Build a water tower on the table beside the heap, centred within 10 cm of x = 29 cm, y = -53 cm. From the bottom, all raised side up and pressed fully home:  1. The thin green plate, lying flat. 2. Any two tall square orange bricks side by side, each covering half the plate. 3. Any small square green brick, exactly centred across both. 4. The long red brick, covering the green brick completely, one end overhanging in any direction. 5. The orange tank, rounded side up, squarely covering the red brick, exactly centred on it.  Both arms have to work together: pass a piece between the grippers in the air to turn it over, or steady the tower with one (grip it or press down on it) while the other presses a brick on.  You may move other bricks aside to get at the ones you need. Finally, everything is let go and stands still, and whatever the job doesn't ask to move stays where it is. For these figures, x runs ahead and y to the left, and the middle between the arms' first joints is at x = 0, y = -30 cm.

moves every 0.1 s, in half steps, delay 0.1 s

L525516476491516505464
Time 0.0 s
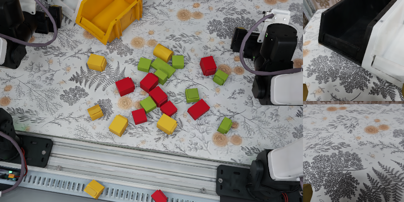C566 R571655369518542589598497481093 L418656392499540591599514494093

L550532454481532511464
L579520448478552517482
L606494454483568519500
L618484452485576520500
L622486447485580520500
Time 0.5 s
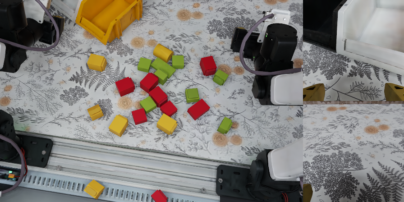C566 R571655369518542589598497481093 L429658384517551584593520469058

L621488443483582521500
L619486442483582521500
L618490438481582521500
L615496434479582521500
L613496430479582519500
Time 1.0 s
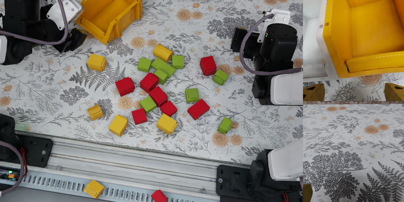C566 R571655369518542589598497481093 L450657375545564562564525428058

L611496429477580520500
L608498425475580522500
L606498421475580522500
L601498420475580522500
L597498419473580522500
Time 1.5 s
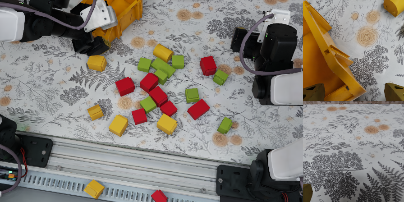C566 R571655369518542589598497481093 L472656365557576530521522405058

L594496423473576520500
L590496424474572518500
L569500435476558514500
L553502448479544511500
L526514468481526509500
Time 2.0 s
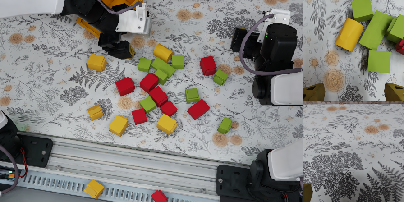C566 R571655369518542589598497481093 L490655358554584501481513403058

L510522484482514505500
L502518486486508502500
L504506485488506500500
L506494485490506498500
L506494485490506498500
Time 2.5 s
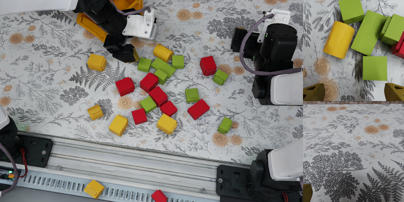C566 R571655369518542589598497481093 L491659358551586496477510403058

L506494485490506498500
L506494485491506497500
L504494487491506497500
L502496490494504499500
L501498494
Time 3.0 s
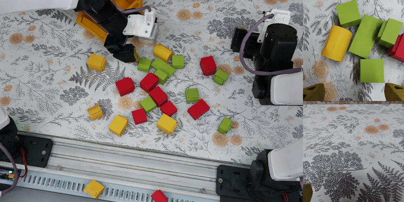C566 R571655369518542589598497481093 L492658357552585493475507403058

hold
hold
hold
hold
hold
L503494508499478504524
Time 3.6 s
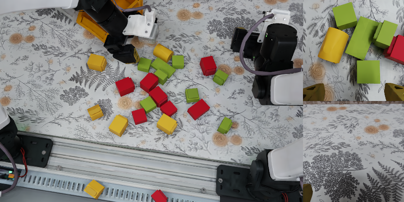C566 R571655369518542589598497481093 L492658356552585491474506404058

L506486511496458511524
L512490510489436518513
L519492507485422524500
L521488505484414529500
L519490503482408531500
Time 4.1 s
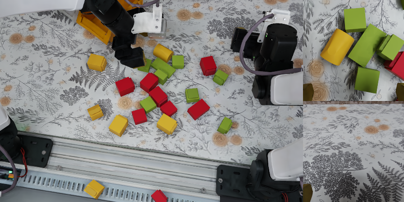C566 R571655369518542589598497481093 L496656355546589498502496400081

L513494504483406533500
L509496503483406533500
L506496501485406533500
L506494499485408535500
L508492499487412532500
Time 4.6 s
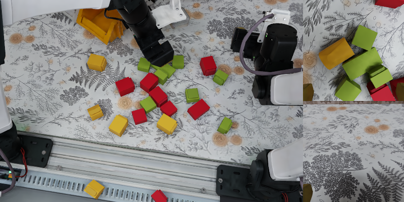C566 R571655369518542589598497481093 L504652353531595505549488414081

L510492500489416532500
L505498503494432527500
L501504504496448525500
L490522503497468523500
L488536504499484518500
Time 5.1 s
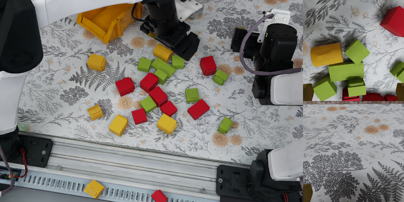C566 R571655369518542589598497481093 L512650353520598505576488436081

L484532504502492516500
L484520504504494512500
L487510506505494509500
L487508506507494509500
L487508506507494509500
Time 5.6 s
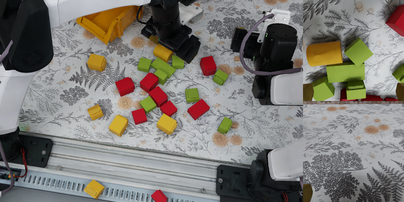C566 R571655369518542589598497481093 L511653352517599503577489437081

L487508508507494509500
L489508506505496507500
L490506503505496505500
L492506501503498506500
L494506499
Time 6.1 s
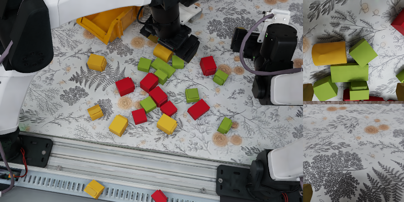C566 R571655369518542589598497481093 L510654354514599507579493439081

L496506499
L496506499
L498506498
L498504498
L498504498
L498504498
hold
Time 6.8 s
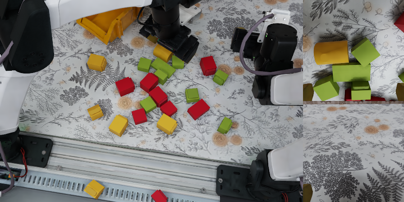C566 R571655369518542589598497481093 L510654353513599507579494439081

hold
hold
hold
hold
L500514498498500502488
L499526496497500505488
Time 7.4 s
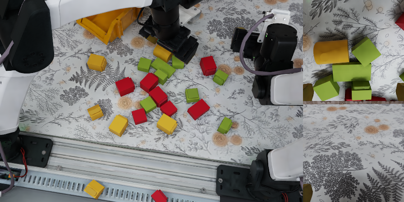C566 R571655369518542589598497481093 L510654353512599507579494439076

L497540494495502507493
L499544494493502509500
L501540496495502507500
L503532495497502505500
L506514497
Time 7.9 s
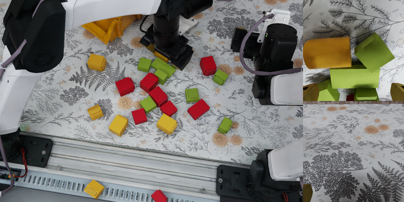C566 R571655369518542589598497481093 L508664352505600502579498439070

L508502499
L510498500
L510498500
L510498500
L510498500
L510498500
L508498501
L509498503
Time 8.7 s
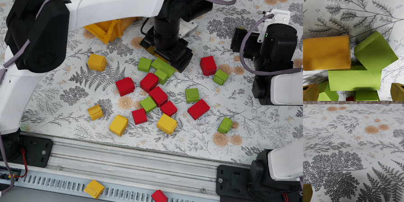C566 R571655369518542589598497481093 L508664351504600502579498438070

L509498503
L507498503
L507498503
L504498501
L504498501
L502498502
L502498502
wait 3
L498510500498500502500
L498524498497500505500
L495532497495500509500
L493536497495500509500
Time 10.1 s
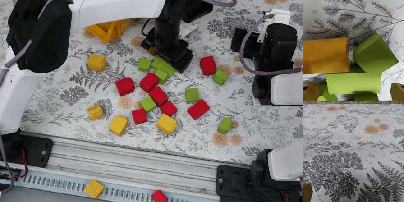C566 R571655369518542589598497481093 L508667351502600501579498438070

L496528499495500507500
L498518500
L500508500
hold
hold
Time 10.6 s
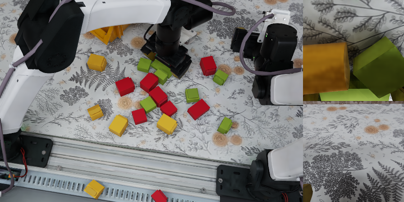C566 R571655369518542589598497481093 L508671351500600499578499438070

hold
hold
L498500498498498502460
L498500498498498502460
L498500500498498502460
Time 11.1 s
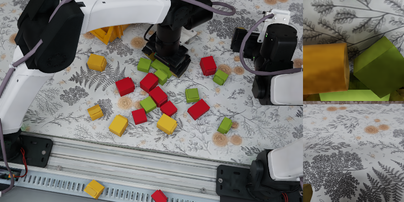C566 R571655369518542589598497481093 L508671351500600499578499438062

L498500500498498502460
L498500498498498502460
R498504498
R498506498496498503500 L496500499
R481508479488490516464 L493456497
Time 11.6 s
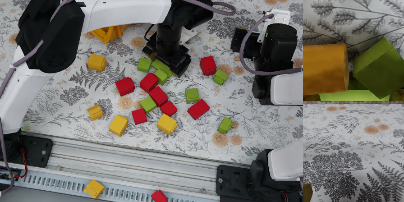C566 R571655368518542589598497481093 L508671351500600499578500438062

R466510461478484530464 L493414497500500500490
R438494440475474546481 L500388500503504493490
R424486426472468557500 L504380501506508489490
R411482416467464566500 L502406490509514478490
R402482412464460570500 L506424483511520466490
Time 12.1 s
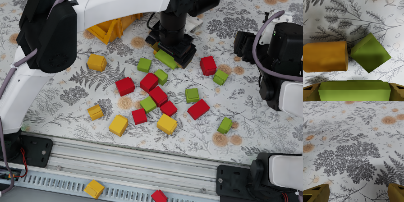C566 R562650360495551586598517495058 L510660353503600501578498437062

R398472412462458572500 L504428473517528451490
R396456416467458574500 L518424475525534438490
R399444418469458575500 L526412482533538424490
R399440418471456575500 L530402487538542417490
R401436420473456575500 L530396483540544413490
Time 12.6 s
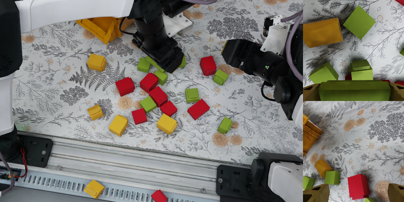C566 R546643346455553571582555511058 L503653345526596505564487425062

R403428421475456575500 L529394479541546409490
R402436414471456575500 L528394473543548409490
R401442408467454576500 L524390472543548407490
R403438409469454573500 L524382470545548406490
R406438411472452571500 L521378466546548404490
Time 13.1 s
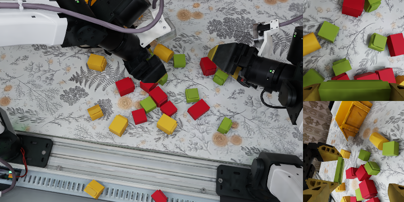C566 R530634333421536550549586515058 L501644336565576507536478409062

R417440421477458562500 L517374463548548404490
R431438433484462555500 L510372460548548404490
R445442446489468546500 L504370459550548403490
R455448454494474539500 L497368454551548405490
R461460467495482531500 L493378455545544412490
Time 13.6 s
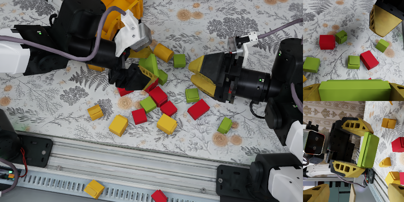C566 R517628322405513529516598509058 L499635330591541498505483402062

R462470477494488525500 L491388453542540419490
R458472490498490516500 L485398456539536425490
R454474505501492510500 L481408456536532432490
R469478511505498505500 L484434464528526447490
R486478514507504503500 L487450468522518458490
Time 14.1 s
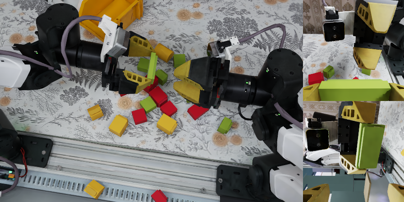C566 R508627317402505517506600504058 L499627324598510484484498401062

R496472517509508503500 L488456475518512469490
R498470512511506504500 L487460480515508476490
R498470510511504504500 L485460484513506480490
R497472509510502502500 L485468484511504482490
R497476507509502503500 L486474486510504484490
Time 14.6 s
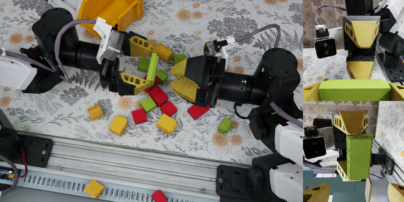C566 R508625319402504520506600505058 L499625323598503480480502402062

R499484504506502501500 L486476488510502486490
R500496502 L488476490510502488490
L493476495508500489490
L493476497509500491490
L496482499507500493490
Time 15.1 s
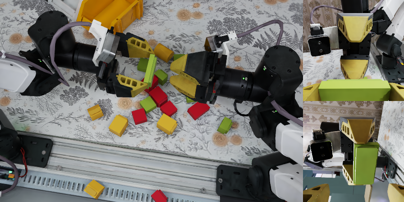C566 R508623319402503521505600508058 L498623321598500479479506402062

L498490500
hold
hold
L500504502
L500504502
L500504502
L500504500
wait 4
R489498506502502502500
R475494512505506503500
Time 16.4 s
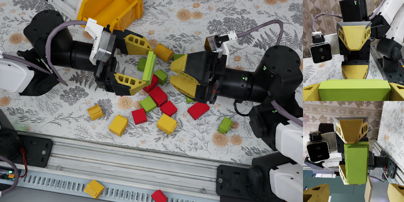C566 R508623319402503521505600508058 L497621321598498479479508403062

R467496511504502501500
R467496509
R481492509507502503500
R491490507507502503500
R497490507507502503500
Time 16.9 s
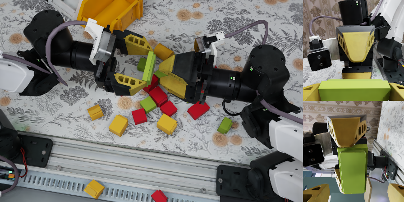C566 R503625320402504520506600507058 L497622321598498479479508403062

R499488504507502503500
R498490502505502503500
R498492502505500503500
R498494500
R498496500
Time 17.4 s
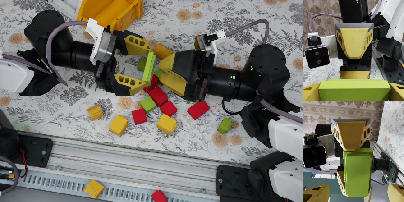C566 R503623321402503521505599509058 L497622321598498479479508403062

hold
hold
hold
hold
hold
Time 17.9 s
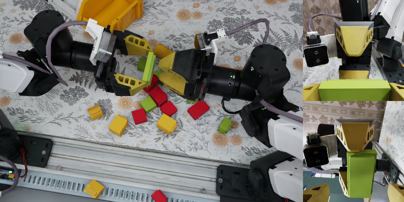C566 R502623321402502521504599510058 L497622321598498479479508403062

hold
R486504502
R472504504
R463502508
R464496514503506504500
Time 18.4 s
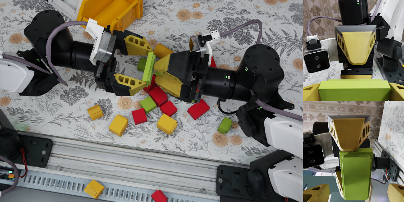C566 R499625320402504518505600507058 L497622321598498479479508403062

R478490517505508503500
R492490515505508503500
R502486514507508503460
R501488510505506503460
R501490508504504501462
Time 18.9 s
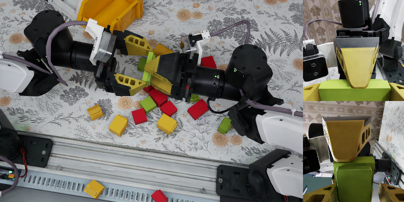C566 R496624321402502520504600508031 L497622321598499479479507403062

R503496508502504502470 L500496502
R503496508502504502470
R503496508502504502470
R501496506
R501496506
R501496506
R501496506
R501496504 L502496500500500498514
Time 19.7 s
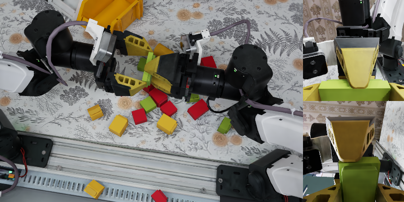C566 R495624321402502520504600508031 L497622321598499479479507403062

R501496504 L502496500500500498512
R501496504 L502496500500500498511
R499502496
R499506494
R499506494
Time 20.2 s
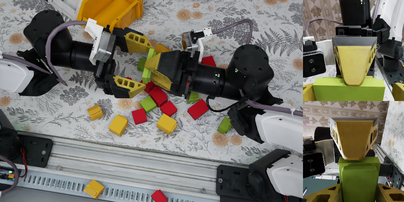C566 R496623322403500522503599511031 L497622321598498479479508403074

R499506494
R499506494
R524528482493494491490 L472504500498504502500
R548548469488490486490 L443508496497508505500
R557546477491492479490 L423520501500508512500
R552544482492490473490 L421532502503508518500
R540548484489486469490 L440538507504508526479
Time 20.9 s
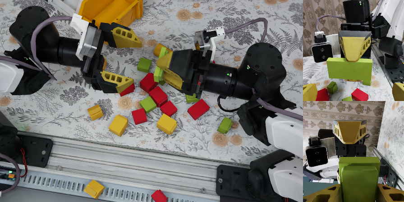C566 R504625323404506526509599510031 L488620325598498481481511402074

R537544490489486469490 L457544512505508532480
R537546488489486469490 L467542511503508536489
R538552486485488470490 L470534513507506533500
R538552482485488470490 L465544509503504536500
R540550482486486472490 L463556508500504538500
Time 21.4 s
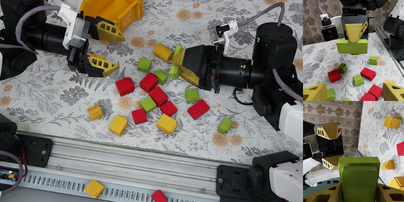C566 R512629328407525527528596507031 L482624332597516484482517403054

R544554483485488468490 L458556506500504540500
R550554484486490464490 L457554509500504542500
R561556487485490456490 L447562514501504548500
R574562493484490450490 L440568519504502556500
R593572502481492438490 L424576532508502568500
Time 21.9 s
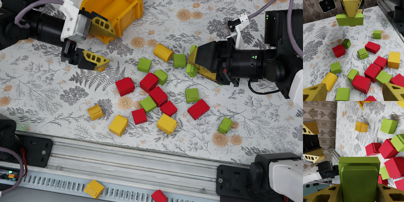C566 R522635333415545527548588505031 L476630339592536488480519404054

R608580504479494430490 L411582540512500579500
R617580509477496425490 L406580548512498581500
R621578512476496423490 L404576549512498581500
R623576514476498423490 L420564534504500566500
R626576516476500423490 L437552522498500553500
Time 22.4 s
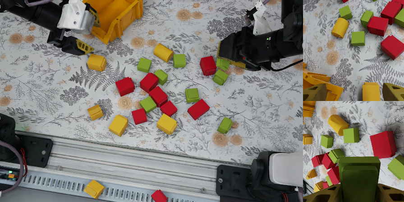C566 R545647345449582526584554498031 L462643356567574502476524406054

R624572518477502425490 L458556492483502533500
R623570524477502427490 L473562470469500521500
R604562517479502438490 L482548462470500513500
R588556505478502449490 L484530462475502508500
R553560490475500465490 L486516462479502505500
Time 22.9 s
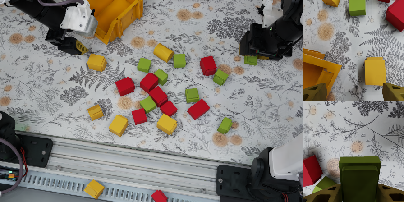C566 R565658352488597519599514492030 L459651358557582500474518405054

R527566480470500476490 L486514462481502505500
R510566472468498487490 L486514462481502505500
R501560467471498492490 L486514462481502505500
R496538474477498497490 L488514463481502505500
R495520479484498498490 L489514467482502505500
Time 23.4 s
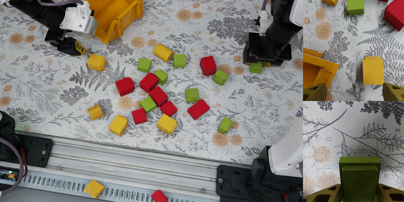C566 R569668351498600507600502491030 L458651357557582498474515404054

R495512479488498500490 L492510473486502504500
R492510477488498502490 L495506481490502501500
R492510475488498502490 L498500488
R492512475488498502490 L501498496
R492510477488498502490
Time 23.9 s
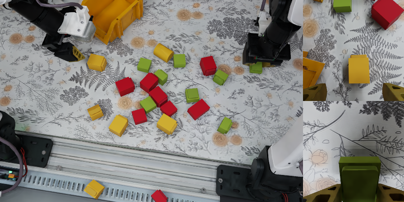C566 R569668352499600507600501491030 L457653354555583492473508404054

R495510479490500501490 L504498501
R495510481490500501490 L504498501
R497506482492500501490 L504498501
R498506484492500501490 L504498501
R498504488 L504498501
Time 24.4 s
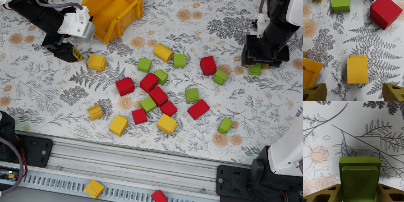C566 R569669350499600504600501492030 L457653353555583492473508404054

R499502492 L502498502
R499502496
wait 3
R500508498498500500490 L510512513507496503500
R499516494494500501490 L517524522511492504500
R499520492492500501490 L523536521511492508500
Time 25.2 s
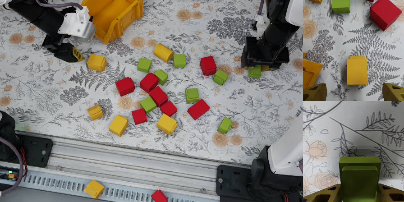C566 R568670349499600501600502491030 L458654353555583492474508404054

R499520492494500501490 L525544520512492510500
R499510496 L515540516506494511500
R500504498 L504536514502494512500
R500500500502500500522 L496522517503494510500
R500494502504500499522 L496514515505496507500
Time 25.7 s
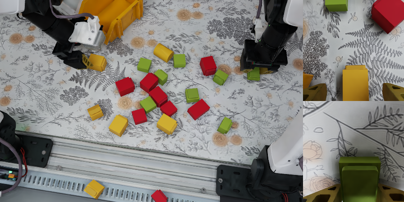C566 R568672349498600498600502491032 L461660352553584490474505403054

R500494502504500499519 L498508514507496507500
R500496502 L498508514507496507500
R499462492500500500500 L498508512507496507500
R499430480496502501500 L498508512507496507500
R488406486499502508500 L498506510505498505500
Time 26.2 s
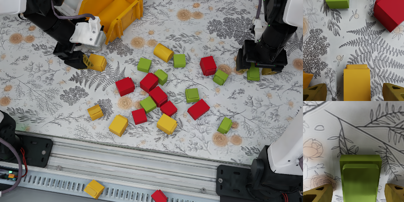C566 R568672347498600496600502492051 L461661353552585492475506403054

R476386504510504515500 L497502509
R447388512517508532506 L499502506
R419400510519512548506 L501500504
R386406497516518564500
R365404488516520577500
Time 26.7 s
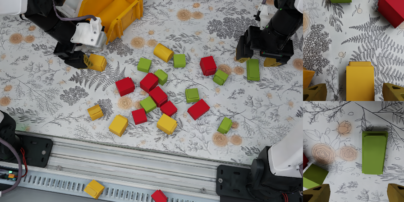C566 R562657347486599500598514489056 L460662354550586494476507403054

R354388498523520584500
R353380506527520587500
R364386508527518583500
R372390511528516577500
R404408519527512559500
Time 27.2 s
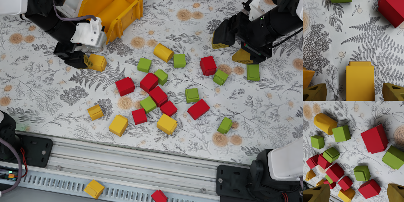C566 R537641345444582513579558480056 L460662354550586494476507403054

R431422525526508541500
R460440528522504527500
R475456524519502519500
R484462517516500514500
R486466514516500512500
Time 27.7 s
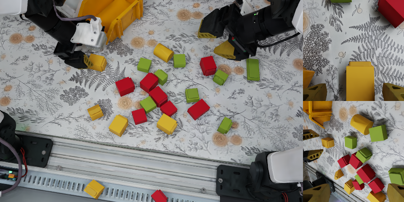C566 R530635346435573520570568480056 L460662354550586494476507403054

R488466512516498512500
R488466512516498512500
R489470510516498510500
R493478507511498506500
R497490505507498503500
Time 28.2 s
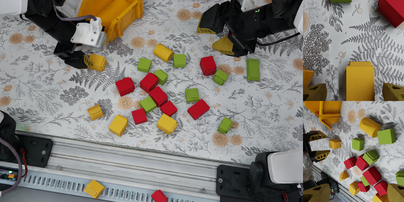C566 R528631348432569524567572484056 L460662354550586494476507403054

hold
L500496502
R502504500
R502504500
R502504500
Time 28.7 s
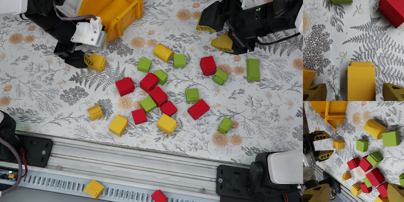C566 R528631348431568524567573485056 L460661354550586494476507403054

R502504500
R502504500
R502504500
R502504500
hold
R507492503496498503500 L500512498496500501500
R511480506493496509500 L499526494490500503500
R500492502487496510500 L497536492487500506500
R488506500485498508500 L497538490485500506500
R476510491491496505500 L497530492488500504500
R474506492495496505500 L497524494492500503500
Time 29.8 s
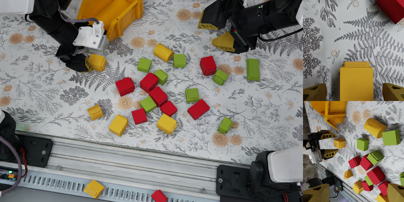C566 R529631349429567521565574483056 L460667353547587488476500403054

R479504493497498505500 L499514494
R488502498 L499508496
R492498501 L499506496
R494496501 L499506496
R494496501 L499506496498500500460
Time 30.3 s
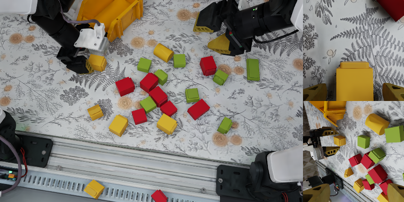C566 R526632348428567519565574483056 L460668353547587486476498403054

R494498499 L499506496498500500460
R494498499 L499506496498500500466
R496498499 L499504496498500500471
L499504496498500500471
L499504496498500500471
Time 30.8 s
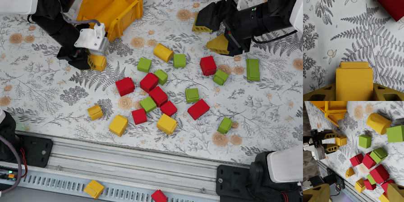C566 R526632348427566519564575482056 L460668353547587486476498403029

L499504496
L499504496
L497504496
L497504496
L499466496
L499426496
L508396501499498496490
L517372506504498489490
L543390502501498478490
L564416494494496471490
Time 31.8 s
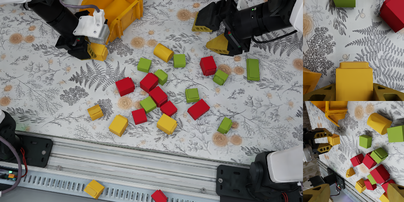C566 R526632348427566519564575482056 L463656357551585489475502403029

L603430489485498456490
L637428494483498444490
L655432497482498436490
L660438498482498434490
L646438500487496437490
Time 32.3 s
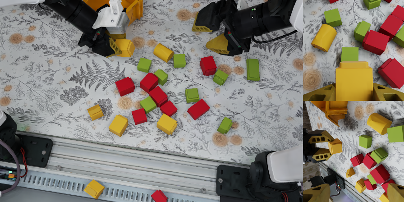C566 R526632348427566519564575482056 L483650352570569479474497403029

L634440502489498441490
L616444503490498449490
L606446506491498453490
L583460504495498464490
L563474503496496472490
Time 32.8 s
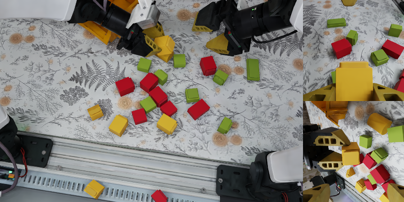C566 R526632348427566519563575482056 L508645351587542474473495404029

L539478504499496482490
L521478507502496488490
L511476508504496489490
L507480507505498491490
L505482503505498493490
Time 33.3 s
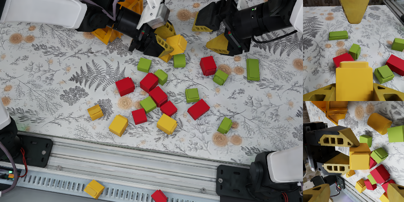C566 R526632348427566519563575482056 L512644351589537474474495403029

L505484503505498495490
L502486502
L502488502
L502490502
L500490502
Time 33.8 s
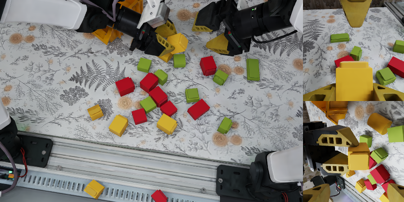C566 R526632348427566519563575482056 L513644351590535475475496403029

L500490502
L500492502
L500492502
L500492502
L498492502
L498496502
hold
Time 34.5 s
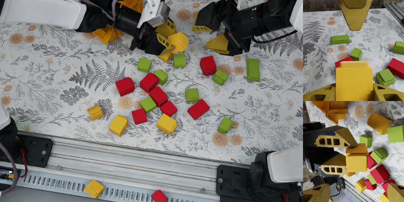C566 R526632348427566519563575482056 L513642351590535475475497403029

L500504502
L500504502
L500504502
hold
hold
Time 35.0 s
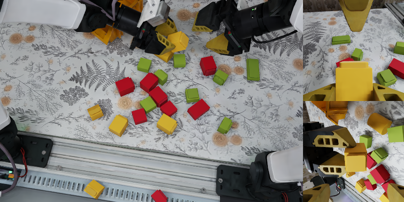C566 R526632348427566519563575482056 L513642351591535476475498403029

hold
R488508512506502499500
R475514522512506498500
R468524515512504496500
R469526511509504495500
R484516515509504495500
R497508519507506495500
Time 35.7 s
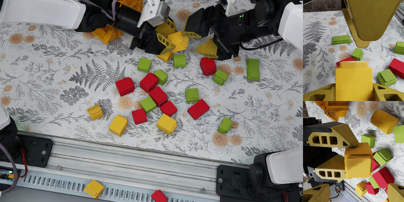C566 R519636347427565519563576484056 L513642351591535476475498403029

R505502519507506495500
R506502515507504495500
R506502513505504495500
R506502511505504495500
R503502510504502497500
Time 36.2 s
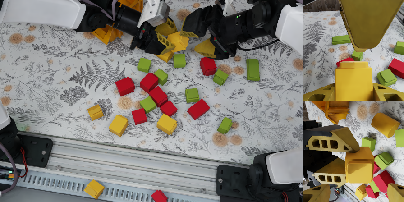C566 R520636348428566522564575485056 L513642351591535476475498403030

R503502506
hold
hold
hold
hold
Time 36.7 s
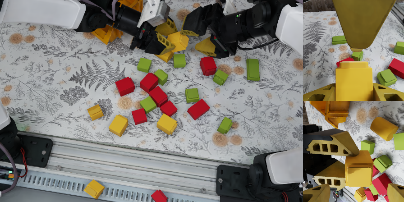C566 R520636349428566523564575485056 L513642351591535476475498403030

R493508507500502500500
R484514515502504500500
R476520516
R470524515
R472528512498500500500
R475534510
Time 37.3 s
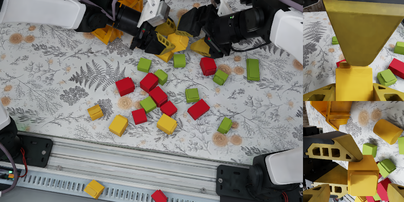C566 R516638350428565525564576487056 L513642351591535476475498403030

R485530506
R491522505
R495514507
R495512507
R495514505
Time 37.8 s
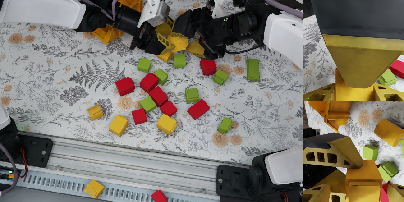C566 R515640351428565525564576486056 L513642351591535476475498403030

R496514503
R496512503
R498506502
hold
hold
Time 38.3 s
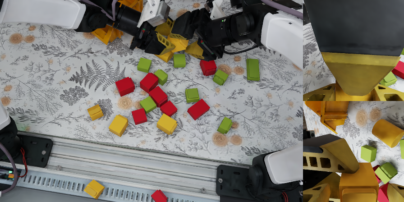C566 R514642351429566524564575485056 L513642351591535476475498403030

hold
hold
R498498500500498500460
R498498500500498500460
R500498500500500500462
R500496500500500500471
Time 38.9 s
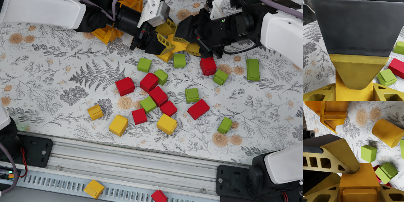C566 R514642351429566524564575485029 L513642351590535476475498403030

R500498500500500500471
R500498500500500500471
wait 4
L500500500498502500514
L500500500500502500513
L500498500498500500512
L500496500
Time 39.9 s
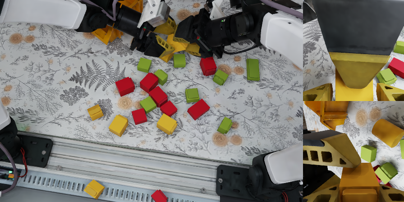C566 R514642351429566524564575485029 L513643351590536476475496403041

L500494500
L500494500
L500494500
L500494500
L471482506502502498500
L441472513
L429464513504498499500
L427454515506492497500
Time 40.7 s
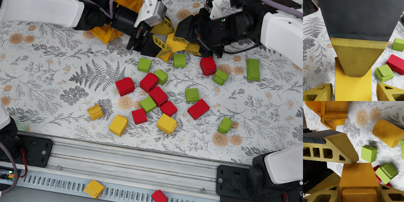C566 R514642351429566524564575485029 L507642354590537477477495403041

R532502497500496484490 L450468487497480507518
R564508494501492467490 L464496465484468517518
R608518492500490447490 L461524445470450529510
R641536483496488434490 L458532438465436534500
R662552476491488425490 L447534433463428538500
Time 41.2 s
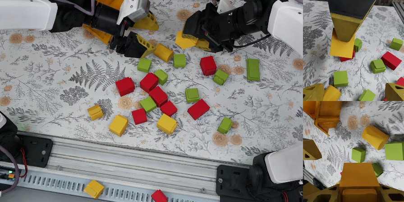C566 R525640353441577525577563489029 L499640346589544489495485401059

R668556471488486421490 L440534436464422540500
R670550474490488419490 L435540441462418542500
R669544479492488418490 L428548440462416544500
R658548474489490427490 L431538446464414542500
R647554468484490434490 L434524449465412538500
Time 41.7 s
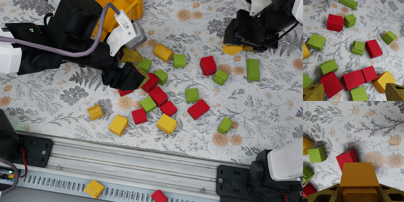C566 R554647352480596522597522491029 L493640327578562509534469411059

R612554467482494450490 L432524450467412537500
R580554466481496465490 L430524450469412537500
R541558465477496479490 L436518453473418536500
R518560469474498490490 L443516454477424534500
R510550470479500495490 L455516470486438528500
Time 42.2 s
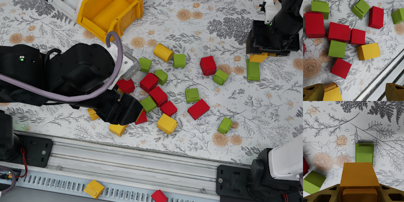C566 R566654350499599514600503493029 L486643309556581517570464438059

R508536474483500496490 L465522481492452526500
R511522476489502496490 L467540499500468524500
R511520478491502495490 L473554506504480524500
R509520478491502495490 L480542513507488517500
R509520478491502497490 L482528515508492513500
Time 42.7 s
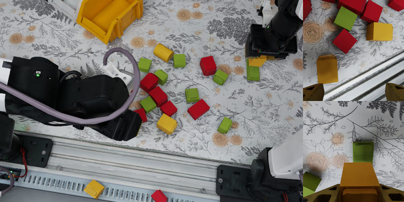C566 R567656349499599511600502492029 L483650303541590518583472452059

R508518483493502497490 L482514515509494507500
R506512489 L482512517509494507500
R503506493 L482512517509494507500
L482512515509494507500
L484512515509494507500
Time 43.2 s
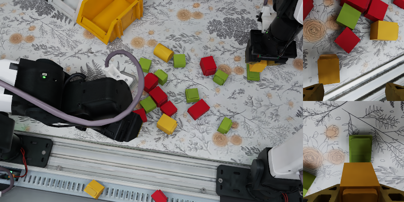C566 R567658347501600508600500492029 L483650304540590519584473453059

L485512510507496505500
L489510506505498503500
L492506503
hold
hold
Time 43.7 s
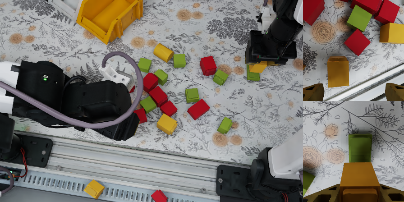C566 R567658347501600507600500492029 L481652305537590523586476454059

hold
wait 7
R502506502 L500516498499502508500
R504516501 L497536496500504516500
R506522497 L493554495500504524500
R507526495498502500490 L491568493500504530500
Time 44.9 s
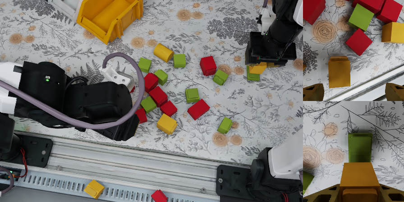C566 R568660346501600507600500492029 L480655305533592523587481454059

R506520497 L491560495500504526500
R504512501 L491552497500504524500
R503506504 L490544500501502520500
R501506504 L490544500501502520500
R500506502 L490542500501502518500
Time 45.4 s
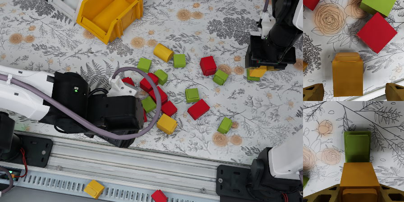C566 R568661345501600507600500491029 L478665305519596522588493453059

R500506502 L490540500501502518500
R500504502 L494530499500502514500
L496520499500502510500
L502512500
L504510499
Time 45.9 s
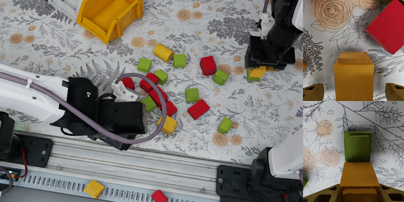C566 R568662345501600506600500491029 L477669305513597522588499453059

L504510499
L504508499
L506506499
L508502499
L508498499
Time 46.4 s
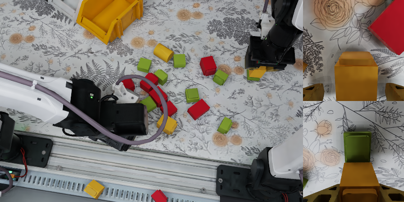C566 R568662345501600506600500491029 L476670305510597522588501453059

L508496499
L508494499
L508494499
L506496499
L506496499
hold
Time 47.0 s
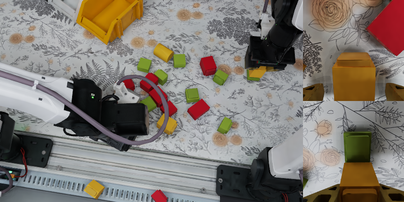C566 R568662345501600506600500491029 L477670305511597522588501452059

hold
hold
hold
hold
R501500504 L500500500500500498460
R501500506502502500490 L500500500500500498460
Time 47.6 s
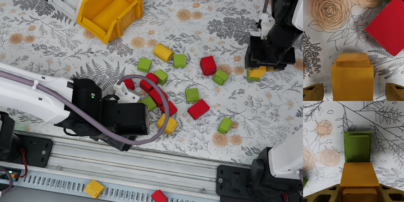C566 R568662345501600506600500491029 L477670305511597522588501452050

R501500506 L498500500500500500460
R501498504 L498500500500500500471
R501498504 L498500500500500500471
L498500500500500500472
L488478500500500502490
L478456499499500506490
L482430499
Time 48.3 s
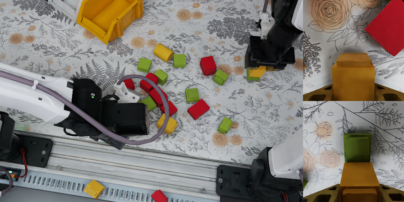C566 R568663346501600506600500491029 L477669305511597522588501452029

L484412498
L490428500501500504490
L490452500499500504490
L482478499499500508490
L480488499499500508490
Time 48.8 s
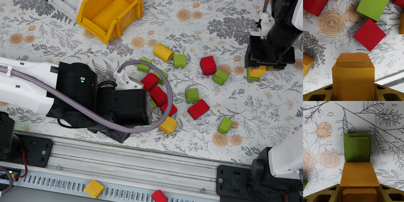C566 R568663346501600507600500491029 L480657305515596522588497452029

L482490499499500508490
L486492498
L488492498
L488492498
L488494500
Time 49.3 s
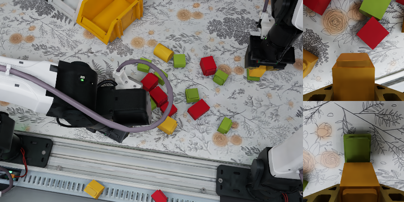C566 R568662346501600507600500491030 L478656305513597522588499452028

L492496499
L496498499
hold
hold
hold
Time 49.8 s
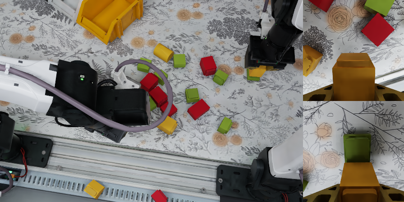C566 R568662346501600507600500491030 L477656305511597522588501452028

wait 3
R500506498498500500490
R499512496494500501490
R499518494492500501490
R499522492490500501490
R499526490490500501490
R498530488488500502490
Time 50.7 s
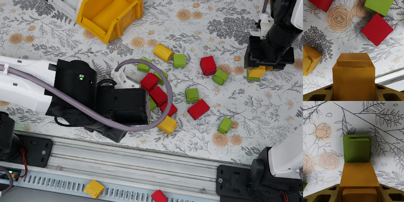C566 R568663346501600505600500491030 L477655305511597522588501452028

R496540470480500503490
R495550454474500504490
R494556446472500504490
R492560436468500503490
R493560440470500502490
R493558440470500504490
R497540464482500503490
R498520488494500501490
R499514492498500500490
R499506496500500500490
R499508494
R499508492
R499508492
R499508492
R499508492
R499508492
R499508492
R499508492
R499508494
R499508494
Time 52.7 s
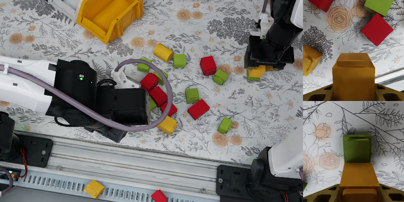C566 R568664346500600504600500491030 L477655305511597522588501452029

R499508494
R499508494
R499508494
R500496500502500500490
R501484504506500499490
R501484504
R501486504
R500486502
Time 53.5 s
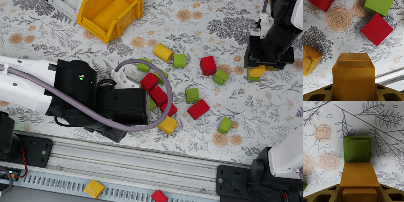C566 R568663346501600506600500491030 L477655305511597522588501452029

R500486500
R500490498504498499490
R497492492504496499490
R497492494
R497492496
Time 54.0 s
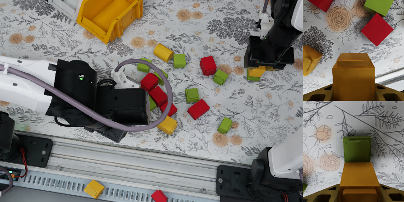C566 R568663346501600508600500491030 L477655305511597522588501452029

R498494498
R497494496
R497494496
R497494496
R498494498
R500494498
R500496498
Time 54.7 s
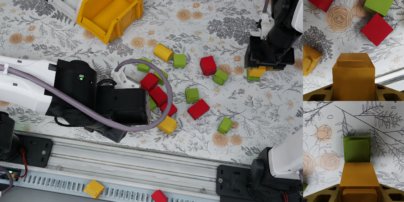C566 R568663346501600509600500491030 L477655305511597522588501452029

hold
hold
hold
R499498496
R499498494496500501490
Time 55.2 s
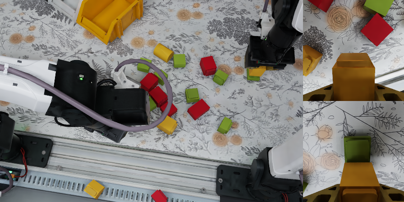C566 R568663346501600509600500492030 L477655305511597522588501452029

R499498494
R499498496
hold
hold
R500496502
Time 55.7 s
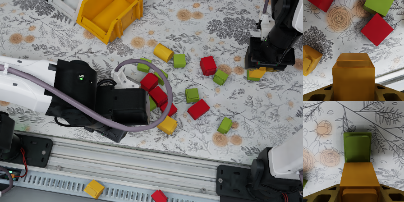C566 R568663345501600507600500492030 L477655305511597522588501452029

R500496502
R499496504
R499496504
R499496506
R501496506
R501496506
R501498506
hold
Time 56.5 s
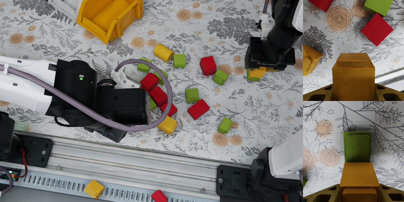C566 R568662345501600507600500492030 L477655305511597522588501452029

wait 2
R500508498498500500490
R499514496494500501490
R499520494492500501490
R499526492490500501490
R499532490488500502490
R498536488486500502490
R496542474480500503490
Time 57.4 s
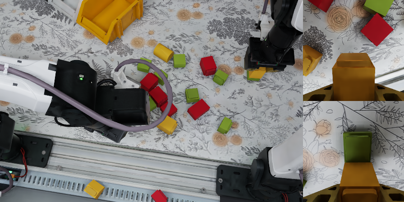C566 R568663345501600506600500492030 L477655305511597522588500452029

R496550458474500504490
R494554448470500502490
R493552440470500502490
R493552440470500502490
R495550440470502502490
R499532464482502503490
R500514488494500501490
R499506492498500500490
R497500496500500500490
hold
R501500496
R501500496
hold
R499502496
R499502496
R499502496
R499502496
R499502496
R499502496
R499502496
R499502496
R499502496
R500494500504500499490
R501486504506500499490
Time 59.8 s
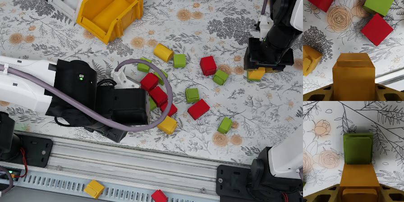C566 R568664345500600505600500492030 L477655305511597522588500452030

R501486506
R501492504
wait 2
R500504502
R500508502502502500490
R500508502
R500508502
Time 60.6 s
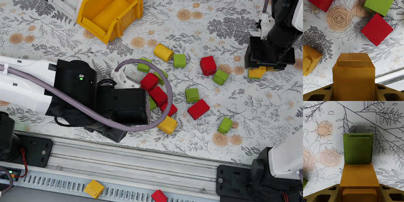C566 R568663345500600507600500492030 L477655305511597522588500452030

R501504506
R501504508
R501504508
R501504508
R501502506
R501502506
R501500504
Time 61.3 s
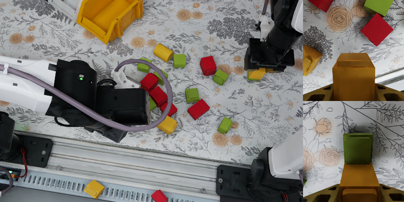C566 R568663345500600507600500491030 L477655305511597522588500452030

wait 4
R500506500498500500490
R500510498496500501490
R500516498494500501490
R499522496490500501490
R499528492488500502490
R499534490486500502490
R498540476480500503490
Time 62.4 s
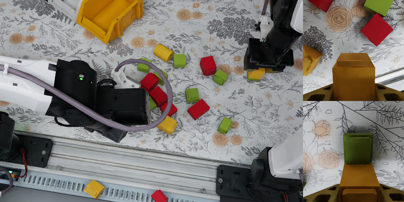C566 R568665345500600506600500491030 L477655305511597522588500452030

R496548462474500502490
R495552452470500502490
R494556446468500503490
R496556446468500503490
R496556446468500503490
R498536470480500503490
R499518494492500501490
R500510498496500501490
R499504504500500500490
R500504502
R500504502
R500506500
R500506500
R500506500
R500506500
R500504500
R500504500
R500504500
R500504500
R500504500
R500504500
R500504500
R500506500
R500506498
R499512496494500501490
R499518496492500501490
R499524494490500501490
R499530490488500502490
R497548466478500501490
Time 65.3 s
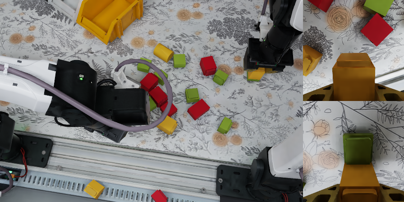C566 R568665345500600504600500491030 L477655305511597522588500452030

R493566440468498503490
R494570432466500503490
R495570426464500503490
R494566430468500503490
R494564432468500503490
R497538466484500502490
R500512498500500500490
R500504502504500499490
R500506498502498500490
R500508498
R500508498
R500508498
R500508498
R500508498
R500508498
R500508498
R500508498
R500508498
R500508498
R500508498
R500508498
R500508498
R500504498500500500522 L519504517507510491490
R500502500500500500522 L540508535515520482490
R500502500500500500520 L571502552524532468490
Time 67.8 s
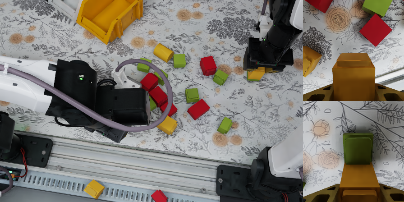C566 R568665346500600503600500490050 L479656305515596522586499449030

L591494567532542457490
R498466486496498501500 L606486573535546452490
R496438472490498501500 L614484572537548450490
R490410473491494505500 L613480568539548450490
R483390480496490511500 L611476564537546448490
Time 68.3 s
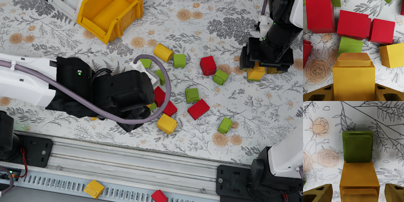C566 R568662345500600500599500490051 L493657316542586529570490429029

R457398480494484527506 L608476559535546450490
R433412474490476544506 L607476555533548451490
R400410465487468563500 L609472550535548448490
R377402460487460577500 L606468549534550446490
R372398467488460581500 L615450552538552442490
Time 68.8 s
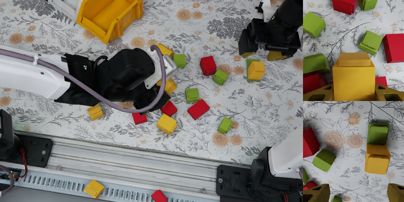C566 R559646345480598498598520500057 L509657328567568530549489414029

R374402470490462580500 L622432557541552435490
R395426475492470566500 L616436555539550439490
R416444480494476552500 L611438552538548442490
R438468481499486535500 L593436539531536451490
R453484485501494522500 L571442526524526460490
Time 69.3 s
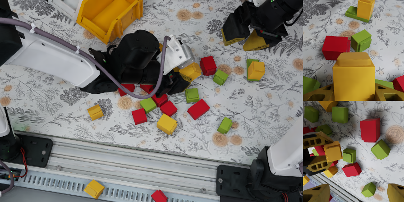C566 R544637345452587490586549512057 L524658340586547520526494404030

R465488485502496516500 L548446509520518471490
R474488486502498512500 L533454507515514478490
R478480491504498512500 L523464507511510482490
R480478491504500512500 L521470507510508484490
R480478489504498512500 L520472509508506485490
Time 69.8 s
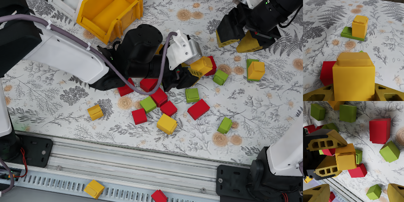C566 R543638345450586489585551513057 L528655340590540517520497402030

R480478489504498512500 L518474509508506485490
R484478490503498510500 L513476508506504487490
R489482492505498507500 L509480505505504491490
R495488493 L506486501503502493490
R497494492 L504492501
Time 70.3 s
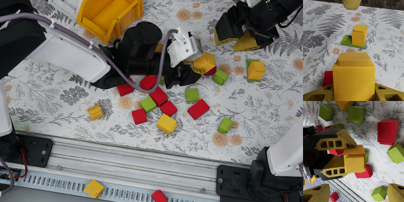C566 R540635344446584491583555514057 L530652341593534516517499402030

R499500496
R501502496 L500504500
R501502496 L498504500
R502502498 L498504500
L498504500
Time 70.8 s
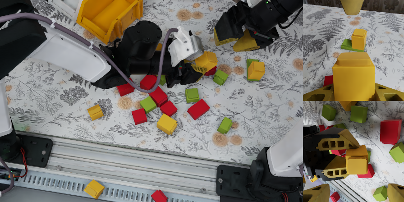C566 R540635344446584491582555514057 L531651341593533516517499402030

L498504500
L498504500
L498504500
L498504500
L498504500
L498504500
hold
L498504500
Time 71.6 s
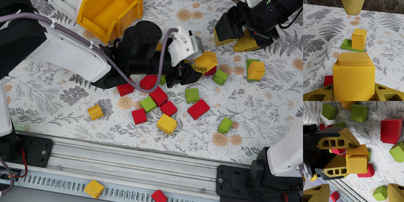C566 R540635343446583490582555515057 L531651341593533516517499402030

R492514503502500500500 L498504500
R483528507506500499500 L498504500
R476538502504500499500 L498504500
R476534502506500499500
R485518510510502500500 L498504500
R494504515510504500500
R499498518510506500500
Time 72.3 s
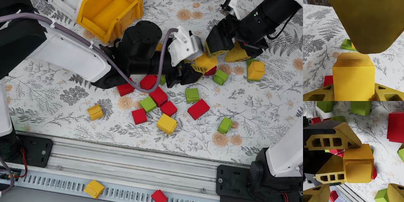C566 R536642340446583486582555516057 L531651341593533516517499402030

R498496516508506501500
R498496516508506501500
R498496514508506501500
R498496512506504501500
R499498508
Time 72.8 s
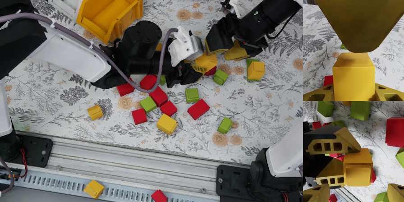C566 R536641342446584490582555517057 L531651341593533516517499402030

R499500504
hold
hold
hold
hold
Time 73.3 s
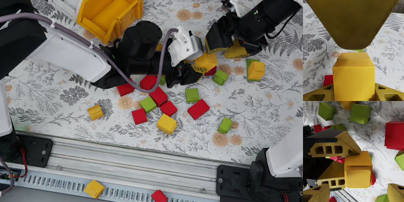C566 R536641342446584491582555517057 L531651341593533516517499402030

R494510499
R488520498
R481530497
R478532499
R478528503
R481524507
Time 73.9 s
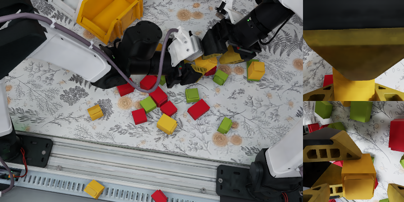C566 R534646341446583489582555516057 L531651341593533516517499402030

R487516508
R493508507
R497504505502502500460
R498502502502500500460
R498502500502500500462
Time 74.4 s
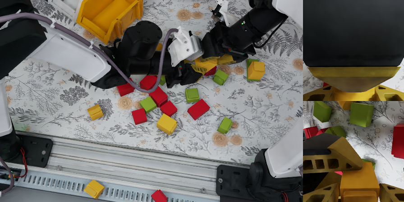C566 R532648342446584490582555516030 L531652341593534516517499402030

R498500500502500500471
R498500500500500500471
R498500500500500500472
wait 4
L500500500500500500514
L500500500500500500513
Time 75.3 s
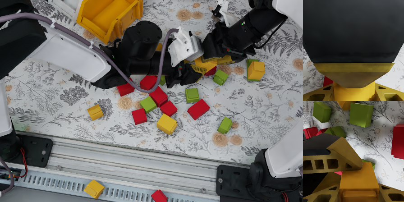C566 R532648342446583491582555516029 L530652341593534516517499401030

L500500500500500500512
hold
R504500501
R504500501
R504500501
hold
L468500487498502502500
L434500476497502507500
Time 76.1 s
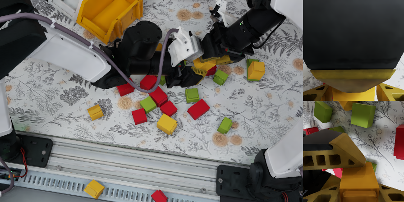C566 R531648342446584491582555516029 L530653341593535516517499402041

L396486469497504507500
L386452469
R533494519508508485490 L382436469503508493500
R566490539516516469490 L380446466501510494500
R607486555523526452490 L411452475505510493500
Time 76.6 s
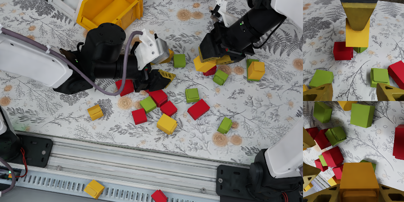C566 R533649342448585492584553515029 L506649338591537519522496402041

R635478565531534439490 L445450486507508491500
R648472567534538430490 L480464487507510495500
R654472568536540428490 L491482483504510497500
R646472567532538430490 L495496481502512500500
R639472564531536437490 L495496482502510500500
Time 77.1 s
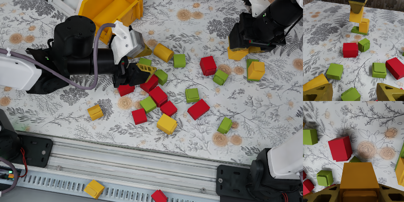C566 R556646350480597512598520501029 L499643338592534520522498402041

R609486554523528450490 L495496482502510500500
R583498544514520461490 L498494484502510500500
R546516525504510475490 L498494486502508500500
R520534511494504485490 L499492492502506500500
R513534508492504489490 L499496496
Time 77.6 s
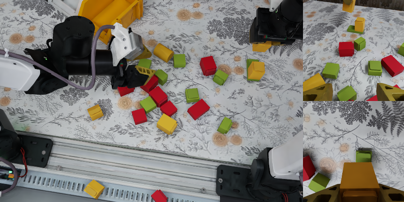C566 R567646354497598519600504494029 L499643336593534516518498402041

R513528506495504491490
R515518506499504490490
R515514506499504490490
R515514508499504490490
R515514508500504490490
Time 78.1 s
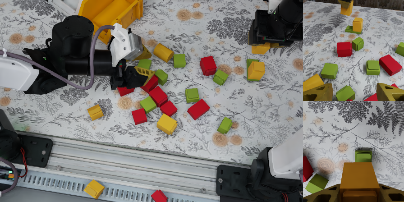C566 R567648354497599516600504493029 L499643336593534516517498401041

R513514506499502492490
R509510505499502494490
R505506503
hold
hold
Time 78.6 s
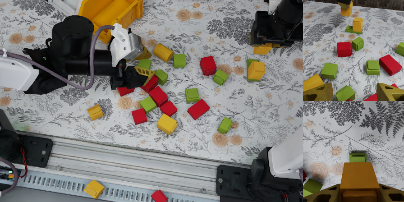C566 R569650355501599516600500491029 L499643336593534516517498401041

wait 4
R497514496494500501490
R499530494488500502490
R501542492482500503490
R501546492480500501490
R503542491482502503490
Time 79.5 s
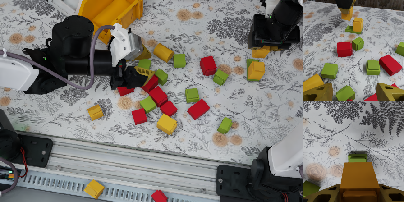C566 R569656355501600509600500491029 L499643336593534516517498401042

R503534493486502502490
R504518497492502501490
R504506501
R504498501
R504496501
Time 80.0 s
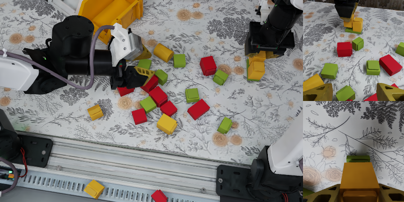C566 R569661354500600503600500491029 L499643336593534516517498401042

R504496501
R504496501
R502496502
R500496502
R500496502
R500496502
R500496502
R500496502
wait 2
R499500496
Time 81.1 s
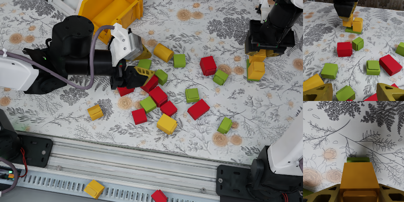C566 R569660355500600504600500491030 L499643336593534516517498401042

R499500496
R501500494
R501500494496502501490
R501500494
R501500496
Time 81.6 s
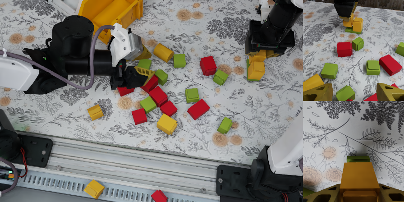C566 R569660354500600502600500491030 L499643336593534516517498401042

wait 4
R502506498
R501512496496500501490
R499514496
R499516496
R499516496494500501490
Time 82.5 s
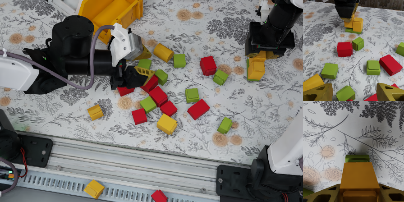C566 R569662354500600500600500490030 L499643336593534516517498402042

R499518494494500501490
R499524494492500501490
R499524492492500501490
R499526492490500501490
R498532488488500502490
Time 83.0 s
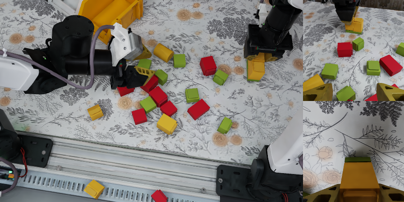C566 R569664353500600496600500490030 L499643336593534516517498402042

R498540476484500502490
R497550464480500501490
R496554458478500501490
R497558450474500502490
R497558450474500502490
R497558452476500502490
R498538470486500502490
R498516488496500501490
R499508492500500500490
R500500498502500500490
hold
R499502496
hold
hold
R499502496
hold
hold
R499502496
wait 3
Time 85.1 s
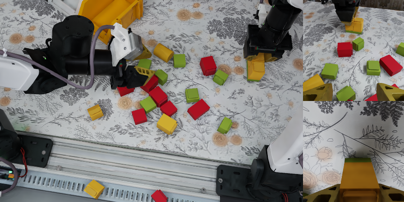C566 R569664353500600496600500490030 L499643336593534516517498402042

hold
hold
hold
R500502500500500500523
R500500502500500500523
R500500502500500500520
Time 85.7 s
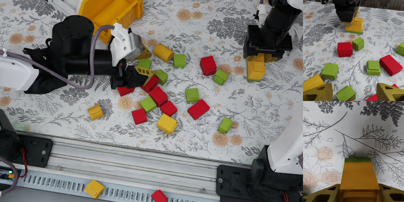C566 R569665352500600496599500490051 L499643336593534516517498402042

R501496508
R499468496496500501500
R500442484492500501500
R491416493496498501500
R485400510506496501500
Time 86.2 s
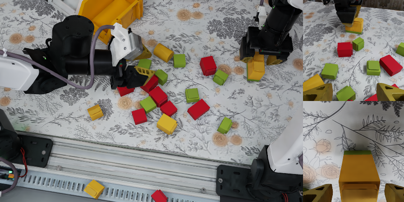C566 R569662351499600492599500490051 L499643336593534516517498402042

R460422500513496504500
R436452479513494508500
R396474455516490512500
R370486445520488513500
R355484449529486516500
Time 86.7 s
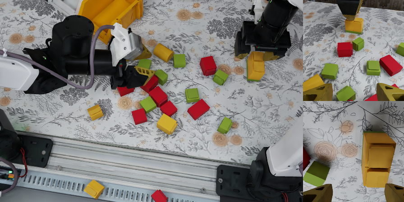C566 R557655344499600498600501495051 L499643336593534516517498402042

R348478456535488517500
R357478463537488517500
R363480464535488515500
R395488475526490512500
R421494486520492509500
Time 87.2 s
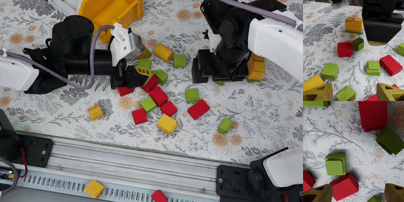C566 R530654329491599511599507513051 L499643336593534516517498402042

R455498513513500504500
R476498530508504501500
R483494533508502501500
R484492531508500501500
R484484531510500502500
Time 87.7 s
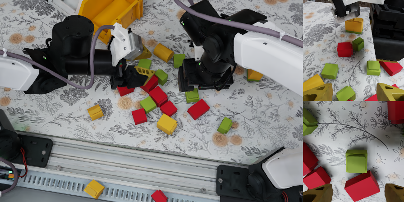C566 R526656328492599511599507512051 L499643336593534516517498402042

R484480531511500504500
R484480529511500504500
R485484524509500503500
R492492515506500501500
R497498507
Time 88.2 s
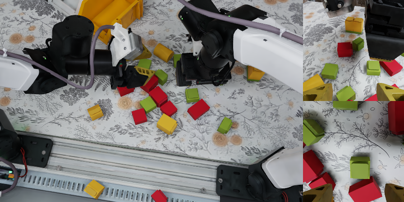C566 R525654332490598515599508512051 L499643336593534516517498402042

hold
hold
hold
R494520503498496498500 L475498498498502500500
R489540510496496499500 L451496495498506502500
R493556505491496493500 L439488499498504500500
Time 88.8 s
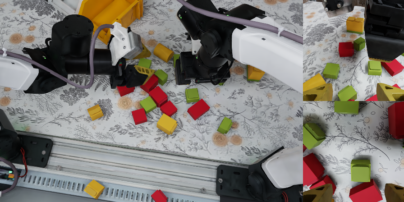C566 R524655333491598515599508512051 L497641339593533518520499402042

R499564494484496490500 L438490489500506500500
R506558485484496490500 L458512476495508505500
R511552480484496490500 L473530470493510509500
R513546478484496490500 L485536466491512509500
R517548475482496489500 L487534468491510509500
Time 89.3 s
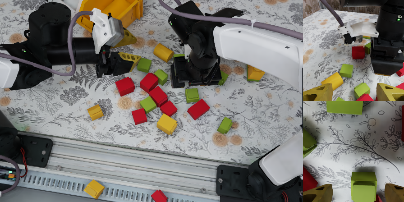C566 R523664334495600508599504512051 L490636341593530521522501402042

R518548471480496489500 L487530470493510507500
R518544471482496489500 L488528472493510507500
R515530476487498492500 L491522477495508505500
R513522478489498496500 L496510486496506503500
R513516480491496495500 L497504492
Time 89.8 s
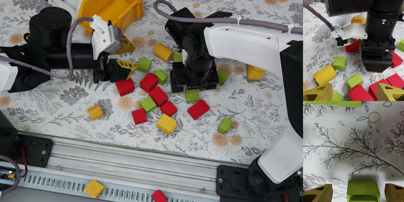C566 R523670333498600502599501512051 L489640338593533516518498402042

R513514480493496495500
R513514480491496495500
R513514480491498495500
R513512480491498495500
R511510482493498497500
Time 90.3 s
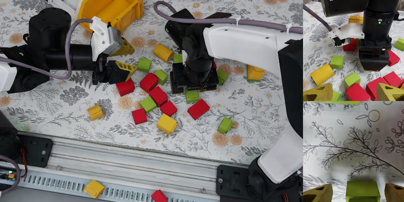C566 R524671332499600501599501512051 L489640337593533515517498401042

R506504487
R505502491
R501498496
R501498496
R501498496
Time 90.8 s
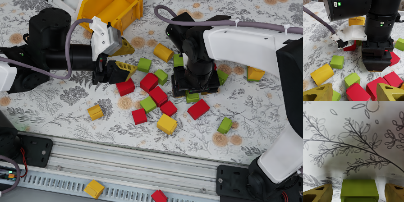C566 R525672331500600500599500513051 L489640337593533515517498401042

R501498496
R502498498
hold
hold
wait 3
R498498500500500502460
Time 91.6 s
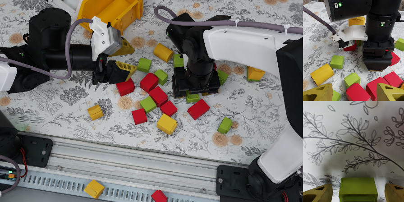C566 R525672330501600499599499513051 L489640337593533515517498401042

R498498500500500502460
R498498500500500502468
R498498500500500500470
R498498500500500500470
R498498500502500500470
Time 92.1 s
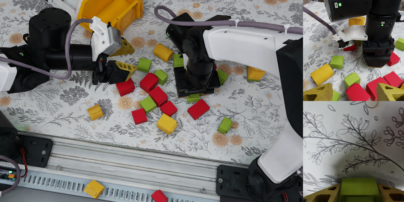C566 R525672330501600499599499513030 L489640337593533515517498401042

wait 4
R500460500 L500502500
R500420500 L500504500
R503394508 L519504489506514511530
R505384519507502505490 L539504480511528521530
R530416526507502503490 L562504466517546532515
R555446528506502499490 L576502456522562537500
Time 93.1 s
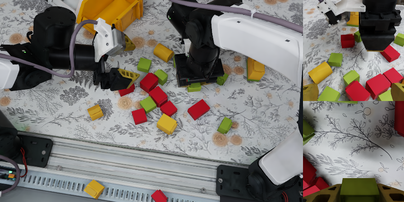C566 R525656333498600503599501513030 L493641336591540510510502400071

R594464545510506499490 L579508446523570543500
R615464564516508500490 L574520438521574547500
R637462577518512499490 L569532437522574551500
R643466580518512497490 L563542438522574553500
R635466579518512499490 L558552439520572554500
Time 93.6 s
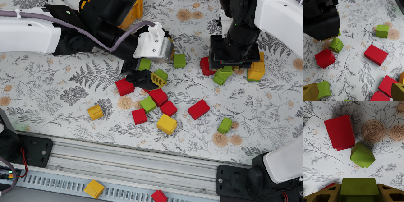C566 R549651342499600507600501499030 L512640330577562483466516407071

R627466578518510499490 L552558442520570554500
R597482564512508500490 L546562445520564552500
R571496552506504499490 L541562449518562550500
R532528526494498499490 L532556457514550542500
R509550509486496500490 L525550464512542537500
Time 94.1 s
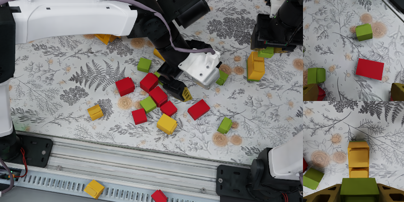C566 R569649351501599512599500489030 L530648323551580468430516430071

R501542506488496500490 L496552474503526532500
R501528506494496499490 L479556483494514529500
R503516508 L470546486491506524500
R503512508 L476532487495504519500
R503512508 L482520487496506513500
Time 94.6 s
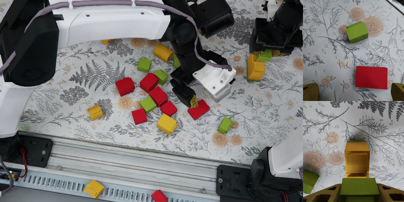C566 R569652350501600507599500490030 L532654321540585465423511437071

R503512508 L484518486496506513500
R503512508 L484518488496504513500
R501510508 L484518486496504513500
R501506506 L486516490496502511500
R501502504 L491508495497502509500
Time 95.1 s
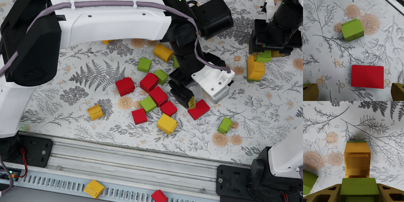C566 R569654351501600505600500491030 L530656321537586464422507437071

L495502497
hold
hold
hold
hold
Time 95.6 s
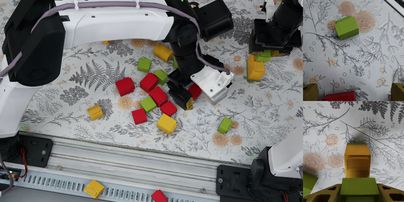C566 R569654351501600506600500491030 L529656320535586463422505438071

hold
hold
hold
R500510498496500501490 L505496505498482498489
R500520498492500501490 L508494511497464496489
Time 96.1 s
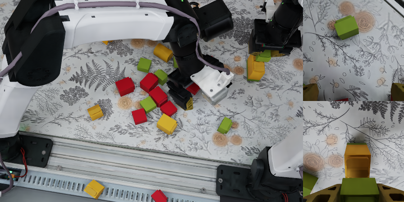C566 R569654351501600506600500491030 L529656320535586463422504437066

R499524496490500501490 L507492519495442495494
R499524496490500501490 L510478527495428491500
R500520498492500501490 L519454534498420484500
R500520498492500501490 L524446537501414480500
R499520496492500501490 L522450537499412480500
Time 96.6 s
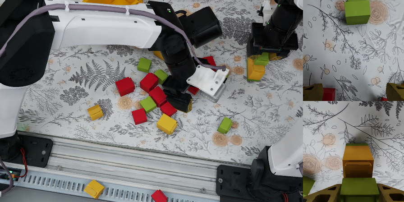C566 R569659350500600500600500491030 L526659323542587474451498413061

R499520496492500501490 L518458536499412482500
R499524496490500501490 L518460538499412482500
R499532494488500502490 L514460540499412482500
R497538480482500501490 L512458539499410482500
R497546468478500501490 L508458539499410482500
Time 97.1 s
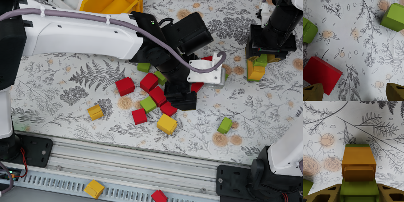C566 R569660350500600498600500491030 L525659326548588496497497400061

R498552460474500502490 L508458539501410482500
R497556452470500502490 L506456542501410482500
R497556452470500502490 L509454543503410481500
R495554452472500502490 L511452545503410479500
R498534472482500501490 L512450541505414479500
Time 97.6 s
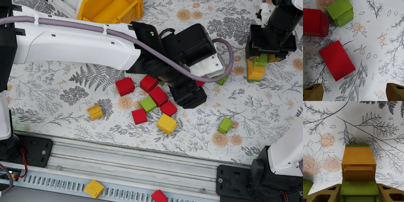C566 R569660350500600498600500491030 L524658330544588519544497410061

R499514492494500501490 L514450538503420481500
R501508496496500501490 L511464531504436485500
R500500500500500500490 L506484525503452491500
L501514518502470500500
L500528514503484506500
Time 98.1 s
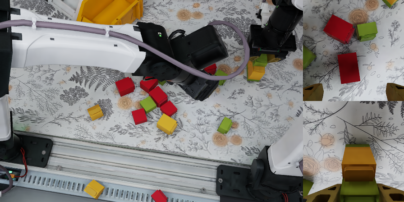C566 R569660350500600498600500491030 L526653333540586533570495429061

L504520512505490503500
L506504511506492499500
L508490511507492495500
L510484511507492493500
L510486511507494493500
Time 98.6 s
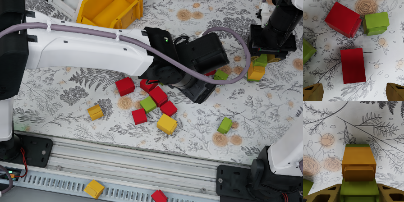C566 R569660350500600498600500491030 L525657333535587533571497430061

L510486511505494493500
L509486509505494493500
L511488506503496493500
L509490505503498493500
L509492503
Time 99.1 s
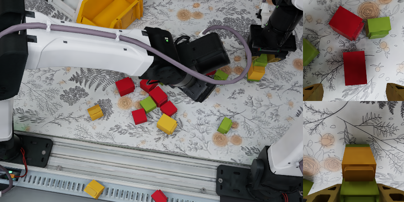C566 R569660350500600498600500491030 L525656334535586536573498432061

L509494503
L506494501
L504496501
hold
hold
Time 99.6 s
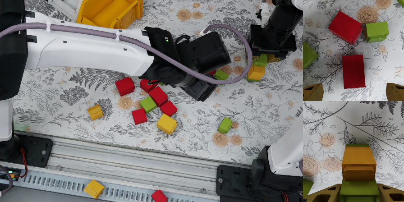C566 R569660350500600498600500491030 L526656334537585536573497432061

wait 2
L496502499
L496502499
L496502499
hold
L496502499
L496502499
R500500500500500500521 L510512511498494498500
R500500500500500500522 L524522525497490492500
R500500500500500500519 L529534530497488494500
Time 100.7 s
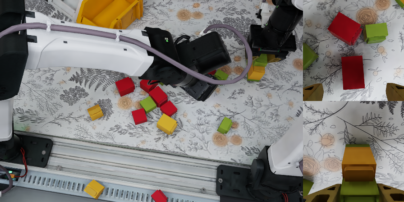C566 R569660350500600498600500491050 L527656334538585537574496432061

L531550530497488496500
R500474488494500501500 L520554523496490503500
R498450476488500502500 L513548518497494505500
R498422486494498503500 L510540513497496505500
R497402505505498503500 L510538513497496505500
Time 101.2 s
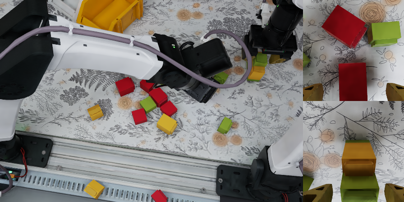C566 R569657349500600496600500491051 L528665336535586536576497435061

R493422505518496509522 L510540511497496507500
R489446496525494517522 L508540511497496507500
R484452490541490528512 L508530511499496504500
R481450497556488536500 L508520511
R481440507571486540500 L510512511
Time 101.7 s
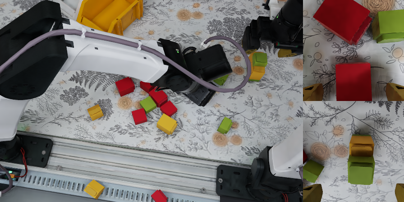C566 R568650347490599508599511494072 L528669336532588536576499435061

R476432518579484543500 L510512511
R475430522583482542500 L510512511
R475428524585480542500 L510512511
R475424522587480542500 L505510509
R477416522589480541500 L501506508
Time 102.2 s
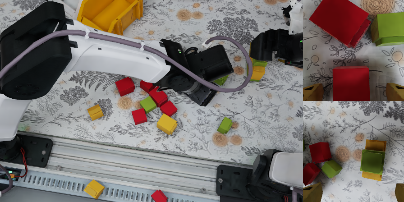C566 R567644344466583544593535506072 L529671337531588536576499436061

R479410519591480539500 L501502504
R480406517593478539500
R482406513590480537500
R485406508586482536500
R486410504577484529500
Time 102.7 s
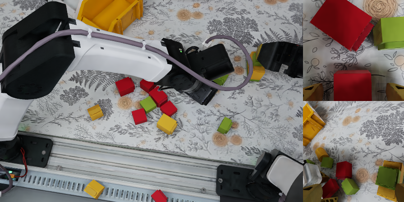C566 R566638343448546572582551526072 L529671338531588536577499436061

R488416502568486524500
R492420503556486512500
R499424504547488503500
R501430506536490497500
R498446502528492496500
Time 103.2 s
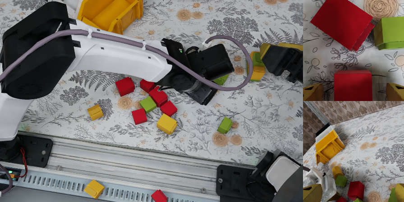C566 R566632344443521579576551541072 L529671338531588536577499436061

R494460499518492497500
R493466497514494498500
R493468495512494498500
R495470497512494498500
R495474497512496498500
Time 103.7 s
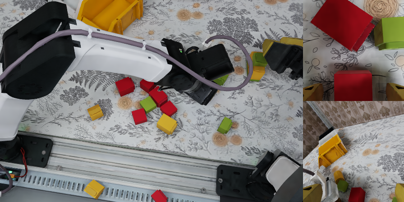C566 R566629344441517579575549545072 L529671338531588536577499436061

R498482498508498499500
R500490498
hold
R502504500
R500506500
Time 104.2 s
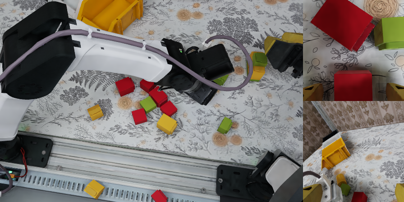C566 R565626344441514579575546548072 L529671338531588536577499436061

R500506500
R500504500
hold
hold
hold
L498500500498500500460
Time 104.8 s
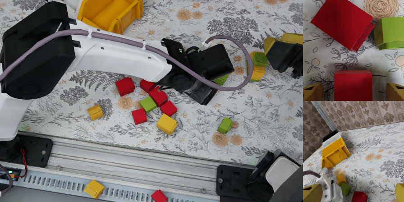C566 R565626343441514579575547548072 L529671338531588536577499436061

L498500500500500500460
L500500500500500500460
L500500500500500500470
L500500500500500500470
L500500500498500500470
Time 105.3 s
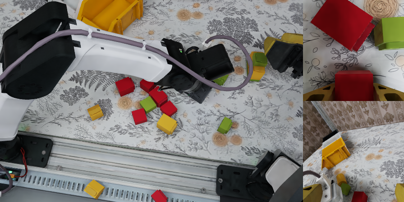C566 R565626343441514579575547548072 L529671338531588536577499436031

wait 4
R502502502 L490470498499500504490
L481440493497500507490
R482494491502504500500 L486412490492502503490
R463484479504506497500 L494390487489504496490
R448476475509506495500 L491404483478504487490
R444468480515506492500 L487426482467502481490
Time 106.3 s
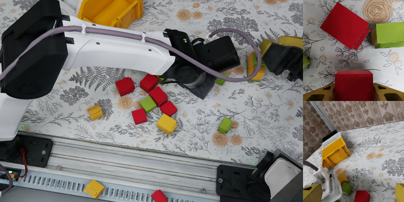C566 R560625340442514580576544547072 L529662337530590533577498436031

R458486500510504497500 L486438488449500471490
R468500515504500501500 L491438491438500463490
R487500520 L491430493429498456490
R500500516 L490422489426498452490
R505494509506506497500 L502414488426500448490
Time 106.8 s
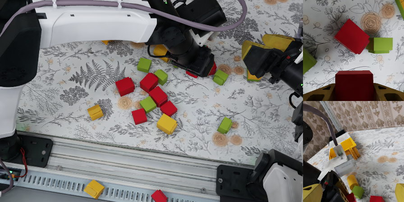C566 R553624340440512579575543550072 L527653343545589506577465448031

R503494506506504497500 L517410489425502445490
R503494506506502497500 L529406490425502443490
R501494504506502497500 L541396492426502440490
R500494502506500497500 L560392497428502438490
L573398499430502438490
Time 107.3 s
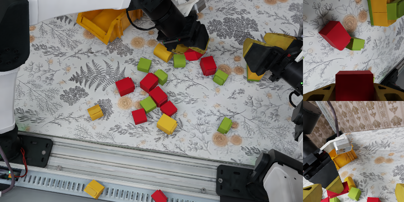C566 R553623341441512580576542549072 L528642347568570477566428478031

L577412501428502440490
L577414501431504442490
L566424498436504449490
L556434498443504454490
L544438495451506459490
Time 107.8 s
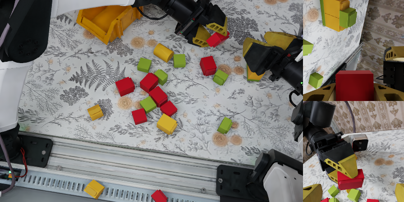C566 R553623341442511580576541550072 L541635351584537461546413516031

L536448495458506462490
L528458498469506468490
L524462500480506473490
L514468496491508479490
L504470489497508482490
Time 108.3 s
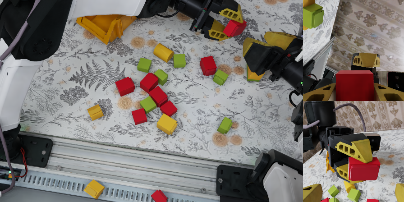C566 R553623341442511580576541550072 L548630353590518459533412535031

L498472486502510486490
L498476486504510487490
L496482484504510489490
L496482484504510489490
L496484486504508489490
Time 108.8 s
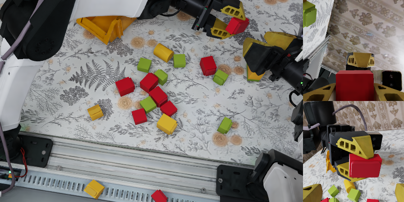C566 R553623341442511580576541550072 L548628353590514458530412536031

L497490490503506491490
L497496494
L497504494
L497506496
L498506498
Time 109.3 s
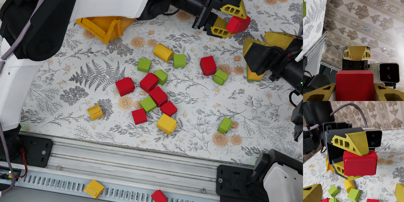C566 R553623341442511580576541550072 L548627352589510456527410534031

hold
hold
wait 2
R494502515504502499500
R490500530510502499500
R481508533508500499500
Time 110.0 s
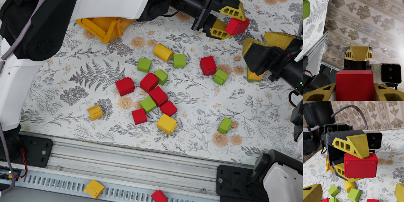C566 R552624342441511580576541551072 L548627352589511456528410534031

R479514534504498501500
R487502522508500499500
R496486515512502498500
R501476508514502496500
R501478506512500496500
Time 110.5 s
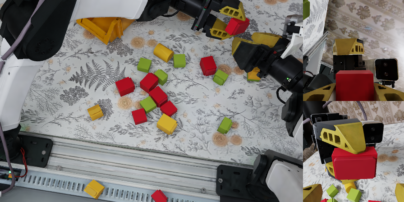C566 R550629346440512579575544550072 L548627352589511456528410534031

R499482504510500499500
R499482504508500499500
R498486502506500499500
R498492502
R500494502
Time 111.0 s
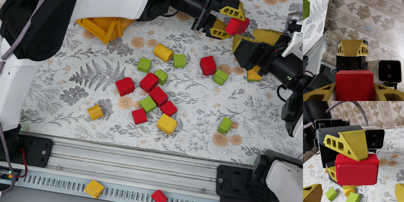C566 R550627346440510579575542551072 L548627352589511456528410534031

R500496502
hold
hold
hold
R496496513502502500500
R491494524504504499500
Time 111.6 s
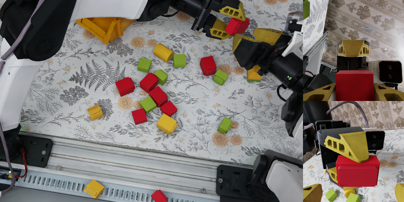C566 R549627346440510580575541551072 L548627352589511456528410534031

R486494530
R487490532506504499500
R488488530506502499500
R488486530506500499500
R495482523506502499500
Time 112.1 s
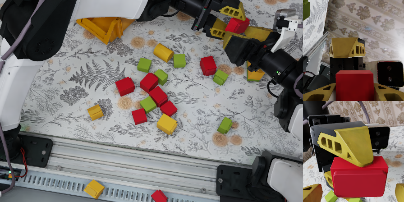C566 R545630351439511579574543551072 L548627352589511456528410534031

R498478516506502497500
R503478510508502497500
R503480508506502499500
R503484506
R503484506
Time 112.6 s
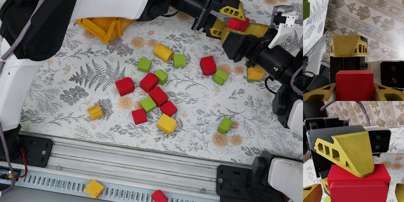C566 R545629352440511579575543551072 L548627352589511456528410534031

R503484506
R501488504
R500492502
hold
hold
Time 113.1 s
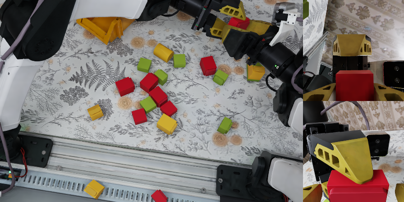C566 R545628353440510579575542551072 L548627352589511456528410534031

R500498500502500500460
R500498500502500500460
R500498498502500500460
R502500500500500498460
R502500500502500498460
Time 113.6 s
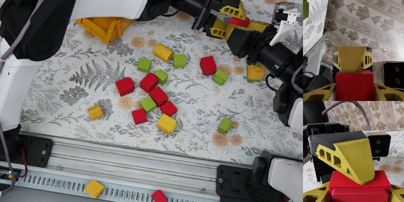C566 R545627353440510579575542552047 L548627352589511456528410534031

R502500500500500498460
hold
hold
hold
hold
L500502500500500502514
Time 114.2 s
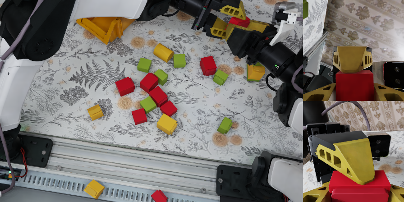C566 R545627353440510579575542552047 L548627352589511456527410534031

L500502500500500502512
L500504500500500502511
R498506498
R498506498
R498506498
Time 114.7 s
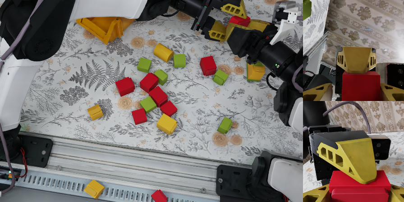C566 R545627353440510579575541552047 L548628352589512456529411535042

R500504498 L502496502
R500504498 L502496502
R513524476492500499490 L472488516504500497500
R523544452484500498490 L442480531506502497500
R530538457479504493490 L417484537507500503500
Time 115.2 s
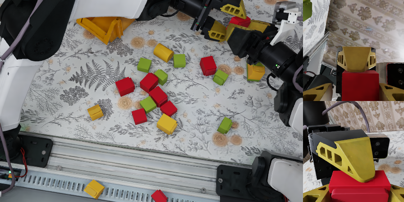C566 R547627351442511581577540550047 L546627353589512457528410534042

R522536470472504490490 L402494533507500509500
R511540482464502487490 L411494515512500514500
R515540490459504484490 L427494499515502520500
R518550487451508481490 L428500489516504524500
R520564485444510478490 L425504487516502528500
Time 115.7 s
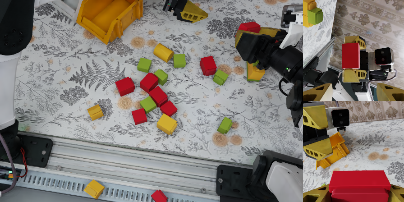C566 R551628349446528580582539542047 L529622359590522462533409526042

R525568480435514473490 L417502488521500531500
R531570477431516470490 L404500496523496533500
R535570475426518465490 L389498499528496538500
R540570470422520463490 L376500494531496544500
R542568467419522462490 L355496493536496551500
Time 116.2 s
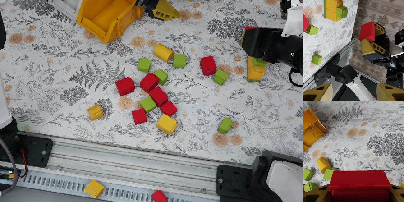C566 R556633349461559571591534523047 L514620359585542468548413514042

R544564467419524462490 L337494492539496557500
R545560465421524461490 L337488494539496555500
R547556463421524459490 L342486495538494553500
R545552465423522461490 L387504491522496541500
R542548467426522463490 L428522489507498531500
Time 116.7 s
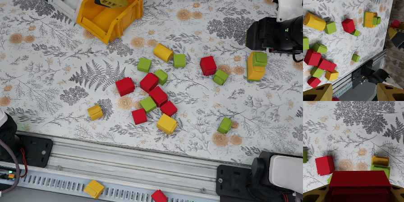C566 R563639349488591539599513502047 L484613359569571489571430494042

R530548471437518471490 L464530491497500521500
R520546475446516480490 L481530495492500513500
R513550478458512488490 L487524496491498509500
R510554484465510493490 L491522497491498507500
R506546483473508496490 L491522497491498507500
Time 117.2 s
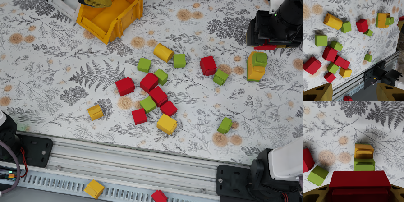C566 R566644351500598518600501495047 L481614358565575491575434492042

R503532481479508497490 L493522497491498507500
R501518482486506498490 L494520499493498505500
R501516482488506498490 L496518499493498505500
R501516482488506498490 L498516500494498503500
R501516482488506498490 L500510500
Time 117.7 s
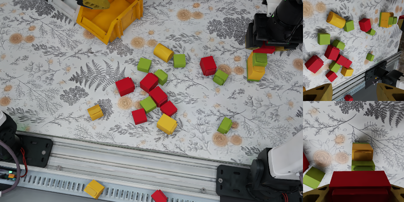C566 R567647351501599513600500494047 L480616358564576490576436494042

R499516482488504500490 L502510502
R500514484490504500490 L503506504
R498508488492502499490 L503504504
R499504492
R499504496
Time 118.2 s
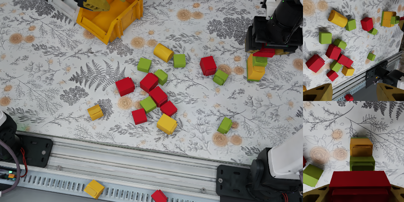C566 R567649349502600508600498492047 L480617358563577489577436494042

hold
hold
hold
hold
R498508500498500500490
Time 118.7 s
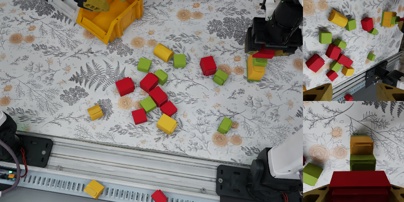C566 R567649349502600507600498492047 L480617358563577489577436495042

R498514500496500501490
R496522499492500501490
R494524499492500501490
R496516499
R496508501
hold
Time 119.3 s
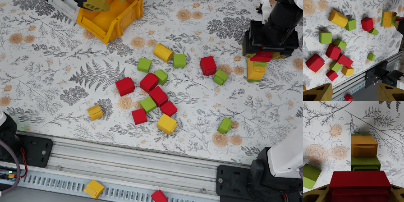C566 R566653348502600503600498492047 L480617358563577489577436495042

hold
R498508500498500500490
R498514500496500501490
R498520498492500501490
R498522498492500501490
R497524496490500501490
R497530494488500502490
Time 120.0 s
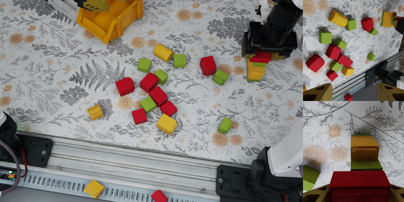C566 R566655348502600499600498492047 L480617358563577489577436495042

R497534482484500502490
R496544470480500503490
R495550464478500503490
R493554456474500504490
R493554456474500504490
R493554456474500504490
R496534474486500502490
R497514492496500501490
R497506496500500502490
R498498498502500502490
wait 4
R500500500502500500522
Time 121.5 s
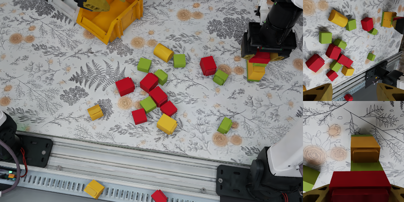C566 R566655348502600498600498492047 L480617358563577488577436495042

R500500500500500500522
R500500500500500500520
hold
R500472488494500501500
R500444476488500500500
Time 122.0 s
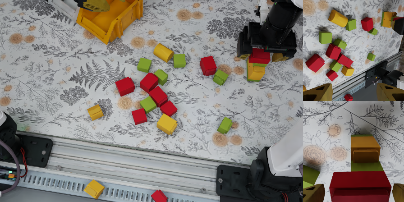C566 R566655348502600498600498492067 L480617358563577488577436495042

R496420488494496501500
R495408505502492500500
R471442506504480501490
R446476502503468504490
R408506508505446503495
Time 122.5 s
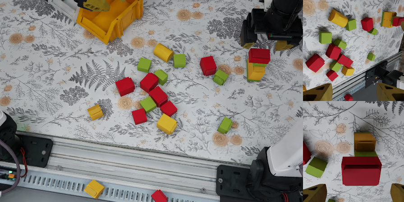C566 R564645350502600499600498495061 L480617358563577488577436495042

R382520520507432505500
R362516539517422506500
R353510558523420507500
R352516563523418507500
R350518567523418507500
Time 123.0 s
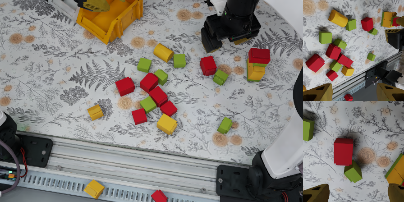C566 R539647352500600505592498538058 L480617358563577488577436495042

R352518563524420509500
R353516558522424509500
R380516550515438508500
R405516543511452506500
R446516532507474503500
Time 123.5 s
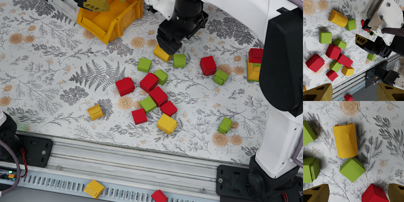C566 R512652359494599512564494577058 L480617358563577488577436495042

R471518525502488502500
R483512521502494502500
R485506520505496503500
R485500520505496503500
R485500520505496503500
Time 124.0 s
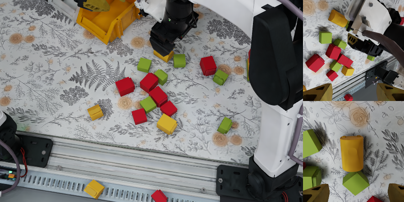C566 R510655360494599512561494579058 L480617358563577488577436495042

R487500518505496503500
R487500518505496503500
R488500516505496503500
R492500511
R495500505
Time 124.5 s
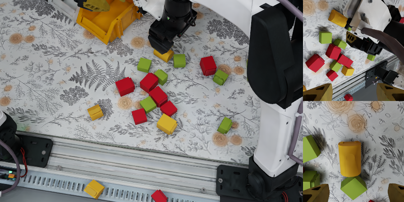C566 R509655362493599514561493579058 L480617358563577488577436495042

R496500503
hold
hold
hold
hold
R499518494493498497488
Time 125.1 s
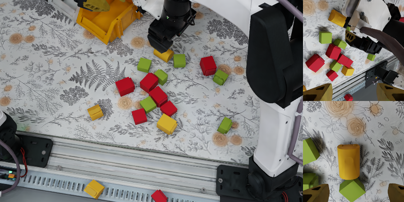C566 R509655363493599514560493580058 L480617358563577488577436495042

R500536490489498496488
R502552486485498492493
R504556483482498491500
R506550483485498492500
R506542485487500494500
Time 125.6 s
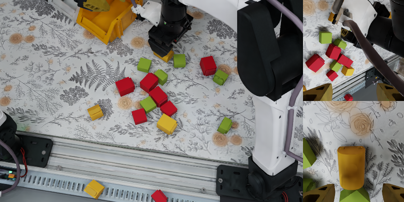C566 R508662362496600508559496581046 L480617358563577488577436495042

R506534487489500496500
R506534485489500494500
R508536485489500494500
R508536485489500494500
R506524487491500495500
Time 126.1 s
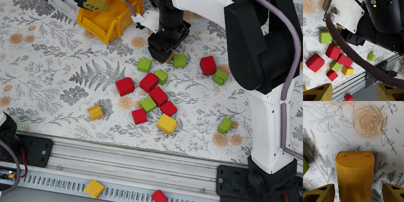C566 R509670361500600502559499581046 L480617358563577488577436495042

R506514489493500497500
R504506489
R505502491
R505502491
R505502491
R505502491
R505502491
R505502491
R505502491
R505502491
R505502491
R505502493
R505502493
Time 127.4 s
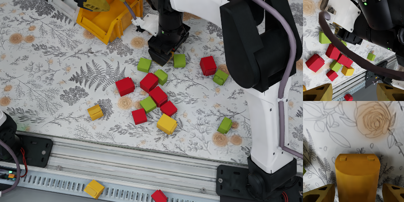C566 R509671360500600500559500581046 L480617358563577488577436495042

R503502495
R503502495
R502502498
hold
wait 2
R502502498500500500460
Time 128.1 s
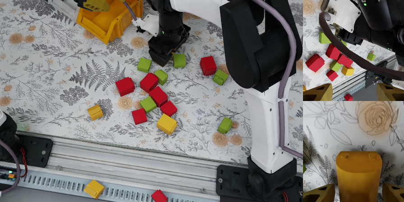C566 R509671360501600499559500581046 L480617358563577488577436495042

R502502498500500500460
R502502498500500500469
R500502500500500500470
R502502500500500500470
R502502500500500500471
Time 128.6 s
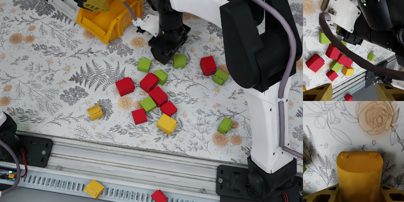C566 R509671359501600499559500581030 L480617358563577488577436495042

R502502498
R500502498
R502458498
R502416498
R507388507504498501490
R506366523513498506490
R535386519517488504490
R563410505516478500490
R610424492516466496490
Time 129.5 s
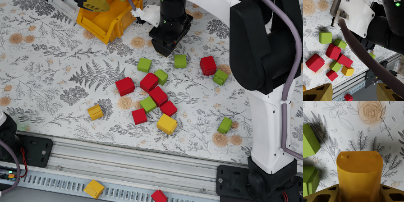C566 R511660359501600499555500583030 L480617358563577488577436495042

R641430483515458492490
R655426483519452493490 L500498502
R658418490523446494490 L503498504
R654418487524444496490 L527512508505498495500
R650422486522442497490 L554526510511498490500
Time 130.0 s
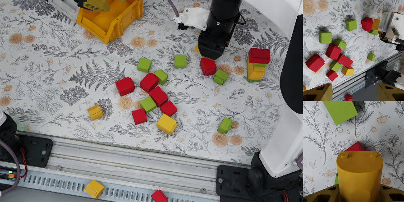C566 R542649351501600502533498594030 L480617358563577489577436495042

R643430483519446495490 L581538516518498485500
R637434481519450493490 L602532519525498480500
R605450484513464494490 L611530528531498477500
R575464489510474497490 L615538535533496477500
R533494501500482498490 L609540536532494481500
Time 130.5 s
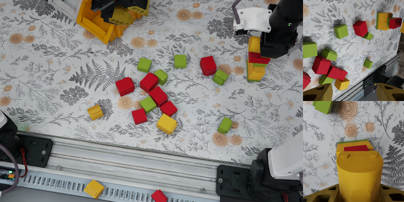C566 R567642348503600509515491598030 L494627356568572491571431489042

R507516509494488501490 L604546535528494484500
R498516510494492501490 L578524537526494486500
R500510510 L554498538525494488500
R500494510 L534484535521492491500
R500488510 L523488531517492493500
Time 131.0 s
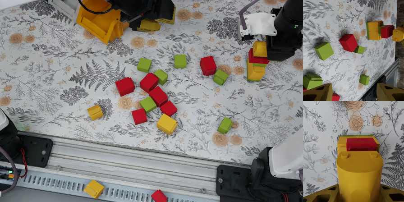C566 R570645347502600504508496600030 L507633358574567497565427480042

R500488510 L520492525514494496500
R501488510 L517494520512494498500
R501488510 L515496518510494499500
R500488510 L515496518510494499500
R500488510 L513498516508494499500
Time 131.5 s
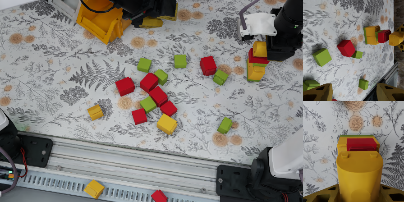C566 R570645348502600504508495600030 L509632359575566500564426478042

R501490508 L508498513504496499500
R501494504 L505500509
L503498506
L503494504
L502490502
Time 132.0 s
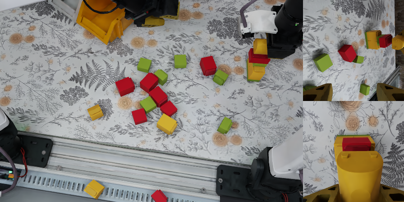C566 R570644349502600506508494600030 L509633361575566503565427478042

L502490502
L502492500
L500496500
hold
hold
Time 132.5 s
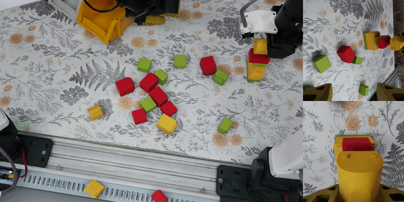C566 R570644349502600506508494600030 L510632361575566503565427478042

R500506502501500504490
R501514504501500508490
R502522502500500510490
R506530499497502509490
R505530495495500507490
R501530494495500505490
R501528492494498503490
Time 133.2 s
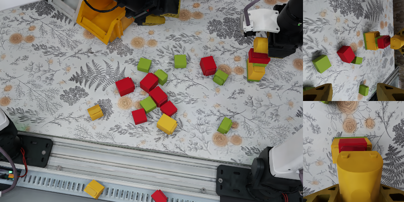C566 R570645349498600508508492599030 L510632361575566503565427478042

R501528492492500501490
R501526492492500501490
R501526492494500501490
R501524494494500501490
R501516496
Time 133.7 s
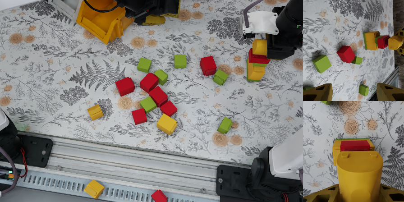C566 R570647348497600505508495600030 L510632361575566503565427478042

R502506502
hold
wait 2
R500506498496500501490
R500514500494500501490
R500520498492500501490
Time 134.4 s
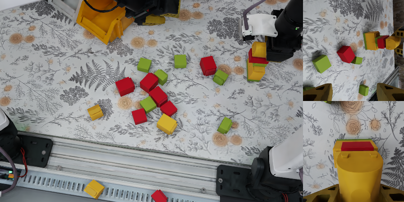C566 R570649349497600504508496600031 L510632361575566503565427478042

R500520498492500501490
R500524498490500501490
R500528498488500502490
R501544482478500501490
R503560463469500499490
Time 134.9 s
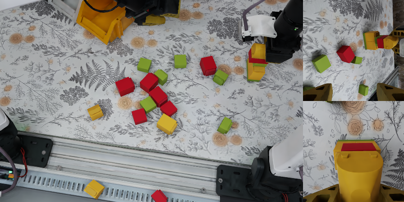C566 R570650348497600502508499600031 L510632361576565503564427478042

R504564457469500499490
R505568451467498497490
R503568451467498497490
R503564455467498497490
R500538476484500498490
R498510498498500500490
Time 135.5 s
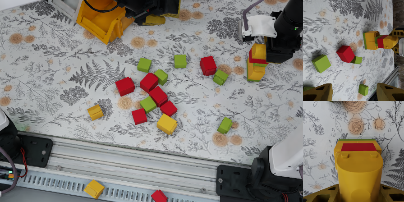C566 R570650348497600501508499600031 L510632361576565503564427478042

R496506501500500500490
R496502501502500502490
hold
R496502501
R496502501
R496502501
R496502501
R496502501
R496502501
R496502501
R496502501
R496502501
R496502501
R496504501
R496502501
R498502500500500500540
R500500500500500500540
R502500500500500500532
hold
R502476486494500499500
R502454473488500498500
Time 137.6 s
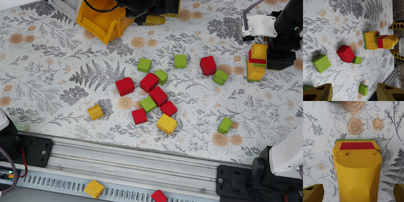C566 R570650349497600501508499600069 L510632361576565503564427478042

R496432476486502498500
R492416485488504498500
R473426492490504498500
R456446488490506498500
R450458489494502499500
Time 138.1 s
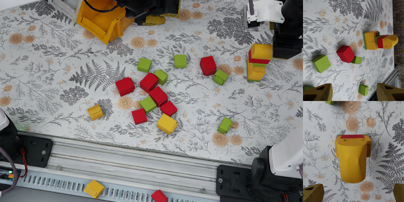C566 R569639350497600501509499600069 L510632361576565503564427478042

R455460495500500500500
R475468496
R485474494
R493478491
R493478491
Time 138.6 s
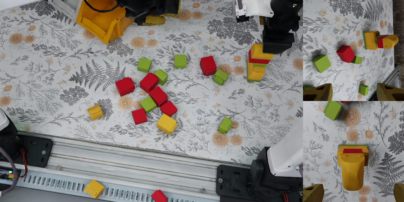C566 R563636351496600501507499600069 L510632361576565503564427478042

R493478491
R493478491
R493482493
R497488492
R499492494
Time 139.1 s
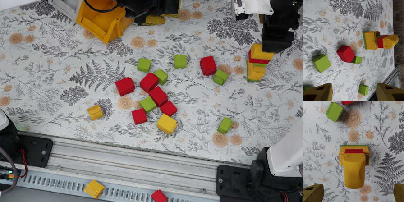C566 R562634350496600500508500600069 L510632361576565503564427478042

R502494498
R502494500
R502496502
R500496502
hold
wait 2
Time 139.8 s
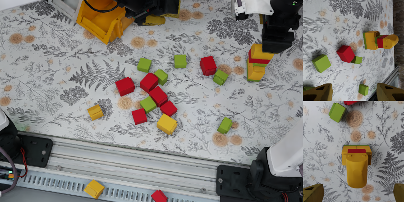C566 R562634349496600500509500600069 L510632361576565503564427478042

hold
hold
hold
hold
hold
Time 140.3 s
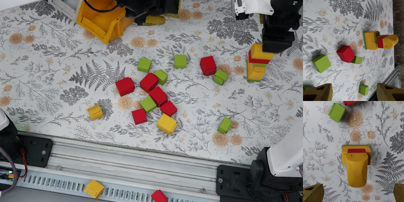C566 R562633349496600500508500600069 L510632361576565503564427478042

hold
hold
hold
hold
hold
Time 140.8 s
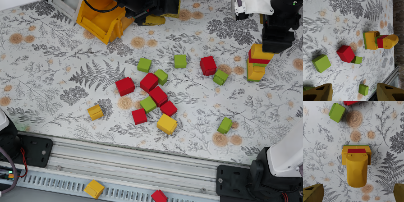C566 R562633349496600500508500600069 L510632361576565503564427478042

hold
hold
hold
hold
hold
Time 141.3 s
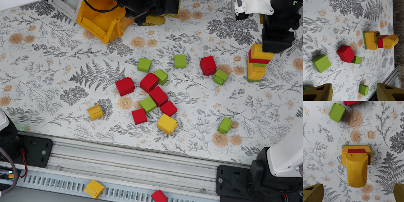C566 R562633349496600500508500600069 L510632361576565503564427478042

done
